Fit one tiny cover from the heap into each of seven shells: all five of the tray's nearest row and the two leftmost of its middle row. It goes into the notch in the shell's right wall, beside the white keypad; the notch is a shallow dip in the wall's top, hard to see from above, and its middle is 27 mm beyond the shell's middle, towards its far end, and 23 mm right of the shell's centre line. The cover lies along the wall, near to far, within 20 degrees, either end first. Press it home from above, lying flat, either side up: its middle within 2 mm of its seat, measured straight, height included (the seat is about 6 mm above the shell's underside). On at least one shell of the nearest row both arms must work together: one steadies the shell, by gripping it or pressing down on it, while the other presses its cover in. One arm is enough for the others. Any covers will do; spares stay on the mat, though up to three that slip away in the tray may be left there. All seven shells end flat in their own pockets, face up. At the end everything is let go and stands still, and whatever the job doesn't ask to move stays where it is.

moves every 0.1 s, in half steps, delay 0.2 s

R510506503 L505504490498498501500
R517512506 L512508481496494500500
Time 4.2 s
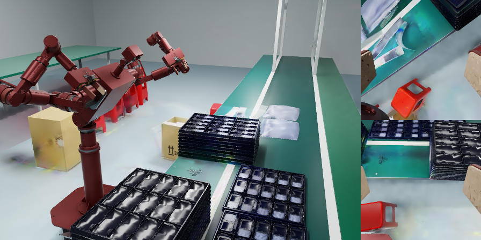C520 R411597602571565471465497406074e326591575 L507610803554582481426536444074e504601849

R540526511501498502500 L522516456494490500500e496500506
R559538514501496504500 L531524435489486500500e498500501
R578550520502496506500 L541530416485482499500
R594558525500496506500 L549538401484480502500
R600564527500494506500e552440513 L550540394484478502500
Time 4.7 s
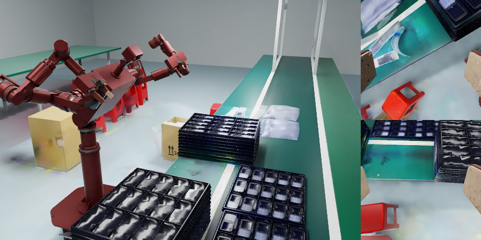C520 R424605605571566474467498405074e332586575 L514615788555581480432530433074e505603845

R602566526502494506500e561438516 L552540393484478502500
R601564524500496506500 L552540393484478502500
R599564525500496506500 L549540392483478500500
R602566526500494506500 L549540392483480500500
R602566526500494506500 L550540394484480502500
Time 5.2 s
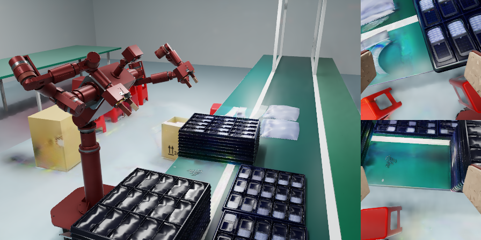C520 R453623612569569478472498404074e351573578 L528626758558579479448516416074e507610827

R602566528501494504500 L548538399485480501500
R602566528501494504500 L545534402485480501500
R602566526500496506500e612504531 L535536423487484500500
R602566528500496506500e611514534 L526538443491490499500
R602566528502494506500 L515540471496494500500
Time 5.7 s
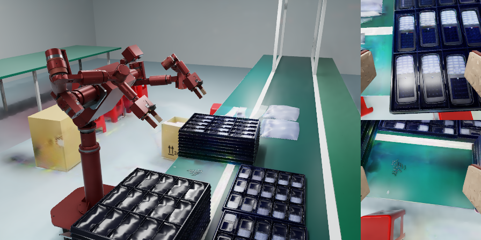C520 R481641619567572483477498403074e381571583 L540637732560577479464502407074e506615810

R602566528502494506500 L507540489
R603566530502496506500 L504530499
R601566531502496506500 L501520502
R591564528502496506500 L503508501
R584562526503496503500
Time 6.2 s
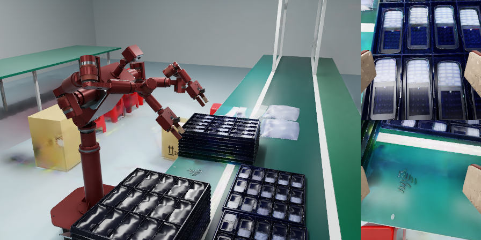C520 R510659625564575487482498402074e407581592 L542646727560577479467500406074e505620806

R559562521
R533564513501500504500
R516554509 L501496502
R506548504
R501532502
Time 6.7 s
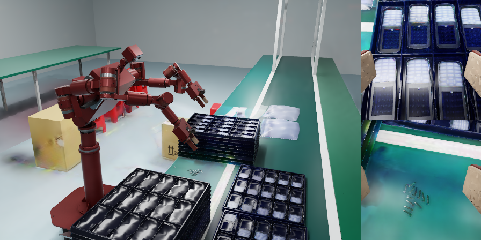C520 R524675629563577489485499401074e421594599 L542647727560577479467500406074e505621807

R499520503
R501508502
hold
hold
hold
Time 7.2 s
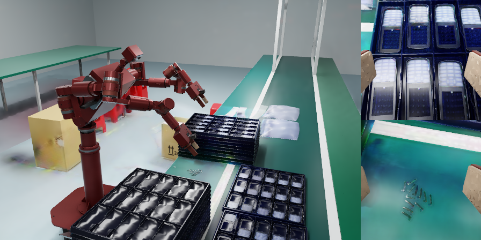C520 R524680630563577489485499401074e423598600 L542646727560577479467500406074e505621807

R506508504500502500495
R509520507500504500495
R516544513500506500491
R522564519500510500491
R524570523500510500495
R524570525500508500500
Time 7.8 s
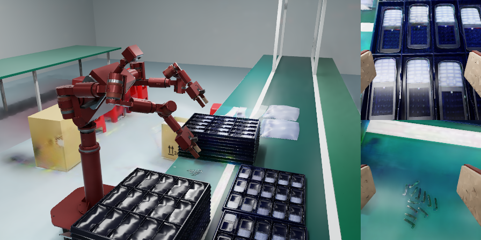C520 R528689632563577486479499402062e427603605 L542646727560577479467500406074e505621807

R517558517501506502500
R509548512501504502500
R504532505
R501518504
R500510500
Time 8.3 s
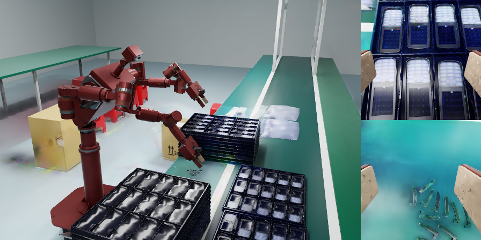C520 R531702635561577483474499403060e433613612 L542646727560577479467500406074e505621807

hold
hold
hold
R500506500500500500460
R501512502500500500460
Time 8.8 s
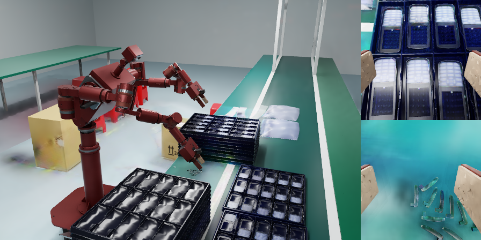C520 R532704636561577483474499403060e433615613 L542646727560577479467500406074e505621807

R503516501500498500476
R502516499500498500486
R500514500
R498514501
R498512501
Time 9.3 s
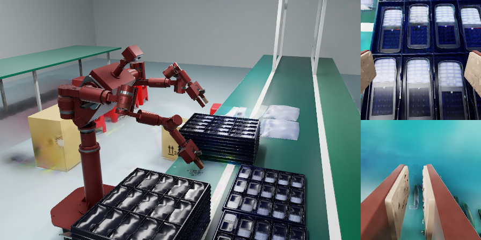C520 R532708636562577483475499403009e434617613 L542646727560577479467500406074e505621807

R498510501
R498506501
R497504499
R498502501500500500491
R500500500500500500491
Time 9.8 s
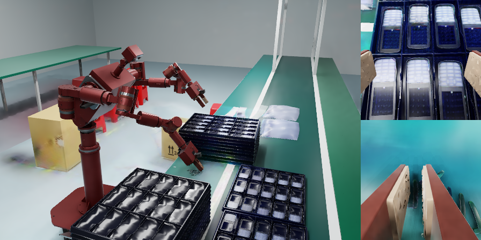C520 R532710636562577483475499403009e434618614 L542646727560577479467500406074e505621807

hold
hold
hold
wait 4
R500490500500500500506
R500478500
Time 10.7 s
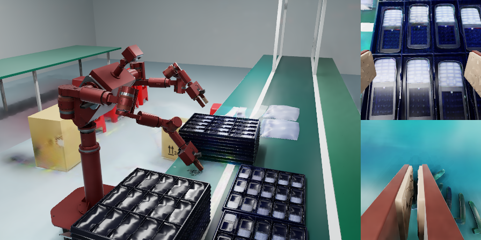C520 R531710636562577483475499403003e434617614 L542646727560577479467500406074e505621807

R499450503
R499426503
R502404512499504498500
R504388522499506498500
R502380529500506500500
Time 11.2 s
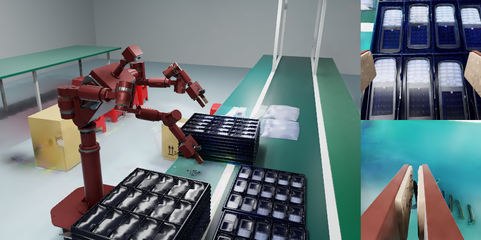C520 R531695637562577482474499403003e433608613 L542646727560577479467500406074e505621807

R500380530500506500500
R502392540500506500500
R503402548
R502428570500504500500
R504452584499506498500
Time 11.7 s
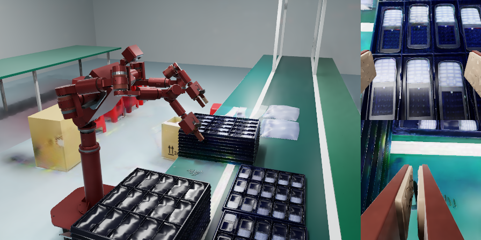C520 R532665647560577479469499405003e432593621 L542646727560577479467500406074e505621807

R502478597500504500500
R502496602
R502504591500502500500
R501508578
R502518551e511532541
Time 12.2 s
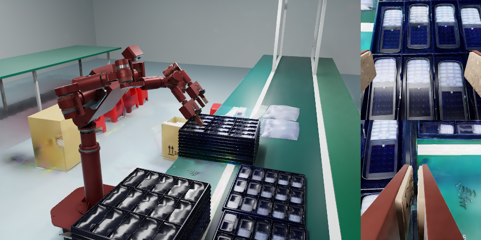C520 R533659671560577477465499406003e436591639 L542646727560577479467500406074e505621807

R501528525500502500500e510536515
R499526509
R499518503
R500508500
hold
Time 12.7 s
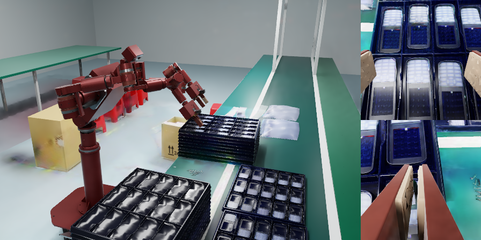C520 R533664678559577476463499407003e438597647 L542646727560577479467500406074e505621807

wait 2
R500508506
R498516511
R498516511
R500516511
R498516507
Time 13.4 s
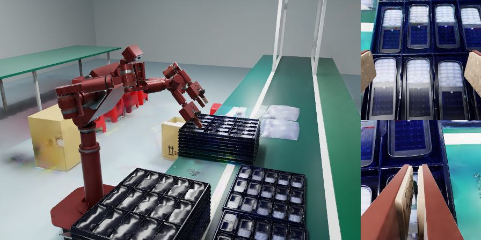C520 R532666680559577476463499407003e438598647 L542646727560577479467500406074e505621807

R499514503e506524493
R500510500e505526492
R500508500
R500504500
hold
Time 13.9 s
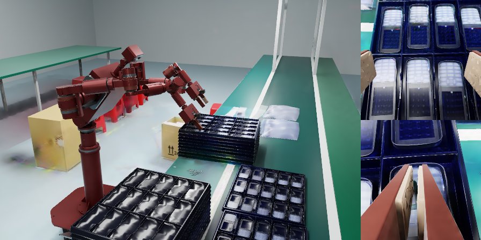C520 R533670682560576476464499407003e439603648 L542646727560577479467500406074e505621807

hold
hold
R500500500500500500514
R500500500500500500506
R500488500500500500495
R500474500
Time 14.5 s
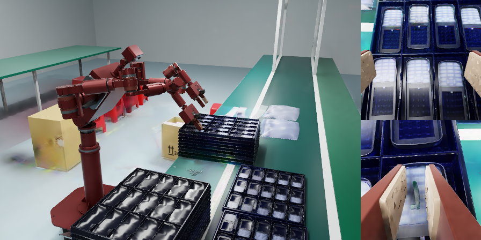C520 R533670682560576476464499407010e439602647 L542646727560577479467500406074e505621806

R498456488500502500540 L498504488500500500495
R494444479500502500540e495482476 L495506474500500500495
R482458440500506500524e493484436 L489514447500502500491
R472476402500510500510 L484520423500504500495
R470494385500510500500 L477524398500506500491
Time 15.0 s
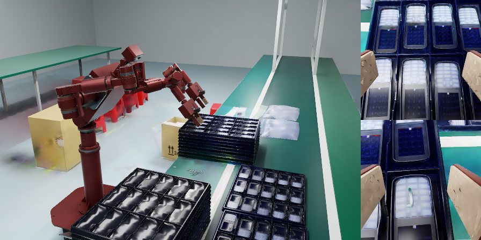C520 R530660676559577475462499408056e437599641 L541648722560577479467500406065e503621801

R468506386500512500500 L473528382500506500495
R471532400500514500500 L471530383500506500491
R475554415500512500500 L473528386500506500495
R479582433500512500500 L476526402499504498491
R484604446500514500500 L478526418499504498495
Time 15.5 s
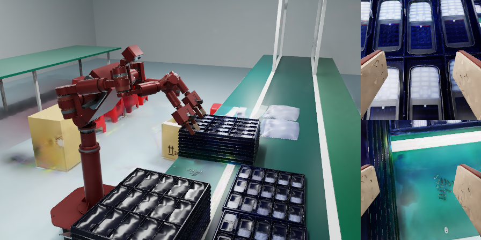C520 R522665648556577468452499413058e434599621 L535656692559577476463500407053e493620780

R487610458498514501500 L486532452e467490463
R487608466498514501500 L492538478e486496486
R491596476501508502500 L500528494
R494584483501506502500 L499522498
R497568491 L500512500
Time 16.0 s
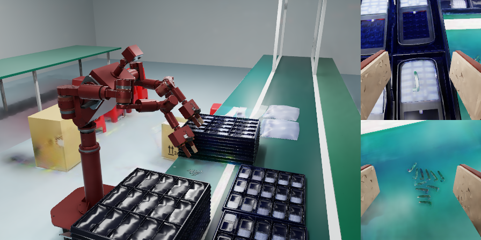C520 R519691637552577462441499419058e434611616 L532663680560576475461500408048e484619769

R497554499
R498536501 Le501482502
R500522500 Le501478502
R500510500
hold
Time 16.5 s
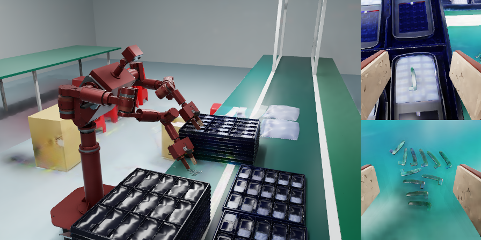C520 R518706635550577461440499420058e435620617 L532665680560576475461500408048e484619769

hold
hold
hold
hold
hold
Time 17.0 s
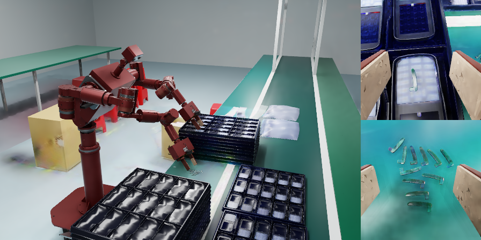C520 R518706635550577461440499420058e435621617 L532665680559576475461500408048e484618769

hold
R502504499500500500472 L499504503500494500461
R502510499500500500472 L496510508500490500461
R500512500500498500493 L495512508501490502487
R500512500 L495512508501488502500
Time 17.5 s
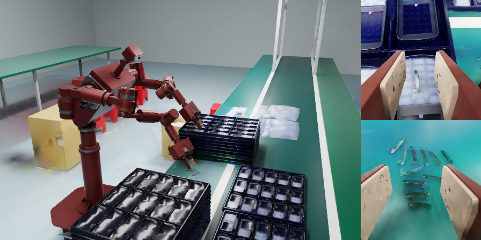C520 R519707635550577461439499420032e435621617 L532666681560576477465500406012e484618769

R500510500 L498512505500492500500
R498510501 L499512503e500490500
R498508501 L498510501e503486501
R498506501 L502506499
R498504501 L500504500
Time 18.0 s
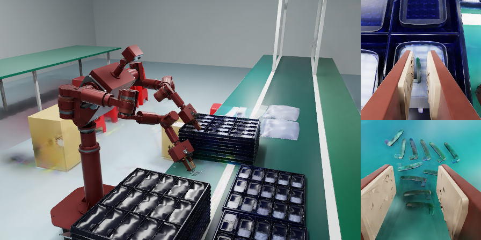C520 R518710635551577461440499420031e435623617 L531669682561577481469500405009e482618767

R498504501
R500502500500500500487 L501500502500500500491
R500500500500500500487 L500500500500500500491
hold
hold
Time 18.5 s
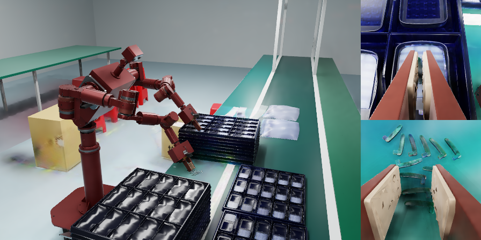C520 R518710635551577461440499420023e435622617 L531670682561577480470500405003e483617768

hold
R500500500500500500506
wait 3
R500488500 L501488502500500500506
R500474500 L501474502
R501446502500490500500 L512460508
R502422506500484500500 L520452518
R508398516499468498500 L552468549500496500500
R511382530499450498500 L580486573e554482565
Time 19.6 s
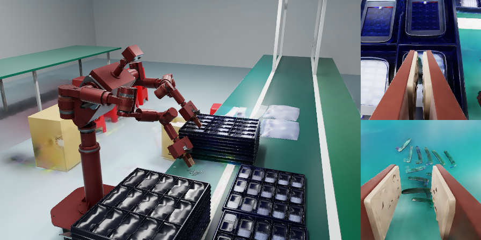C520 R518700637553577465446499416023e433615613 L533662684561577481470500405003e485614771

R513376534502446499500 L592496585e556488577
R511378536502444499500 L593498589500496500500
R516394548502448499500 L595500589
R518410560502450499500 L594500587500496500500
R521436580504452499500 L589500584
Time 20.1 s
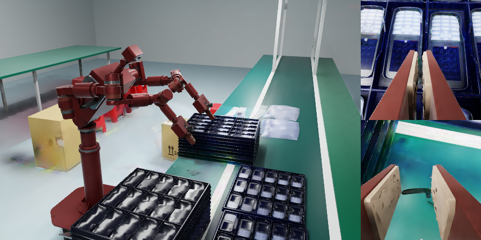C520 R522668647564577495495497400023e426601603 L557660706562577483472500404003e497611788

R526458593504456500500 L583500580500496500500
R528482603503460501500 L569504566
R527498612502464499500 L556508552
R523508596500470500500 L533520532
R519512578501476502500 L514532516
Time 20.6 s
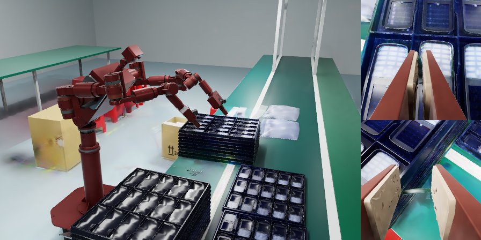C520 R529659673560577523538498407023e429602608 L577661725562577484474501403003e503614801

R509526548501486502500 L504528505
R504536522 L501520502
R503530507 L500510500
R499522503
R498510501
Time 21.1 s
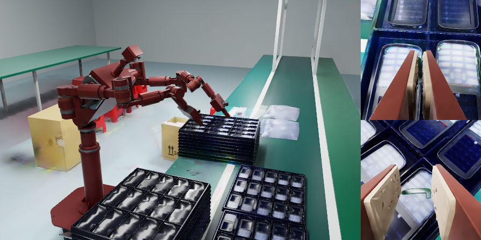C520 R531664684557577530548499412023e434608617 L579667727562577484474500403003e504617803

hold
hold
hold
R502506499 L500506500
R501512497 L500512500
R499510498 L498510501
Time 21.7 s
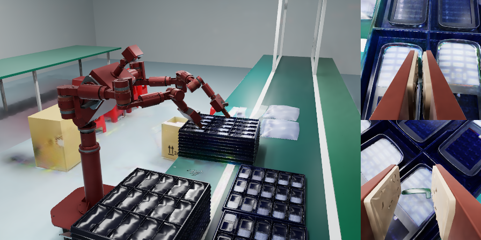C520 R531666684557577530548499412023e434610617 L579667727562577484475500403003e504617804

R500510500500498500500 L498506501500502500500
R500508500 L500502500500502500514
R500506500 L500500500500500500507
L501500504
L505500507
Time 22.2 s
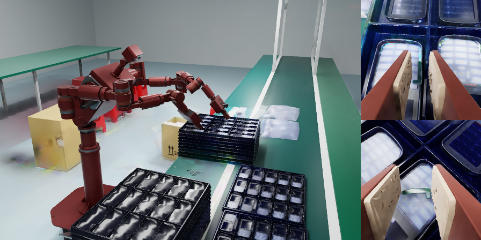C520 R531669684556577530549498413023e434611617 L579669727562577483474500403011e504618804

L508500510
L509500512
L505506509
L504512505
L501510502
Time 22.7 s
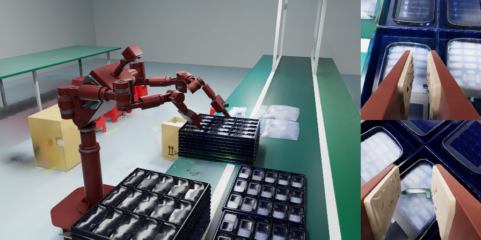C520 R531669684556577530549499413023e434611617 L581669729562577484474500403010e505618806

L498508501
L498508501
L498508501
L498504501
hold
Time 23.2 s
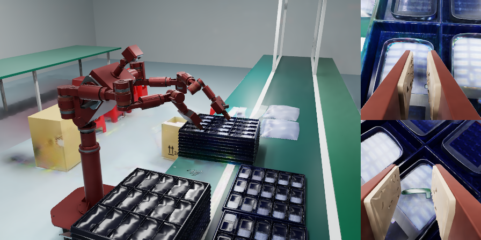C520 R531669684556577530549499413023e434611617 L581671729562576483474500403010e505619806

hold
hold
R500498500502500499514 L500490500
R500498500500500500506 L500478500500502500500
R499488498500500500495 L497456497500506500500
R500476500 L493440494500508500500
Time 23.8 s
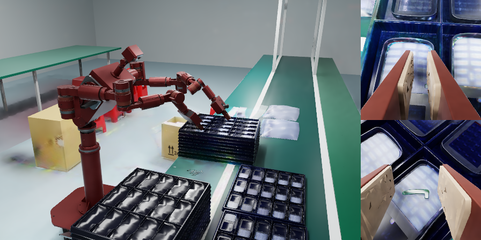C520 R531669684557577530549499413030e434610616 L580670730562577483473500404010e505618807

R501460485500502500530 L471448468499518498535
R500448472500504500530 L447462445499526498535
R504462430500506500506 L430482428500530500510
R507480393500510500500 L420494417500534500500
R507498380500512500500 L415498414500536500500
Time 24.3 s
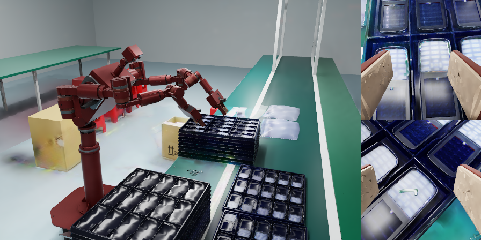C520 R532659677557576530547499412059e432608612 L570659719558576472456501410045e505613806

R505510381500512500500 L415500414500536500500
R504534396502514499500 L414500412498536501500
R505554411502514499500 L415498414498536501500
R501582429501514502500 L419498421500534500500
R500600442500516500500 L425500425500530500500
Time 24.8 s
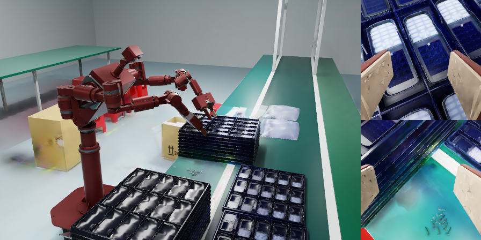C520 R533665648560576523536499407059e425611600 L547659695545576453427500431045e502613799

R500608453500514500500 L441504439500524500500
R500610460500512500500 L452510452500520500500
R500596470500512500500 L471522473500512500500
R499584481500508500500e503534507 L488530490
R499566492 L496526495
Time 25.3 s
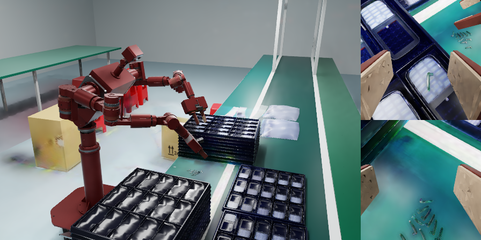C520 R533694635563577514523499403059e423623596 L532661680533576445414500448045e499614792

R499552498 L499518498
R500536500 L500508500
R500522500
R500510500
hold
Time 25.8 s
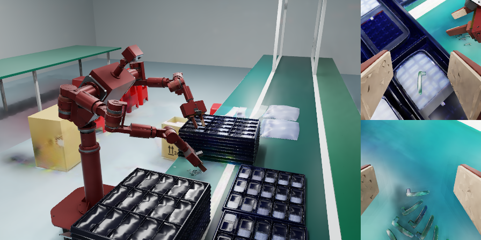C520 R534706633563577513522499402059e423630597 L531665680533576445414500449045e499617791

hold
hold
R500504500501500502472 L499508503500498500464
R500510500501500502472 L500518504500494500464
R503512501500500500493 L500520504500496500490
R503512501 L499518503
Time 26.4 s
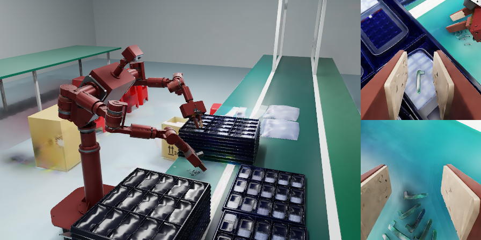C520 R534707633563577513522499402033e423631598 L531667680535576445415500447011e499618791

R501510502 L501512502
R500508500 L500508500
R498508501
R496508501
R498506501
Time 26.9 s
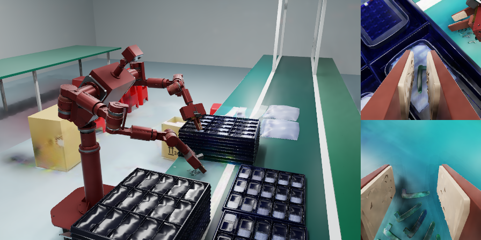C520 R534710633563577513522499402032e423633599 L531670681535576446416500446009e499620791

R497502499
R498500501500498500486 L500500500500498500491
R500500500500498500486 L500500500500498500491
hold
hold
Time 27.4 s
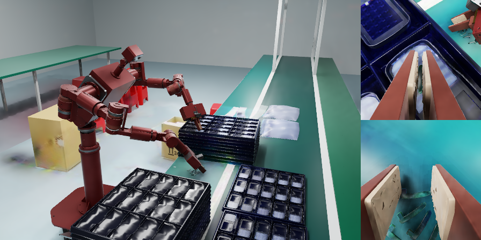C520 R534710634563577514523499403022e423633599 L531670681535576446416500446003e499619791

hold
R500500500500500500506
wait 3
R500488500 L500488500500498500506
R500474500 L501478502
R501446502500498500500 L504464511500492500500
R500422506 L508454522500486500500
R503398518499492498500 L520466559500474500500
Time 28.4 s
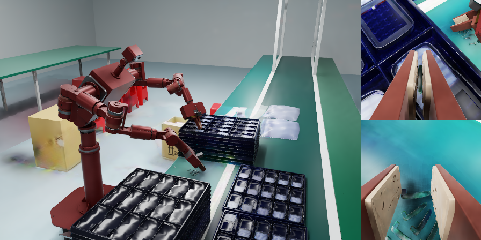C520 R533705634562577514524499403022e423629598 L532666682537577447418500443003e500618793

R502382529499486498500 L532484593500462500500
R501378536500486500500 L540494609501458497500
R500378540500486500500 L541498615502458499500
R500392551500486500500 L539500618500458500500
R500408564500488500500 L539500618500456500500
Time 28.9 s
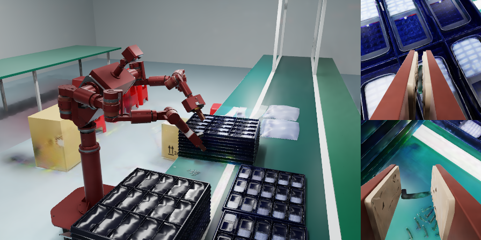C520 R533674641561577520533499406022e424615598 L539661706552577463442500418003e504614803

R499436584500488500500 L536498608502460499500
R498458597500488500500 L533498601500464500500
R497480608500490500500 L528504581500470500500e506518534
R498496614500490500500 L522510564502476499500e505520524
R496506599500490500500 L511524536500486500500
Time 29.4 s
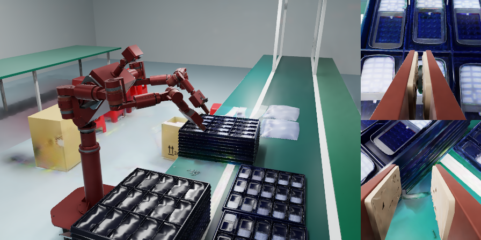C520 R533659665558577527544499410022e429607607 L549661735562577485476500403003e506615815

R496510582500494500500 L506532515
R499520549 L500528506
R500532523500496500500 L501520502
R501530508 L500510500
R499522503
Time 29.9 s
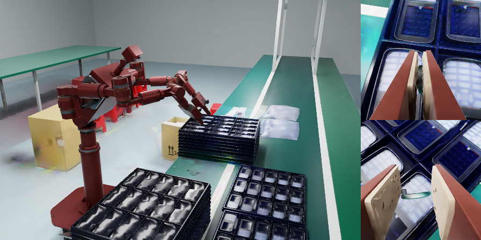C520 R532663683556577531549499413022e434607617 L550667739563577488481500402003e507619818

R500510500
hold
hold
hold
R500506500 L501504502
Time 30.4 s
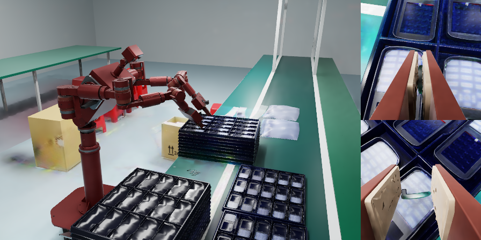C520 R532666683556577531549499413022e434610617 L550667739563577488482500402003e507620819

R500512500 L498508501
R500514500 L498508501500502500500
R500514500 L500506500
R500510500 L500502500500502500514
R500506500 L500500500500502500507
L500500504
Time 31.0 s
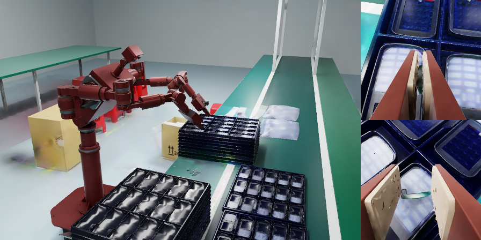C520 R533669683556577531549499413022e434611617 L550669739563577487481500402013e507621820

L501500508
L500500511
L500502511
L500508506
L499510503
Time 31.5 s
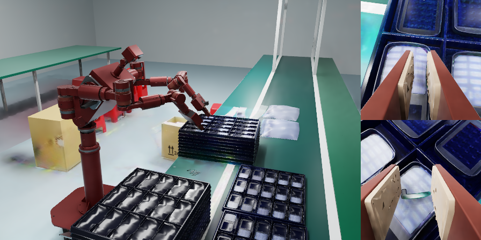C520 R533669683556577531549499413022e434611617 L550669741563577487480500402009e507621821

L499510503
L498508501
L498506501
L498506501
L500504500
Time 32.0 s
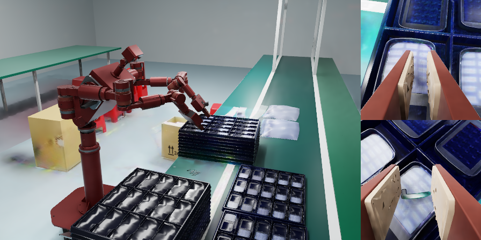C520 R533669683556577531549499413022e434611617 L550671742563576487480500402009e507622822

hold
hold
hold
R500500500499502498514 L498490501
R500500500499502498507 L498476501
R499488498 L497454493500506500500
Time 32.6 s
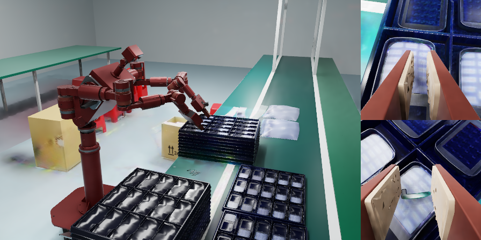C520 R533669683557577530548499412032e434610617 L550671742563576487480500402009e507621822

R500476500 L496436484500512500500
R500460487500504500529 L486450445500524500536
R497450475500506500529 L473470410500536500536
R492464437500512500505 L465488389500542500510
R486480400500516500500 L464498379500544500500
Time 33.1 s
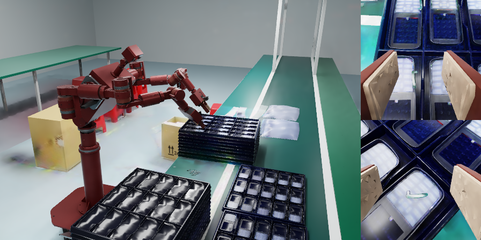C520 R532662681557577529547499412059e432607614 L547660731560577476463501407045e507616818

R485490380499518498500 L462500375500544500500
R485496373499520498500 L460500376498544501500
R486508382500522500500 L462500382498542501500
R487520390500524500500 L465500387500540500500
R488542404500526500500 L467504406500532500500
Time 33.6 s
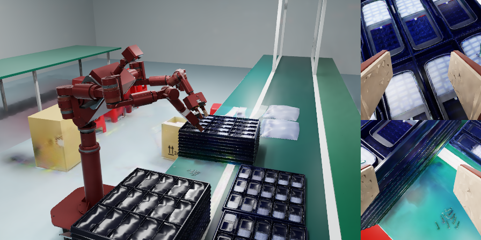C520 R528659651561577519531499405059e424604599 L537659698545576453427500431045e504615803

R488560417500528500500 L473506422498526501500e478514446
R492584433497528499500 L484520452500518500500e486522467
R495602446497530499500 L490534480501506502500
R493606458498530501500 L495528493
R495602463500528500500 L499522498
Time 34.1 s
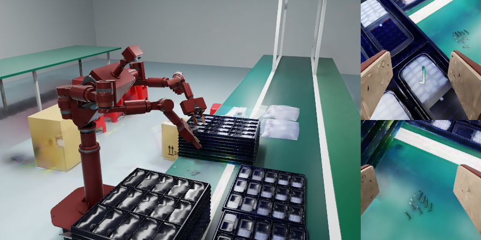C520 R526675630564577503506499400059e418607592 L532662681534576445415500448045e499617791

R497590475500520500500 L500512500
R497580486498514501500
R498564494499508498500
R498552501
R500534500
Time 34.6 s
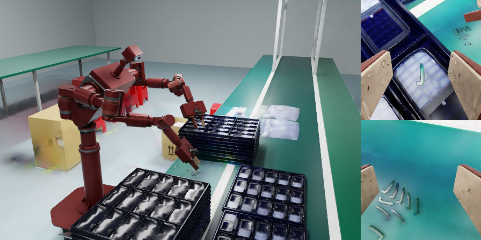C520 R525701623563577490485499401059e422617594 L531666680533577445414500448045e499619791

R498520501
R499510503
hold
hold
hold
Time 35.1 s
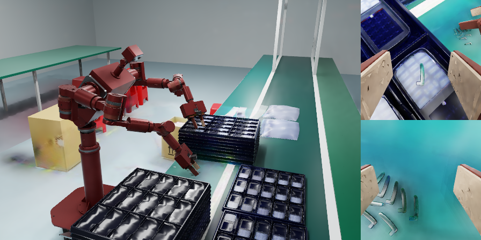C520 R525706623563577490485499401059e422621595 L531666680533577445414500448045e499619791

hold
R504502500500500500460 L499504498500496500464
R508506499500500500460 L499510498500492500464
R512510498500498500476 L499512498500492500490
R513512500500498500487 L499514496500492500500
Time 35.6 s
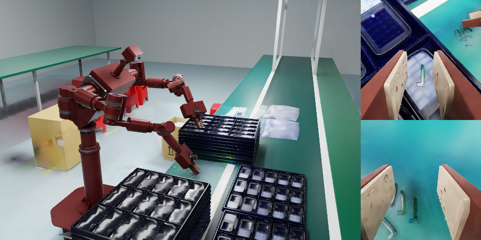C520 R526707622563577489485498401022e423622596 L531666680535576446416500445011e499620790

R507510502 L499512498
R505508502 L500510500
R501508502 L500508500
R496508501 L500506500
R498506501
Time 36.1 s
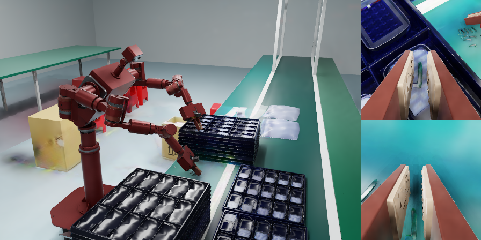C520 R528710622563577490486498401008e424624597 L531669680537576447418500442010e498621789

R498504501
R494502500
R492500501
R491500503
R488502502
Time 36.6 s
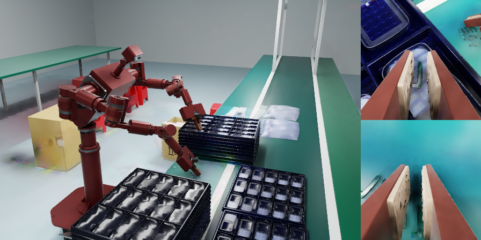C520 R527710623564577491487499401008e423624597 L531670680537577447418500443010e498621789

R485502501
R487500500
R490500502
R492500501 Le501488502
R497500499500500500491 L500500500500500500491e501488502
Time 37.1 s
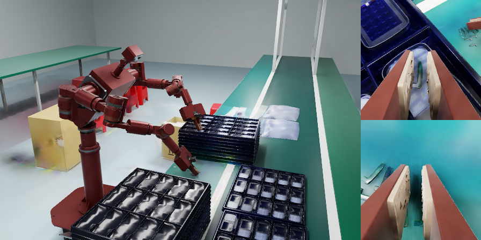C520 R524710624564576491487499401008e422624595 L531670680537577447418500443010e498621789

R499500498500500500491 L498500501500500500491
hold
hold
hold
hold
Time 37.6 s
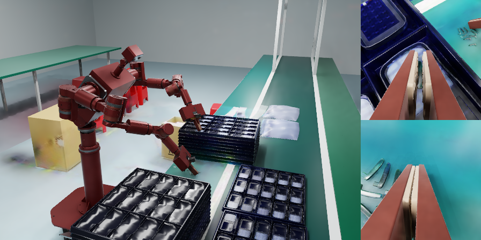C520 R524710624564576491487499401000e422623595 L531670679537576447418500443003e498620789

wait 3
R501488502500500500506 L502486499500498500506
R501476502 L500474500
R502464510500512500540 L514462510500490500500
R503454518500522500540 L528452517500482500500
R508470538500530500534 L562468541499470498500
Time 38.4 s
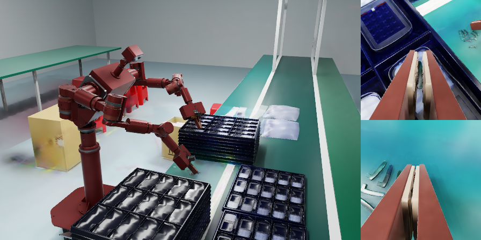C520 R523708623563577489484499401012e423622596 L532666680538577448420500440003e498618789

R507490548498540501519 L595488565499458498500
R505506541498528501500 L606496574502456499500
R503518526500516500500 L606498574502454499500
R502520510500510500500 L603500571500456500500
R500518506 L597500566500458500500
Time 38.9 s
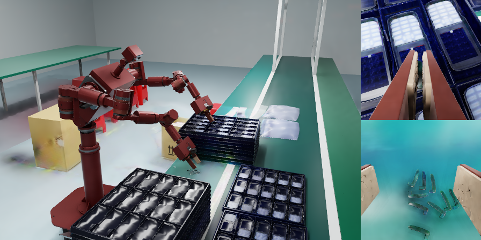C520 R524704632557577471456499410058e431621609 L556661697555577467449500414003e498614789

R500510500 L580502555500464500500
L564506545500472500500
L538520527500484500500
L517532511500492500500
L506528504
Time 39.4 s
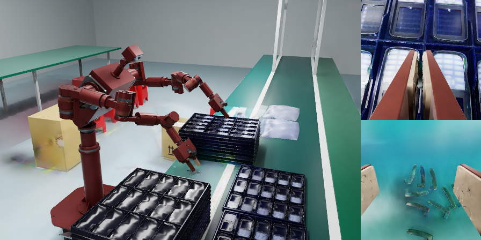C520 R524706633557577470455499411058e432623611 L576663711562577485477500403003e495615784

L500522500
L500512500
hold
hold
hold
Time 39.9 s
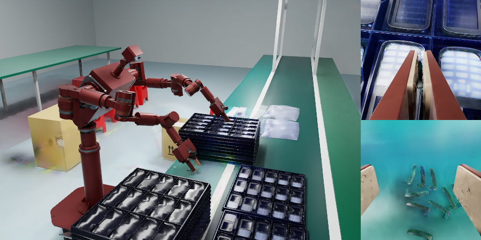C520 R524706633557577470455499411058e432623611 L576668711563577486478500402003e495618783

R500504500500500500470 L502500499500502500490
R502508499500500500470 L501504497
R503512501500500500493 L499506498
R503512501 L500504500500502500499
R500510500 L500502500500502500514
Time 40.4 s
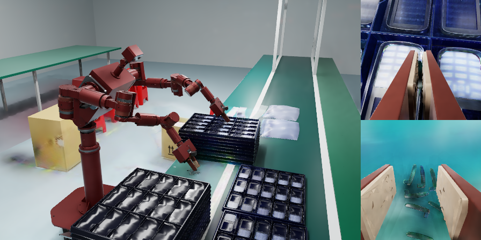C520 R525708633557577470455499411030e432623611 L577668711563577486478500402003e495618783

R498510501 L500500500500502500508
R498508501 L503500503
R498506501 L505500509
R498506501 L504500511
R498504501 L507500512
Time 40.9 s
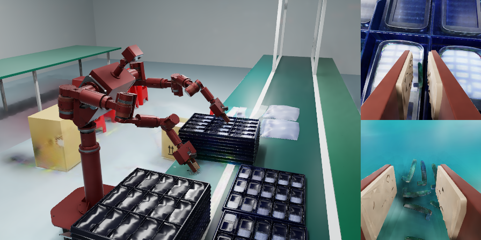C520 R525710633557577470455499411030e432625612 L577669711562577485477500403011e496618784

L505506509
L502510506
L501510502
L500510500
L498508501
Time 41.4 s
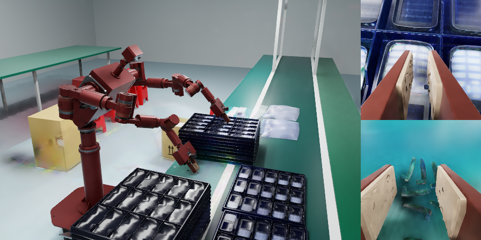C520 R524710633557577470455499411030e432625612 L578670713562577485476500403011e497619787

L498506501
R500500500500500500489 L501504502
R500500500500500500489
hold
hold
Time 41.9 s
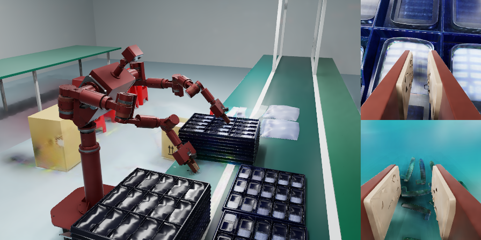C520 R524710633557577470455499411023e432624611 L578671713563576484476500403011e497619787

hold
R500500500500500500506
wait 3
R500488500 L500490500
R500474500 L500478500
R501446502500492500500 L500454500
R502422506500486500500 L500432500
R504396518500472500500 L483428506500498500534
R507380531500458500500 L465430515500498500534
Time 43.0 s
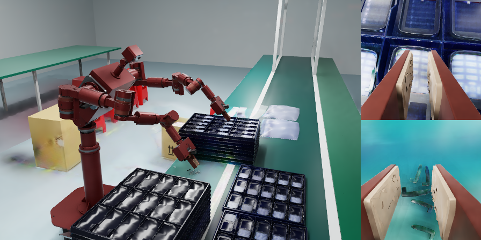C520 R525700634558577474460499408023e430618608 L578663714562577485477500403011e498615789

R509376535501454497500 L434456529501498497509
R508378538501452497500 L410482544
R509394548502456499500 L410494546500498500500
R512408560502458499500 L416496544
R513436581502460499500 L432504534502498499500
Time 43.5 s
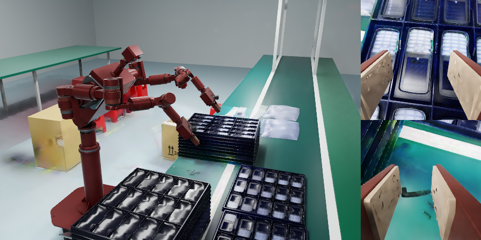C520 R526669645564577501504498400023e425605601 L558653722563577487479500402045e502609800

R515460597503462501500 L448510526
R517480609503466501500 L470522516
R518498613503470501500 L489530506
R513508598500474500500 L496526501
R509510582500480500500 L500518500
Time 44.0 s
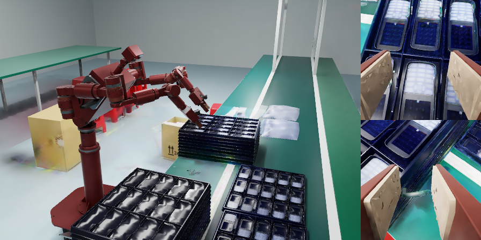C520 R531658671560576524539498408023e429605608 L546657728563577488480501402045e505610807

R508522550500488500500 L500508500
R503534525501494502500
R501528508
R501520502
R500510500
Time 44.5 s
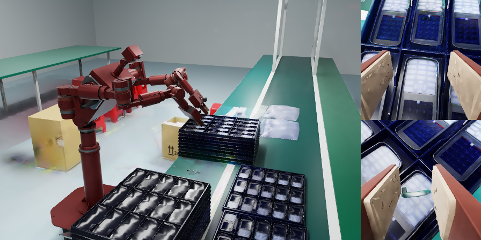C520 R532665683556577530549499413023e434610617 L546659728563577488480501402045e505612807

hold
hold
hold
R498506501
R497512499
R499512498
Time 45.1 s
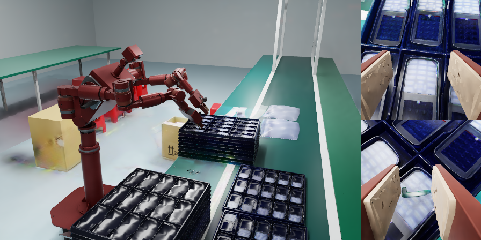C520 R532666683556577530549499413023e435611617 L546659728563577488480501402045e505612807

R500512500
R500510500
R500506500
hold
hold
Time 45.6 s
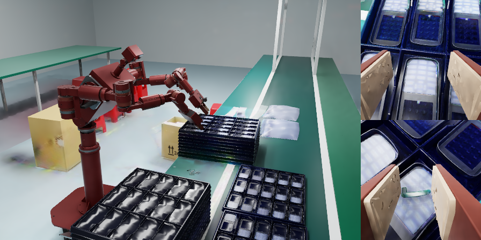C520 R532669684556577530549499413023e435612617 L546659728563577488480501402045e505612807

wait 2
R500500500500500500514 L498498488500504500500
R500500500500500500506 L493500475500512500500
R500488500500500500495 L482500447500526500500
R499476498 L476500424500538500500
R499460485499498498530 L469498399498550501500
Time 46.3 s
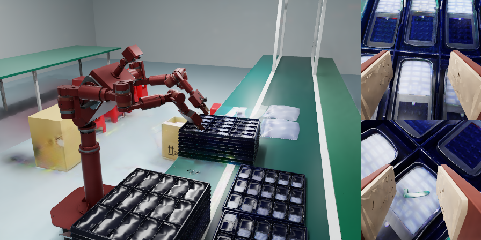C520 R532669684556577530549499413030e434612616 L545659724562576483473501404045e505612806

R499448475500498500530 L462498382498558501500
R498462430500496500505 L461498382500558500500
R495482395502492499500 L462500386500554500500
R494500381503494501500 L468502403499544503500
R495510384500492500500 L473506422499538503500
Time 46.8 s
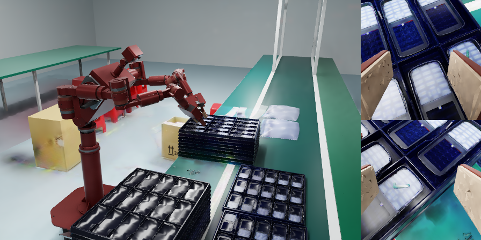C520 R532659670555577533553498415059e431610609 L535659692544576453426502433045e502613798

R496534397500492500500 L483520453498522501500
R495556412503492501500 L490534478498508501500
R495584434501490502500 L495530493
R496604448501490502500 L499520498
R495608459503490501500 L500510500
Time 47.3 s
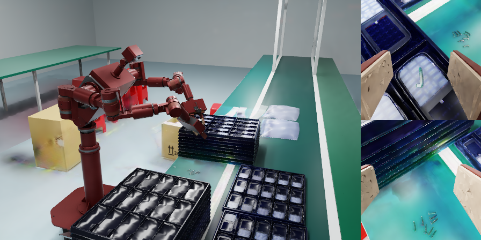C520 R531668646552577537560497420059e424618598 L531663680534576444415500448045e499616791

R495608463503490501500
R497596474501494502500
R498584484501496502500
R499566492
R499552498
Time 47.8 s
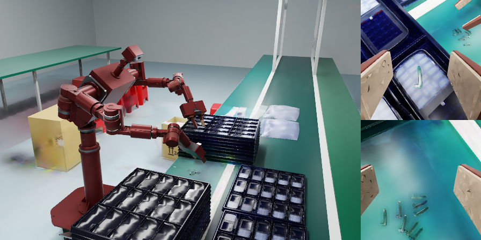C520 R529698634548577542568498426059e423634599 L531665680533576444414500449045e499617791

R499536503
R498522501
R500510500
hold
hold
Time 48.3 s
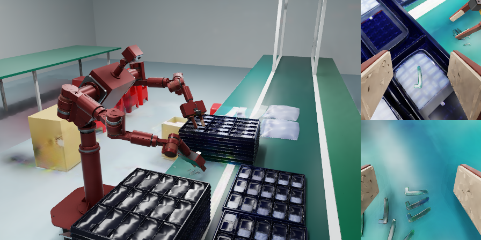C520 R529707634547577542568499426059e424639602 L531665680533576444414500449045e499617791

hold
hold
R501504502500500500471 L500506500500496500464
R503510501500500500471 L500512500500492500464
R503512501500500500493 L499514503502494499490
R501512504 L499514503502494499500
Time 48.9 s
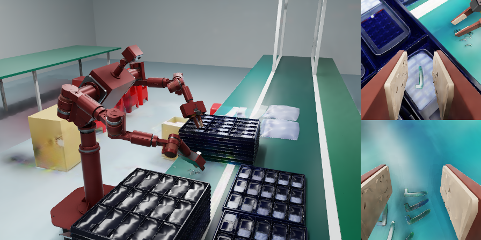C520 R530707634548577542568498426032e424640602 L531666680535576445416500446011e499618791

R501510502 L500512500
R498510501 L500510500
R498508501 L500508500
R497506499 L500506500
R497506499
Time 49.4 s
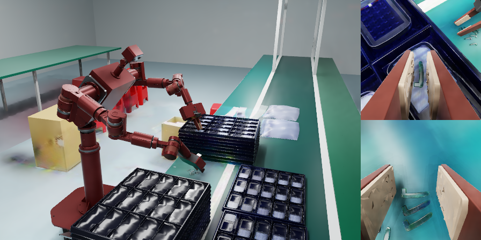C520 R529710635548577542568498426031e425641604 L531669680537576447418501443009e499619790

hold
R500502500500500500488 L500500500500500500492
R500502500500500500488 L500500500500500500492
hold
hold
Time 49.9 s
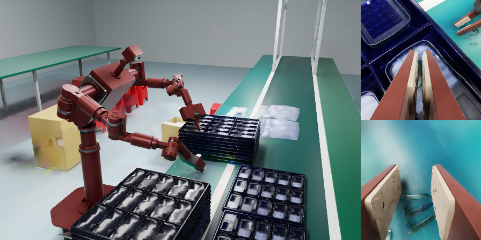C520 R530710635548577543568499426022e424641603 L531670680537576447418501443003e499619790

hold
R500500500500500500506
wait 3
R500486500 L500490500500498500506
R500474500 L501478502
R501446502 L503464509500492500500
R500422504500502500500 L507454519500484500500
R502398516499506498500 L516466554500470500500
R502384527499510498500 L525482585500456500500
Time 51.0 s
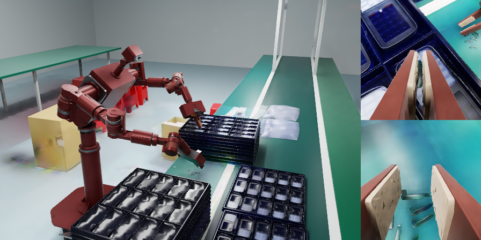C520 R530702636548577542567499426022e424637601 L532665682539577449421500439003e499616791

R504378533499510498500 L534492603502448499500
R504378535499510498500 L533496612501446497500
R505392547500510500500 L531498606501450497500
R505408560498510501500 L529498596500454500500
R505436581497510499500 L523504575500464500500
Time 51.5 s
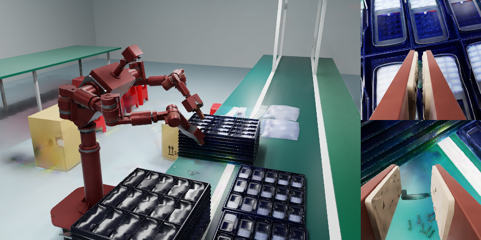C520 R531669645553576537558499418022e424619598 L539661709559577474460500408003e502613798

R505456594499508498500 L517512558502474499500
R505480605499506498500 L508522533502484499500
R505496611497506499500 L503530514500494500500
R502504597498504501500 L502526506
R503506582500504500500 L501518502
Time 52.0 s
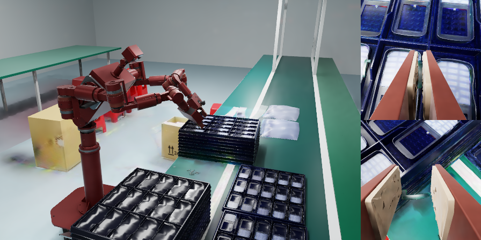C520 R532659671556577532550499414022e430609608 L543665722563576488481500402003e503614802

R502520551 L500510500
R500534523
R501530508
R501520502
R500510500
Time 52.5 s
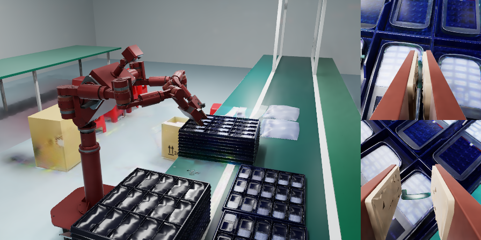C520 R532664683556577531549499413022e434609616 L543667723563576488481500402003e504616802

hold
hold
hold
R498506501 L500504500
R498514501 L500508500500502500500
R500514500 L500508500
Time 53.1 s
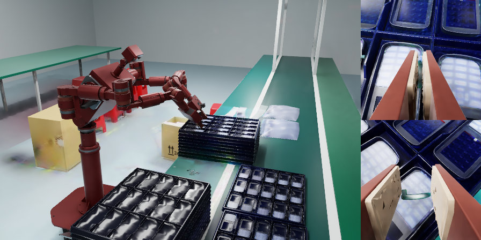C520 R532666683557577530549499413022e434611616 L543668723563576488481500402003e504616803

R500512500 L500506500500502500500
R500510500 L500502500500502500514
R500508500 L501500502500502500507
L501500504
L503500507
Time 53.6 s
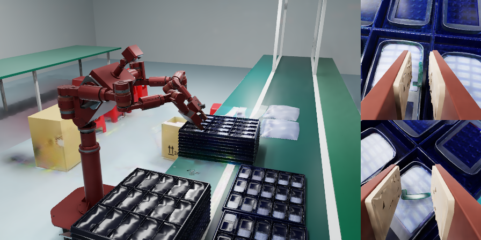C520 R532669683557577530549499413022e434612616 L543669723563576487479500402011e504617804

L504500511
L507500512
L505506509
L501512504
L498510501
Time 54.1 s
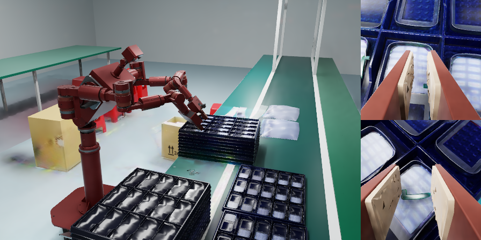C520 R532669683557577530549499413022e434612616 L544669725563576486479500402010e505617806

L498508501
L499508503
L498506501
hold
hold
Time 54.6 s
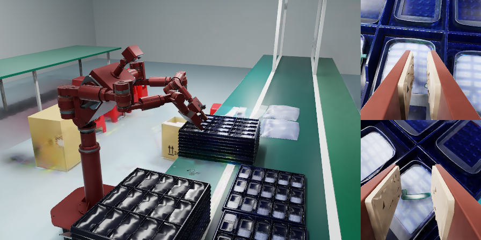C520 R532669683557577530549499413022e434612616 L544671725564576486479500402010e505618806

hold
hold
R500498500500500500514 L500490500
R500498500500500500507 L500478500
R500488500 L498456494500508500500
R500476500 L497440486500514500500
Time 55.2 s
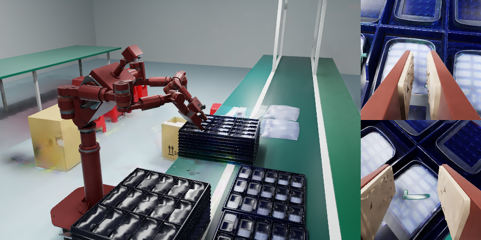C520 R532669683557577530549499413030e434611616 L544670726563576486479500402010e505617806

R498458488500498500530 L486452450500528500535
R494446477500496500530 L476468417500542500535
R486460435500494500505 L469484394500552500510
R477478398500492500500 L467496382500556500500
R476498383500492500500 L466500387498554501500
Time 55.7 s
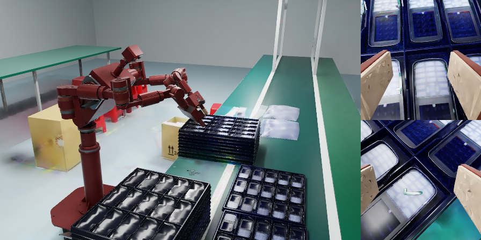C520 R530659678556576533553499415059e431609611 L540659709556576467448501415045e504612803

R475510388502490499500 L467502393499550503500
R478536401503488501500 L472506412499540503500
R481556415501488502500 L475508428498534501500
R483584436501488502500 L487522458500520500500
R486602450501488502500 L493534481501506502500
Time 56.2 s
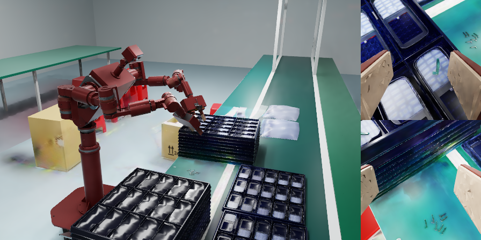C520 R524666649551577538562498422059e421616594 L532660683536576446416501446045e500614794

R489610459501488502500 L497528493
R491608465502488499500 L497520499
R491596476503490501500 L500508500
R494584483501494502500
R497564493
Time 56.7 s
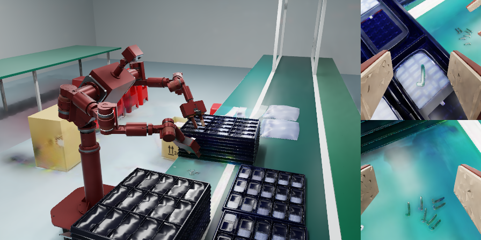C520 R521694638546577544571498430059e418632592 L531666680533577445414500448045e499617791

R500550500
R500534500
R500522500
R501510502
hold
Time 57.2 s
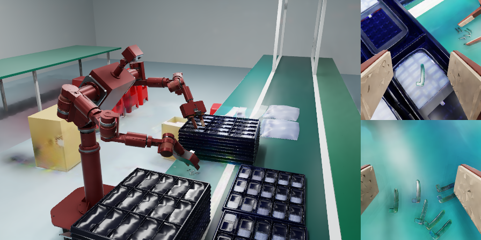C520 R520706637545577545572498431059e418639594 L531666680533577445414500448045e499617791

hold
hold
R502504499500498500460 L497508499500500500464
R503508501500498500460 L497516497500500500464
R503510503500500500477 L499518498500500500490
R503510503500500500487 L499516498
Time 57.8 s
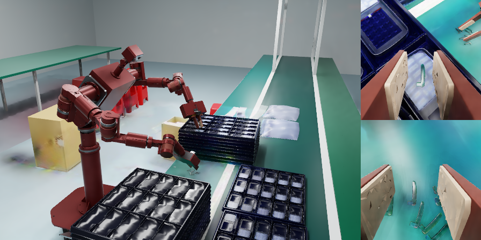C520 R521707637545577545572498431027e418640595 L531666680533577445415500448015e499617791

R501510502 L498510501
R498510501 L498508501
R497508499 L500504500
R497506499
R498504501
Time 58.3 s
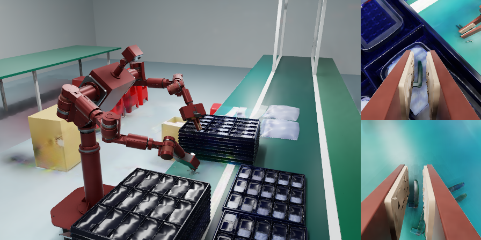C520 R521710637545577545573498431010e419642596 L530670680533577445414500448009e499619791

hold
R500502500500498500490 L500500500500500500492
R500502500500498500490 L500500500500500500492
hold
hold
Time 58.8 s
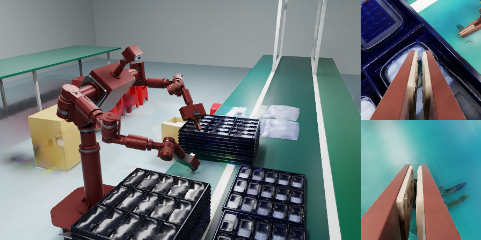C520 R521710637545577546573498431002e418642596 L530670680533577445414500448003e499619791

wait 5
R500488500500502500506 L500488500500498500506
R500478500 L500476500500496500500
R500456500500504500500 L503462509500488500500
R501434502500508500500 L505450519500478500500
R504412511499522498500 L511466552499458498500
R507396519499534498500 L517486579499440498500
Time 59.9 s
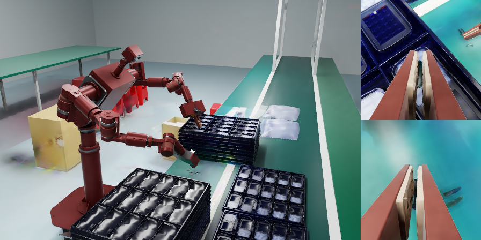C520 R521702639546577545570499429003e418635593 L531663682538577449420500440003e499615790

R508388522497538499500 L521494586501438497500
R510388526497544499500 L518498583501440497500
R510386528497544497500 L513504570502450499500
R511386530497542497500 L511506558502460499500
R508412540497542499500 L506518532502476499500
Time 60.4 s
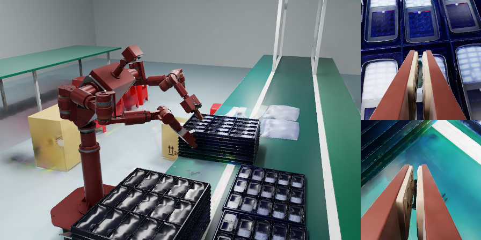C520 R523672644560577522534501406003e419614592 L535661704560577477466499406003e499611791

R508438550497542499500 L503532514502490499500
R506468557497538499500 L500530506
R506490562497534499500 L501520502
R502500552497528499500 L500508500
R502502544498522501500
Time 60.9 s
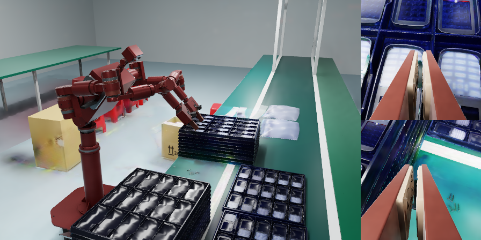C520 R525659657564577497495500400003e427596607 L536667708563576486477501403003e498613790

R502500529498514501500
R501500519498508501500
R501500508
hold
hold
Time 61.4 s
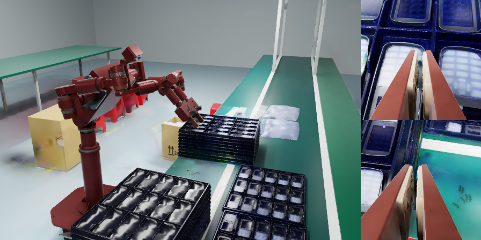C520 R526659664563577488482499402003e432594619 L536667708563576486477501403003e498614789

hold
L499504498
L499508498500502500500
L499508498
L499506498
L500502500500502500514
L500500500500502500507
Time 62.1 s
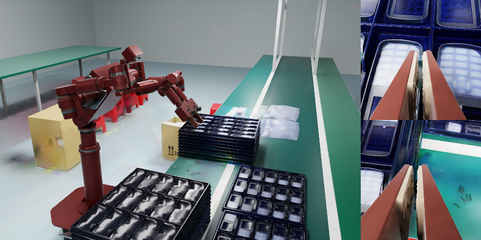C520 R526659664563577488482499402003e432594619 L536668708563576485476501403003e498614790

L503500503
L505500507
L506500511
L505500513
L503506509
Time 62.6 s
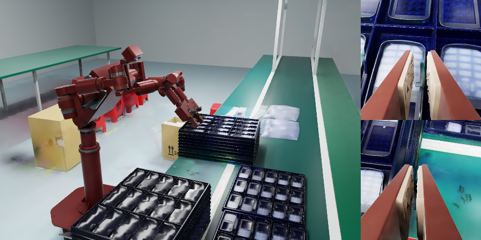C520 R526659664563577488482499402003e432594619 L537668709563576485476500403010e499615791

L504510505
L501510502
L498510501
L498508501
L498506501
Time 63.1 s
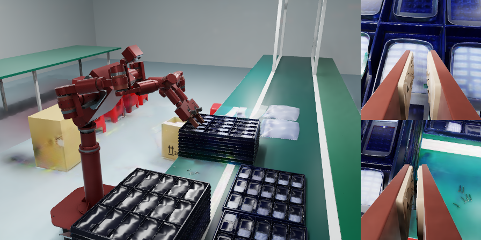C520 R526659664563577488482499402003e432594619 L537670710563576484475501403010e500616792

hold
hold
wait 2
L500488500500502500500
L500476500498504501500
L498456501498512501500
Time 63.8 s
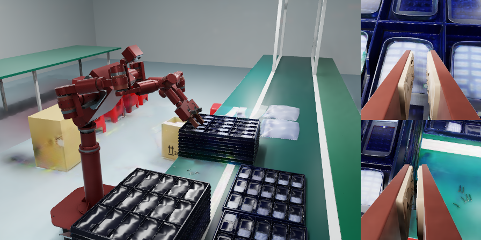C520 R526659664563577488482499402003e432594620 L537670710563576484475500403009e501615794

L497438503497520499500
R500502513 L492452507494538496495
R504502522500502500500 L485470512492556495495
R509504546500504500500 L482486520490564495500
R511504569500506500500 L480498520488566496500
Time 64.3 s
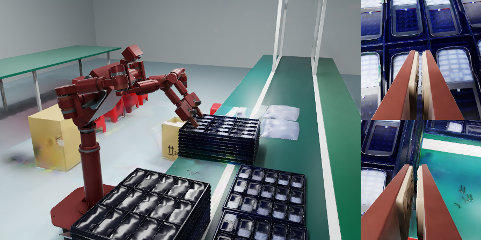C520 R526659666563577487481499402003e433595624 L534659711556574462446498416000e504613809

R513504587500506500500 L480502520488566496500
R515506597500504500500 L480500520490568495500
R512512585500504500500 L479500523488568496500
R509516569 L479500523487566499500e491526563
R505524541 L482500520491556499500
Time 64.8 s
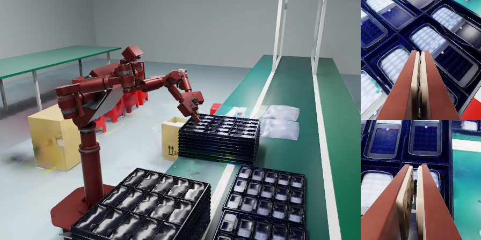C520 R530660688562576484476499403003e438598642 L527658716520566427404497471000e507621836

R501518515 L485498510494534500500
R502520506500502500500e506528504 L483498511493536503500
R501522504e506532500 L481502513492548496500
R498522501 L481504511494544500500
R500510500 L486516507496528501500
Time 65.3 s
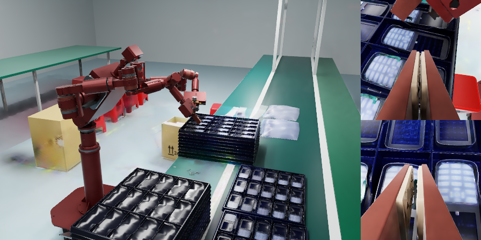C520 R531666694562577483475499403003e439603651 L523658720488560421401500515000e506627843

L493528503499512503500
L496528501
L497520499
Re502514495 L500510500
Re502512495
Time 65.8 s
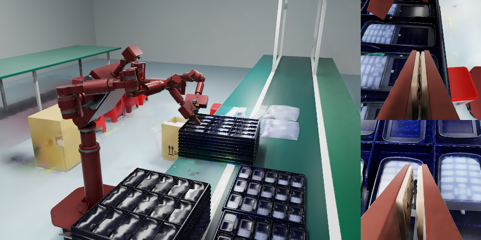C520 R531667694562577483475499403003e439605651 L521663721476559423404499529000e505632840

hold
hold
hold
hold
hold
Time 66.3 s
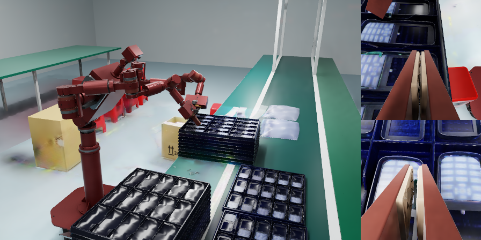C520 R531667694562577483475499403003e440606650 L521663721476558423404500529000e505632840

hold
hold
R499502498
hold
R499502498
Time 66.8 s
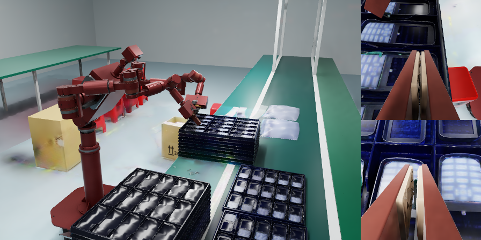C520 R531667694562576483475499403003e440606650 L521663721476558423404500529000e505632840

R499504496
R500504496
R500504496e503516490
R499504496e503518490
R499504496
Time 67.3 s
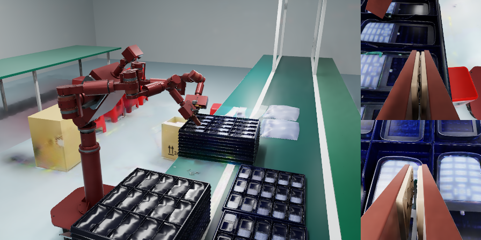C520 R531667693562576483475499403003e440607650 L521663721476558423404500529000e505632840

hold
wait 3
R502500499
R504500499
R504502499
R504502499
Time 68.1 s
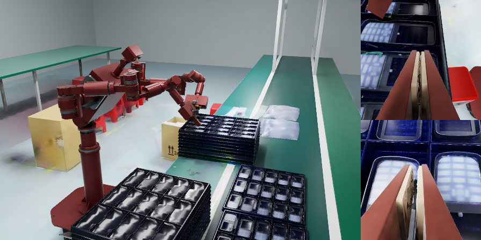C520 R531668692562576483475499403003e440609649 L521663721476558423404500529000e505632840

R502500499500500500514
R500498500500500500506
R500490500500498500500e500510496
R500480500e502506493
R501486502500478500500 L496502489
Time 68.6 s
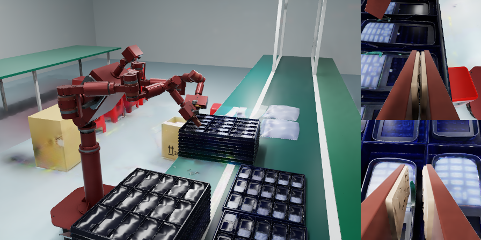C520 R531667693563576484476499403008e440609646 L521663721476558423404500529000e505632839

R498494505500458500500 L490502480
R496498501502444499500 L482502464
R496498506502434499500 L477504449
R497500503503436501500 L477504449
R497500503503438501500 L478504453500502500500
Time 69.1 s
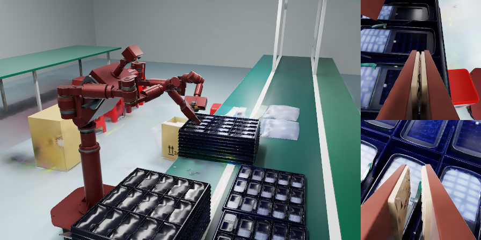C520 R531665694564576506513497401008e439612634 L519664715476558422404500529000e506633836

R495500504503448501500 L481506460
R495500504503456501500 L484508468
R497502503503466501500 L490514480
R499506503503476501500 L495520491
R499512503501486502500 L499520498
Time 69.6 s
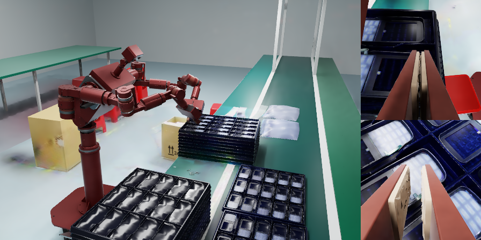C520 R529665696551576540564498423008e437620622 L513666704475558423405500531000e506633827

R498516501 L500518500
R498508501 L500514500
L500512500
L501510502
L499510503
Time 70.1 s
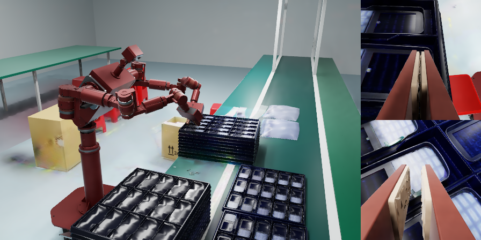C520 R529668696547577543568499427008e437622623 L513670704475558423405500530000e506635827

L499510503
L501510502
L501508502
L499506503
L499506503
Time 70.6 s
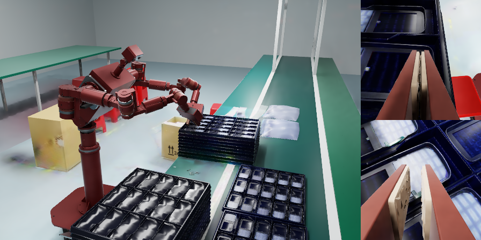C520 R529668696547577543568499427008e437622623 L513671704475557422405500530000e506636827

L501506502
L501506502
L499506503
L499506503
L501506502
L499506503
L499506503
L501506502
L499506503
L499504503
R503502501 L501504502
R503506503 L499506503
R501508504 L499506503
R499510503 L500506500
R498510501 L500506500
R499508498 L499506503
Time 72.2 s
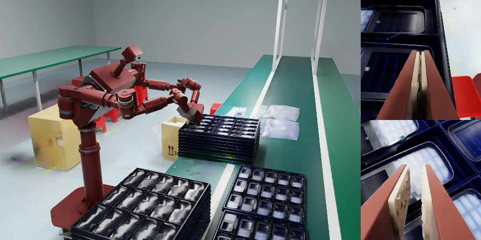C520 R529669696547577543568499427008e437623623 L513671704475557422405500530000e506636827

R500506500 L499506503
R498506501 L501506502
L501504502
L501504502
L501506502
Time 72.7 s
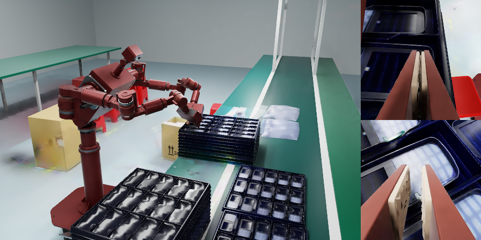C520 R529670697548577543568499427008e437623623 L513671704475557422405500530000e506635827

L499506503
L499506503
L501506502
L501506502
L501506502
L501504502
L499506503
L499506503
L501506502
L501506502
R500488500 L499492503
R500476500 L499480503
R499456492500500500540 L501450502502496499500
R496440482500500500540 L502422499500494500500
R487454443500500500525 L504398500500492500500
R479472410500498500511 L503384503502488499500
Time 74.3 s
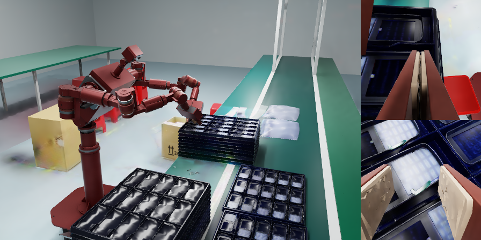C520 R528663695547577543568499427048e435621619 L513662704477559422404500528000e506629828

R477486387 L523412515504472500540
R474494377 L542446527507454502540
R473508382500500500500 L559476538509442501540
R475520392 L568492545510434503534e494454536
R478542408502498499500 L569498549511432502513e494462517
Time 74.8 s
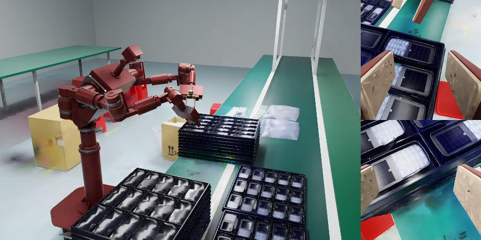C520 R522659666547577543570498428059e427621602 L521643709503563422400495492061e507613833

R483560419 L569498549513432500500
R484584435501498502500e466536466 L567496548511432500500
R487600447e470542477 L568496550511432502500
R490606457 L564498545512436504500
R491606465500498500500 L558498542511438502500
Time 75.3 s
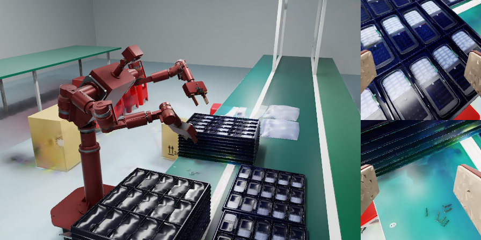C520 R517677646545577545572499430059e417630590 L540644723546572448428495430074e505602832

R494594477 L547502536510448503500
R496582484 L538504528508458504500
R497564493 L521518518504474500500
R499550498 L508532505502490499500e505524485
R500534500 L503530503e507526495
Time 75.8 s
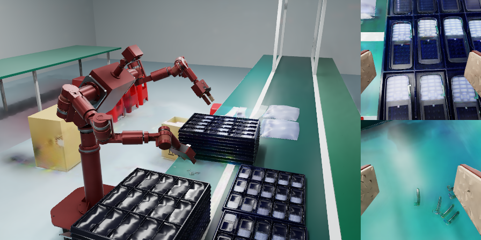C520 R515700639545577545572498431059e413641590 L552645732560576476464499407074e504595821

R498520501 L500522500
R500508500 L500510500
hold
hold
hold
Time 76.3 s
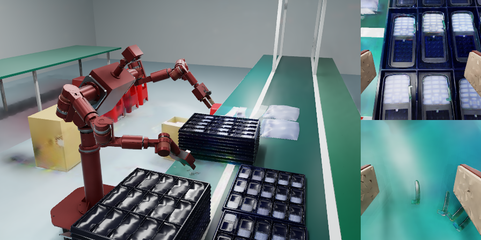C520 R515707639545577545572498431059e413645591 L552650733561576479467500406074e505599819

R502504499500498500460
R504510500500496500460
R503512501500496500479
R503510501500496500489
R503510501
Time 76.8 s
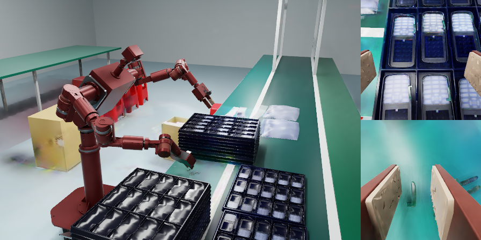C520 R516708639545577546574498432014e414646592 L552650733561576479467500406074e505599819

R501508502
R498506501
R497506499
R497506499
R498504501
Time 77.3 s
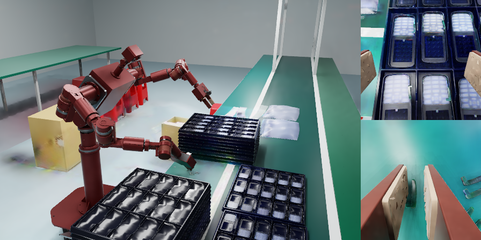C520 R516710639543577546574498433011e414647593 L552650733561576479467500406074e505599819

R500502500500500500488
R500500500500500500488
hold
hold
hold
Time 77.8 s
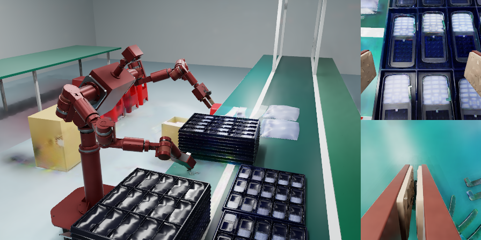C520 R516710640544577547574499433002e414646593 L552650733561576479467500406074e505599819

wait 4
R500488500500500500506
R500476500
R501450502500506500500
R501430504500512500500
R506406511499524498500
R511390519500538500500
R514382525499542498500
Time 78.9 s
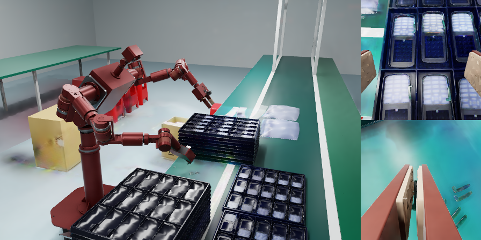C520 R516696642548577542566500425003e414638590 L552650733561576479467500406074e505599819

R513380529497544497500
R515388535497544497500
R518396542497544497500
R523424562497542499500e556420569
R527448579497540499500e565434595
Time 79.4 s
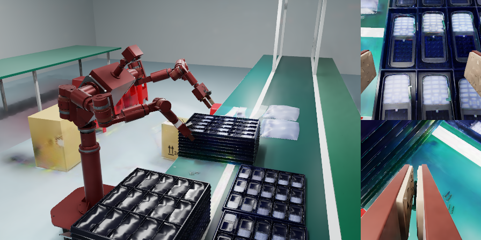C520 R520668648561577519530501404003e418619591 L552650733561576479467500406074e505599819

R528474592497536499500
R531494600497534499500
R524508583498526501500
R517514568498518501500
R509526537500512500500
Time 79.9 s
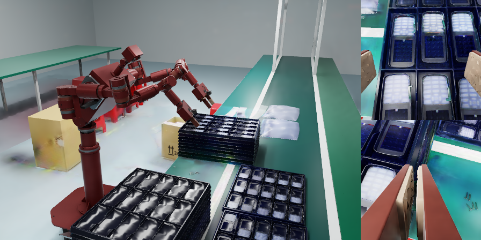C520 R528660673564577494492500400003e434607617 L552650733561576479467500406074e505599819

R503534518
R501528504
R501520502
R500510500
hold
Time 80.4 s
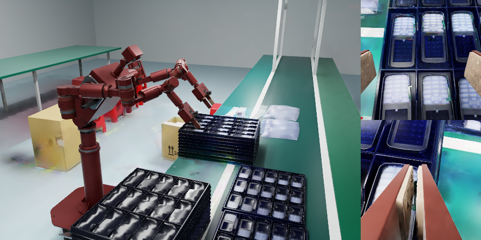C520 R529666677564576490486499401003e438609627 L552650733561576479467500406074e505599819

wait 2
R501502502
R501504502
R500506500
R500506500
R500506500
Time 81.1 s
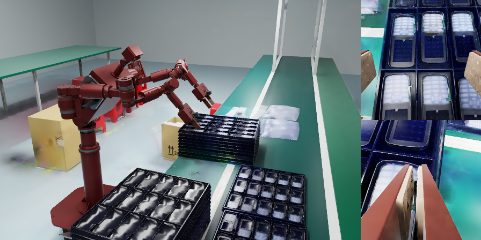C520 R529667677564577490486499401003e438610627 L552650733561576479467500406074e505599819

R500504500
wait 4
R501502502
hold
R500500500498502501514
R498498501498502501506
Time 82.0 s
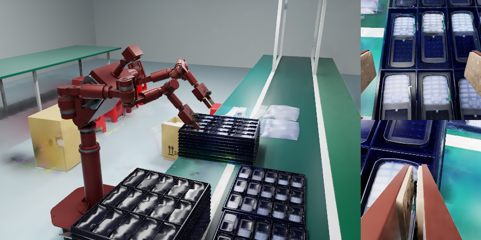C520 R529668677564577490486499401003e438610628 L552650733561576479467500406074e505599819

R500500506
R501500508
R498500511
R499500515
R500504511
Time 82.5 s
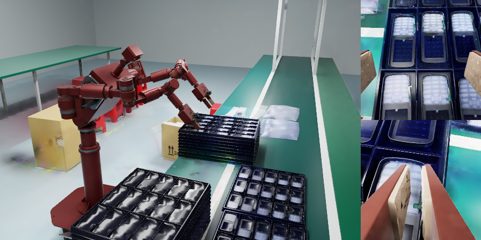C520 R529668679564577490485499401008e438611629 L552650733561576479467500406074e505599819

R500510504
R498510501
R498508501
R497508499
R497506499
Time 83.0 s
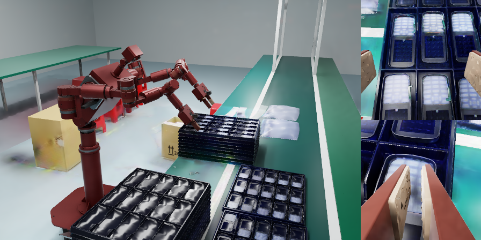C520 R529670680563577489485499401007e439611630 L552650733561576479467500406074e505599819

hold
hold
hold
hold
hold
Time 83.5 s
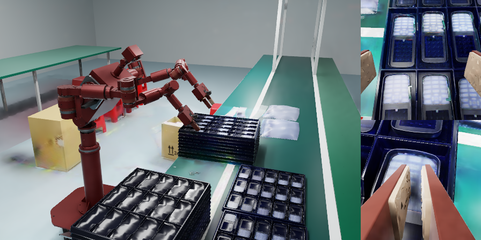C520 R529671680563577489485499401007e439611630 L552650733561576479467500406074e505599819

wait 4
R501494502
R500488500
R500488500
R500488500
R500488500500498500519
R499490498500500500519
R499494496
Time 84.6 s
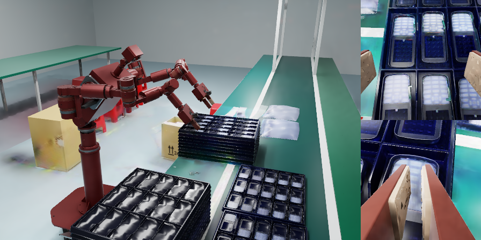C520 R529668680564576489486498401023e439610630 L552650733561576479467500406074e505599819

R499494496
R501494497
R501496497
hold
hold
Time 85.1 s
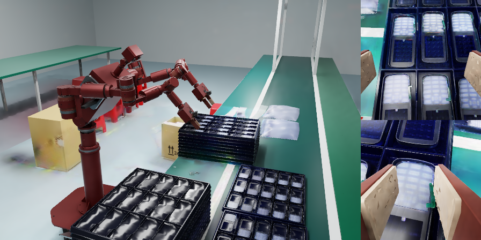C520 R529666680564576489485499401026e438609630 L552650733561576479467500406074e505599819

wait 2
R499500498500500500495
R499502498500500500495
R499502496500500500491
R499502496500498500491
R499504496500500500492
R499504496502500499494
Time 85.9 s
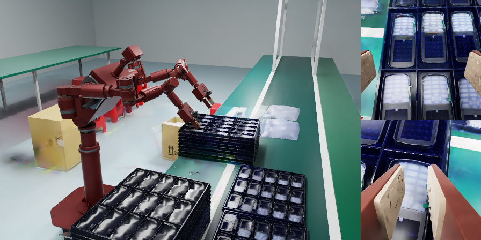C520 R529666679564576489485498401014e438609629 L552650733561576479467500406074e505599819

hold
hold
hold
hold
R498504501
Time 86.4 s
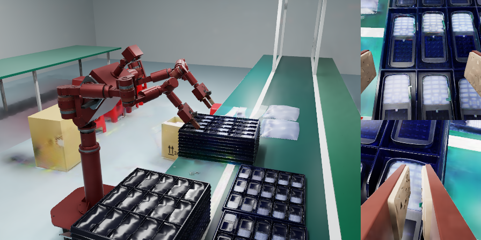C520 R528666678564576490486499401008e438610628 L552650733561576479467500406074e505599819

R498506501
R500510500
R500514500
R500512500
R500510500
R498508501
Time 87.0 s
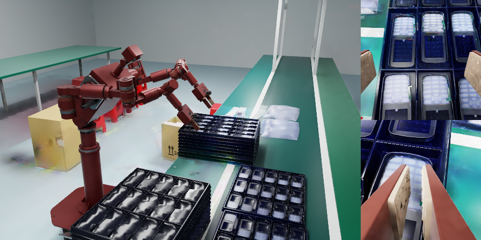C520 R528669678564576490486499401008e438611628 L552650733561576479467500406074e505599819

R498506501
R498504501
hold
hold
hold
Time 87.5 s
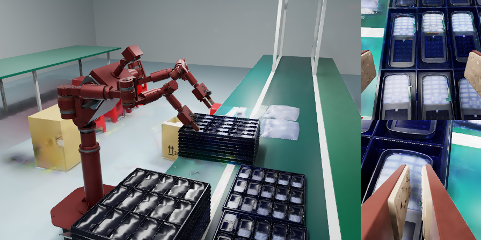C520 R528670678564576490486499401008e438610628 L552650733561576479467500406074e505599819

R500488500
R500476500
R500446500
R500422500
R498422505500502500540
R493430511500504500540
R487466522500504500539
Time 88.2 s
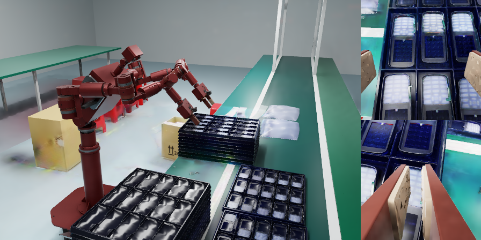C520 R528656678563577489484499401034e438605630 L552650733561576479467500406074e505599819

R481498530500506500526
R489512517498504501505
R498516505
R501508502
hold
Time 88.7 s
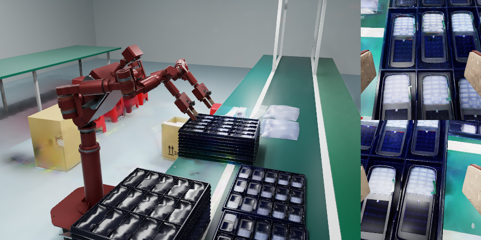C520 R525654684563577487481499402073e438601634 L552650733561576479467500406074e505599819

hold
hold
hold
hold
hold
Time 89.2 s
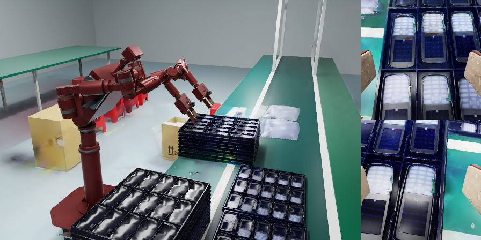C520 R525654684563577487481499402073e438602634 L552650733561576479467500406074e505599819

hold
hold
hold
hold
hold
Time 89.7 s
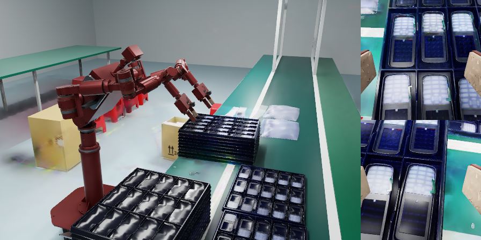C520 R525654684563577487481499402073e438602634 L552650733561576479467500406074e505599819

hold
hold
hold
hold
hold
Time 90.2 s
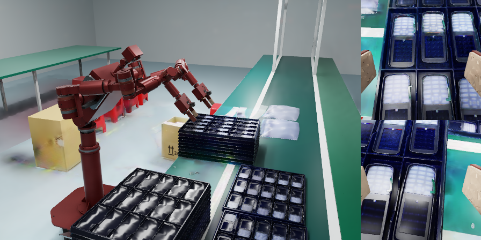C520 R525654684563577487481499402073e438602634 L552650733561576479467500406074e505599819

done
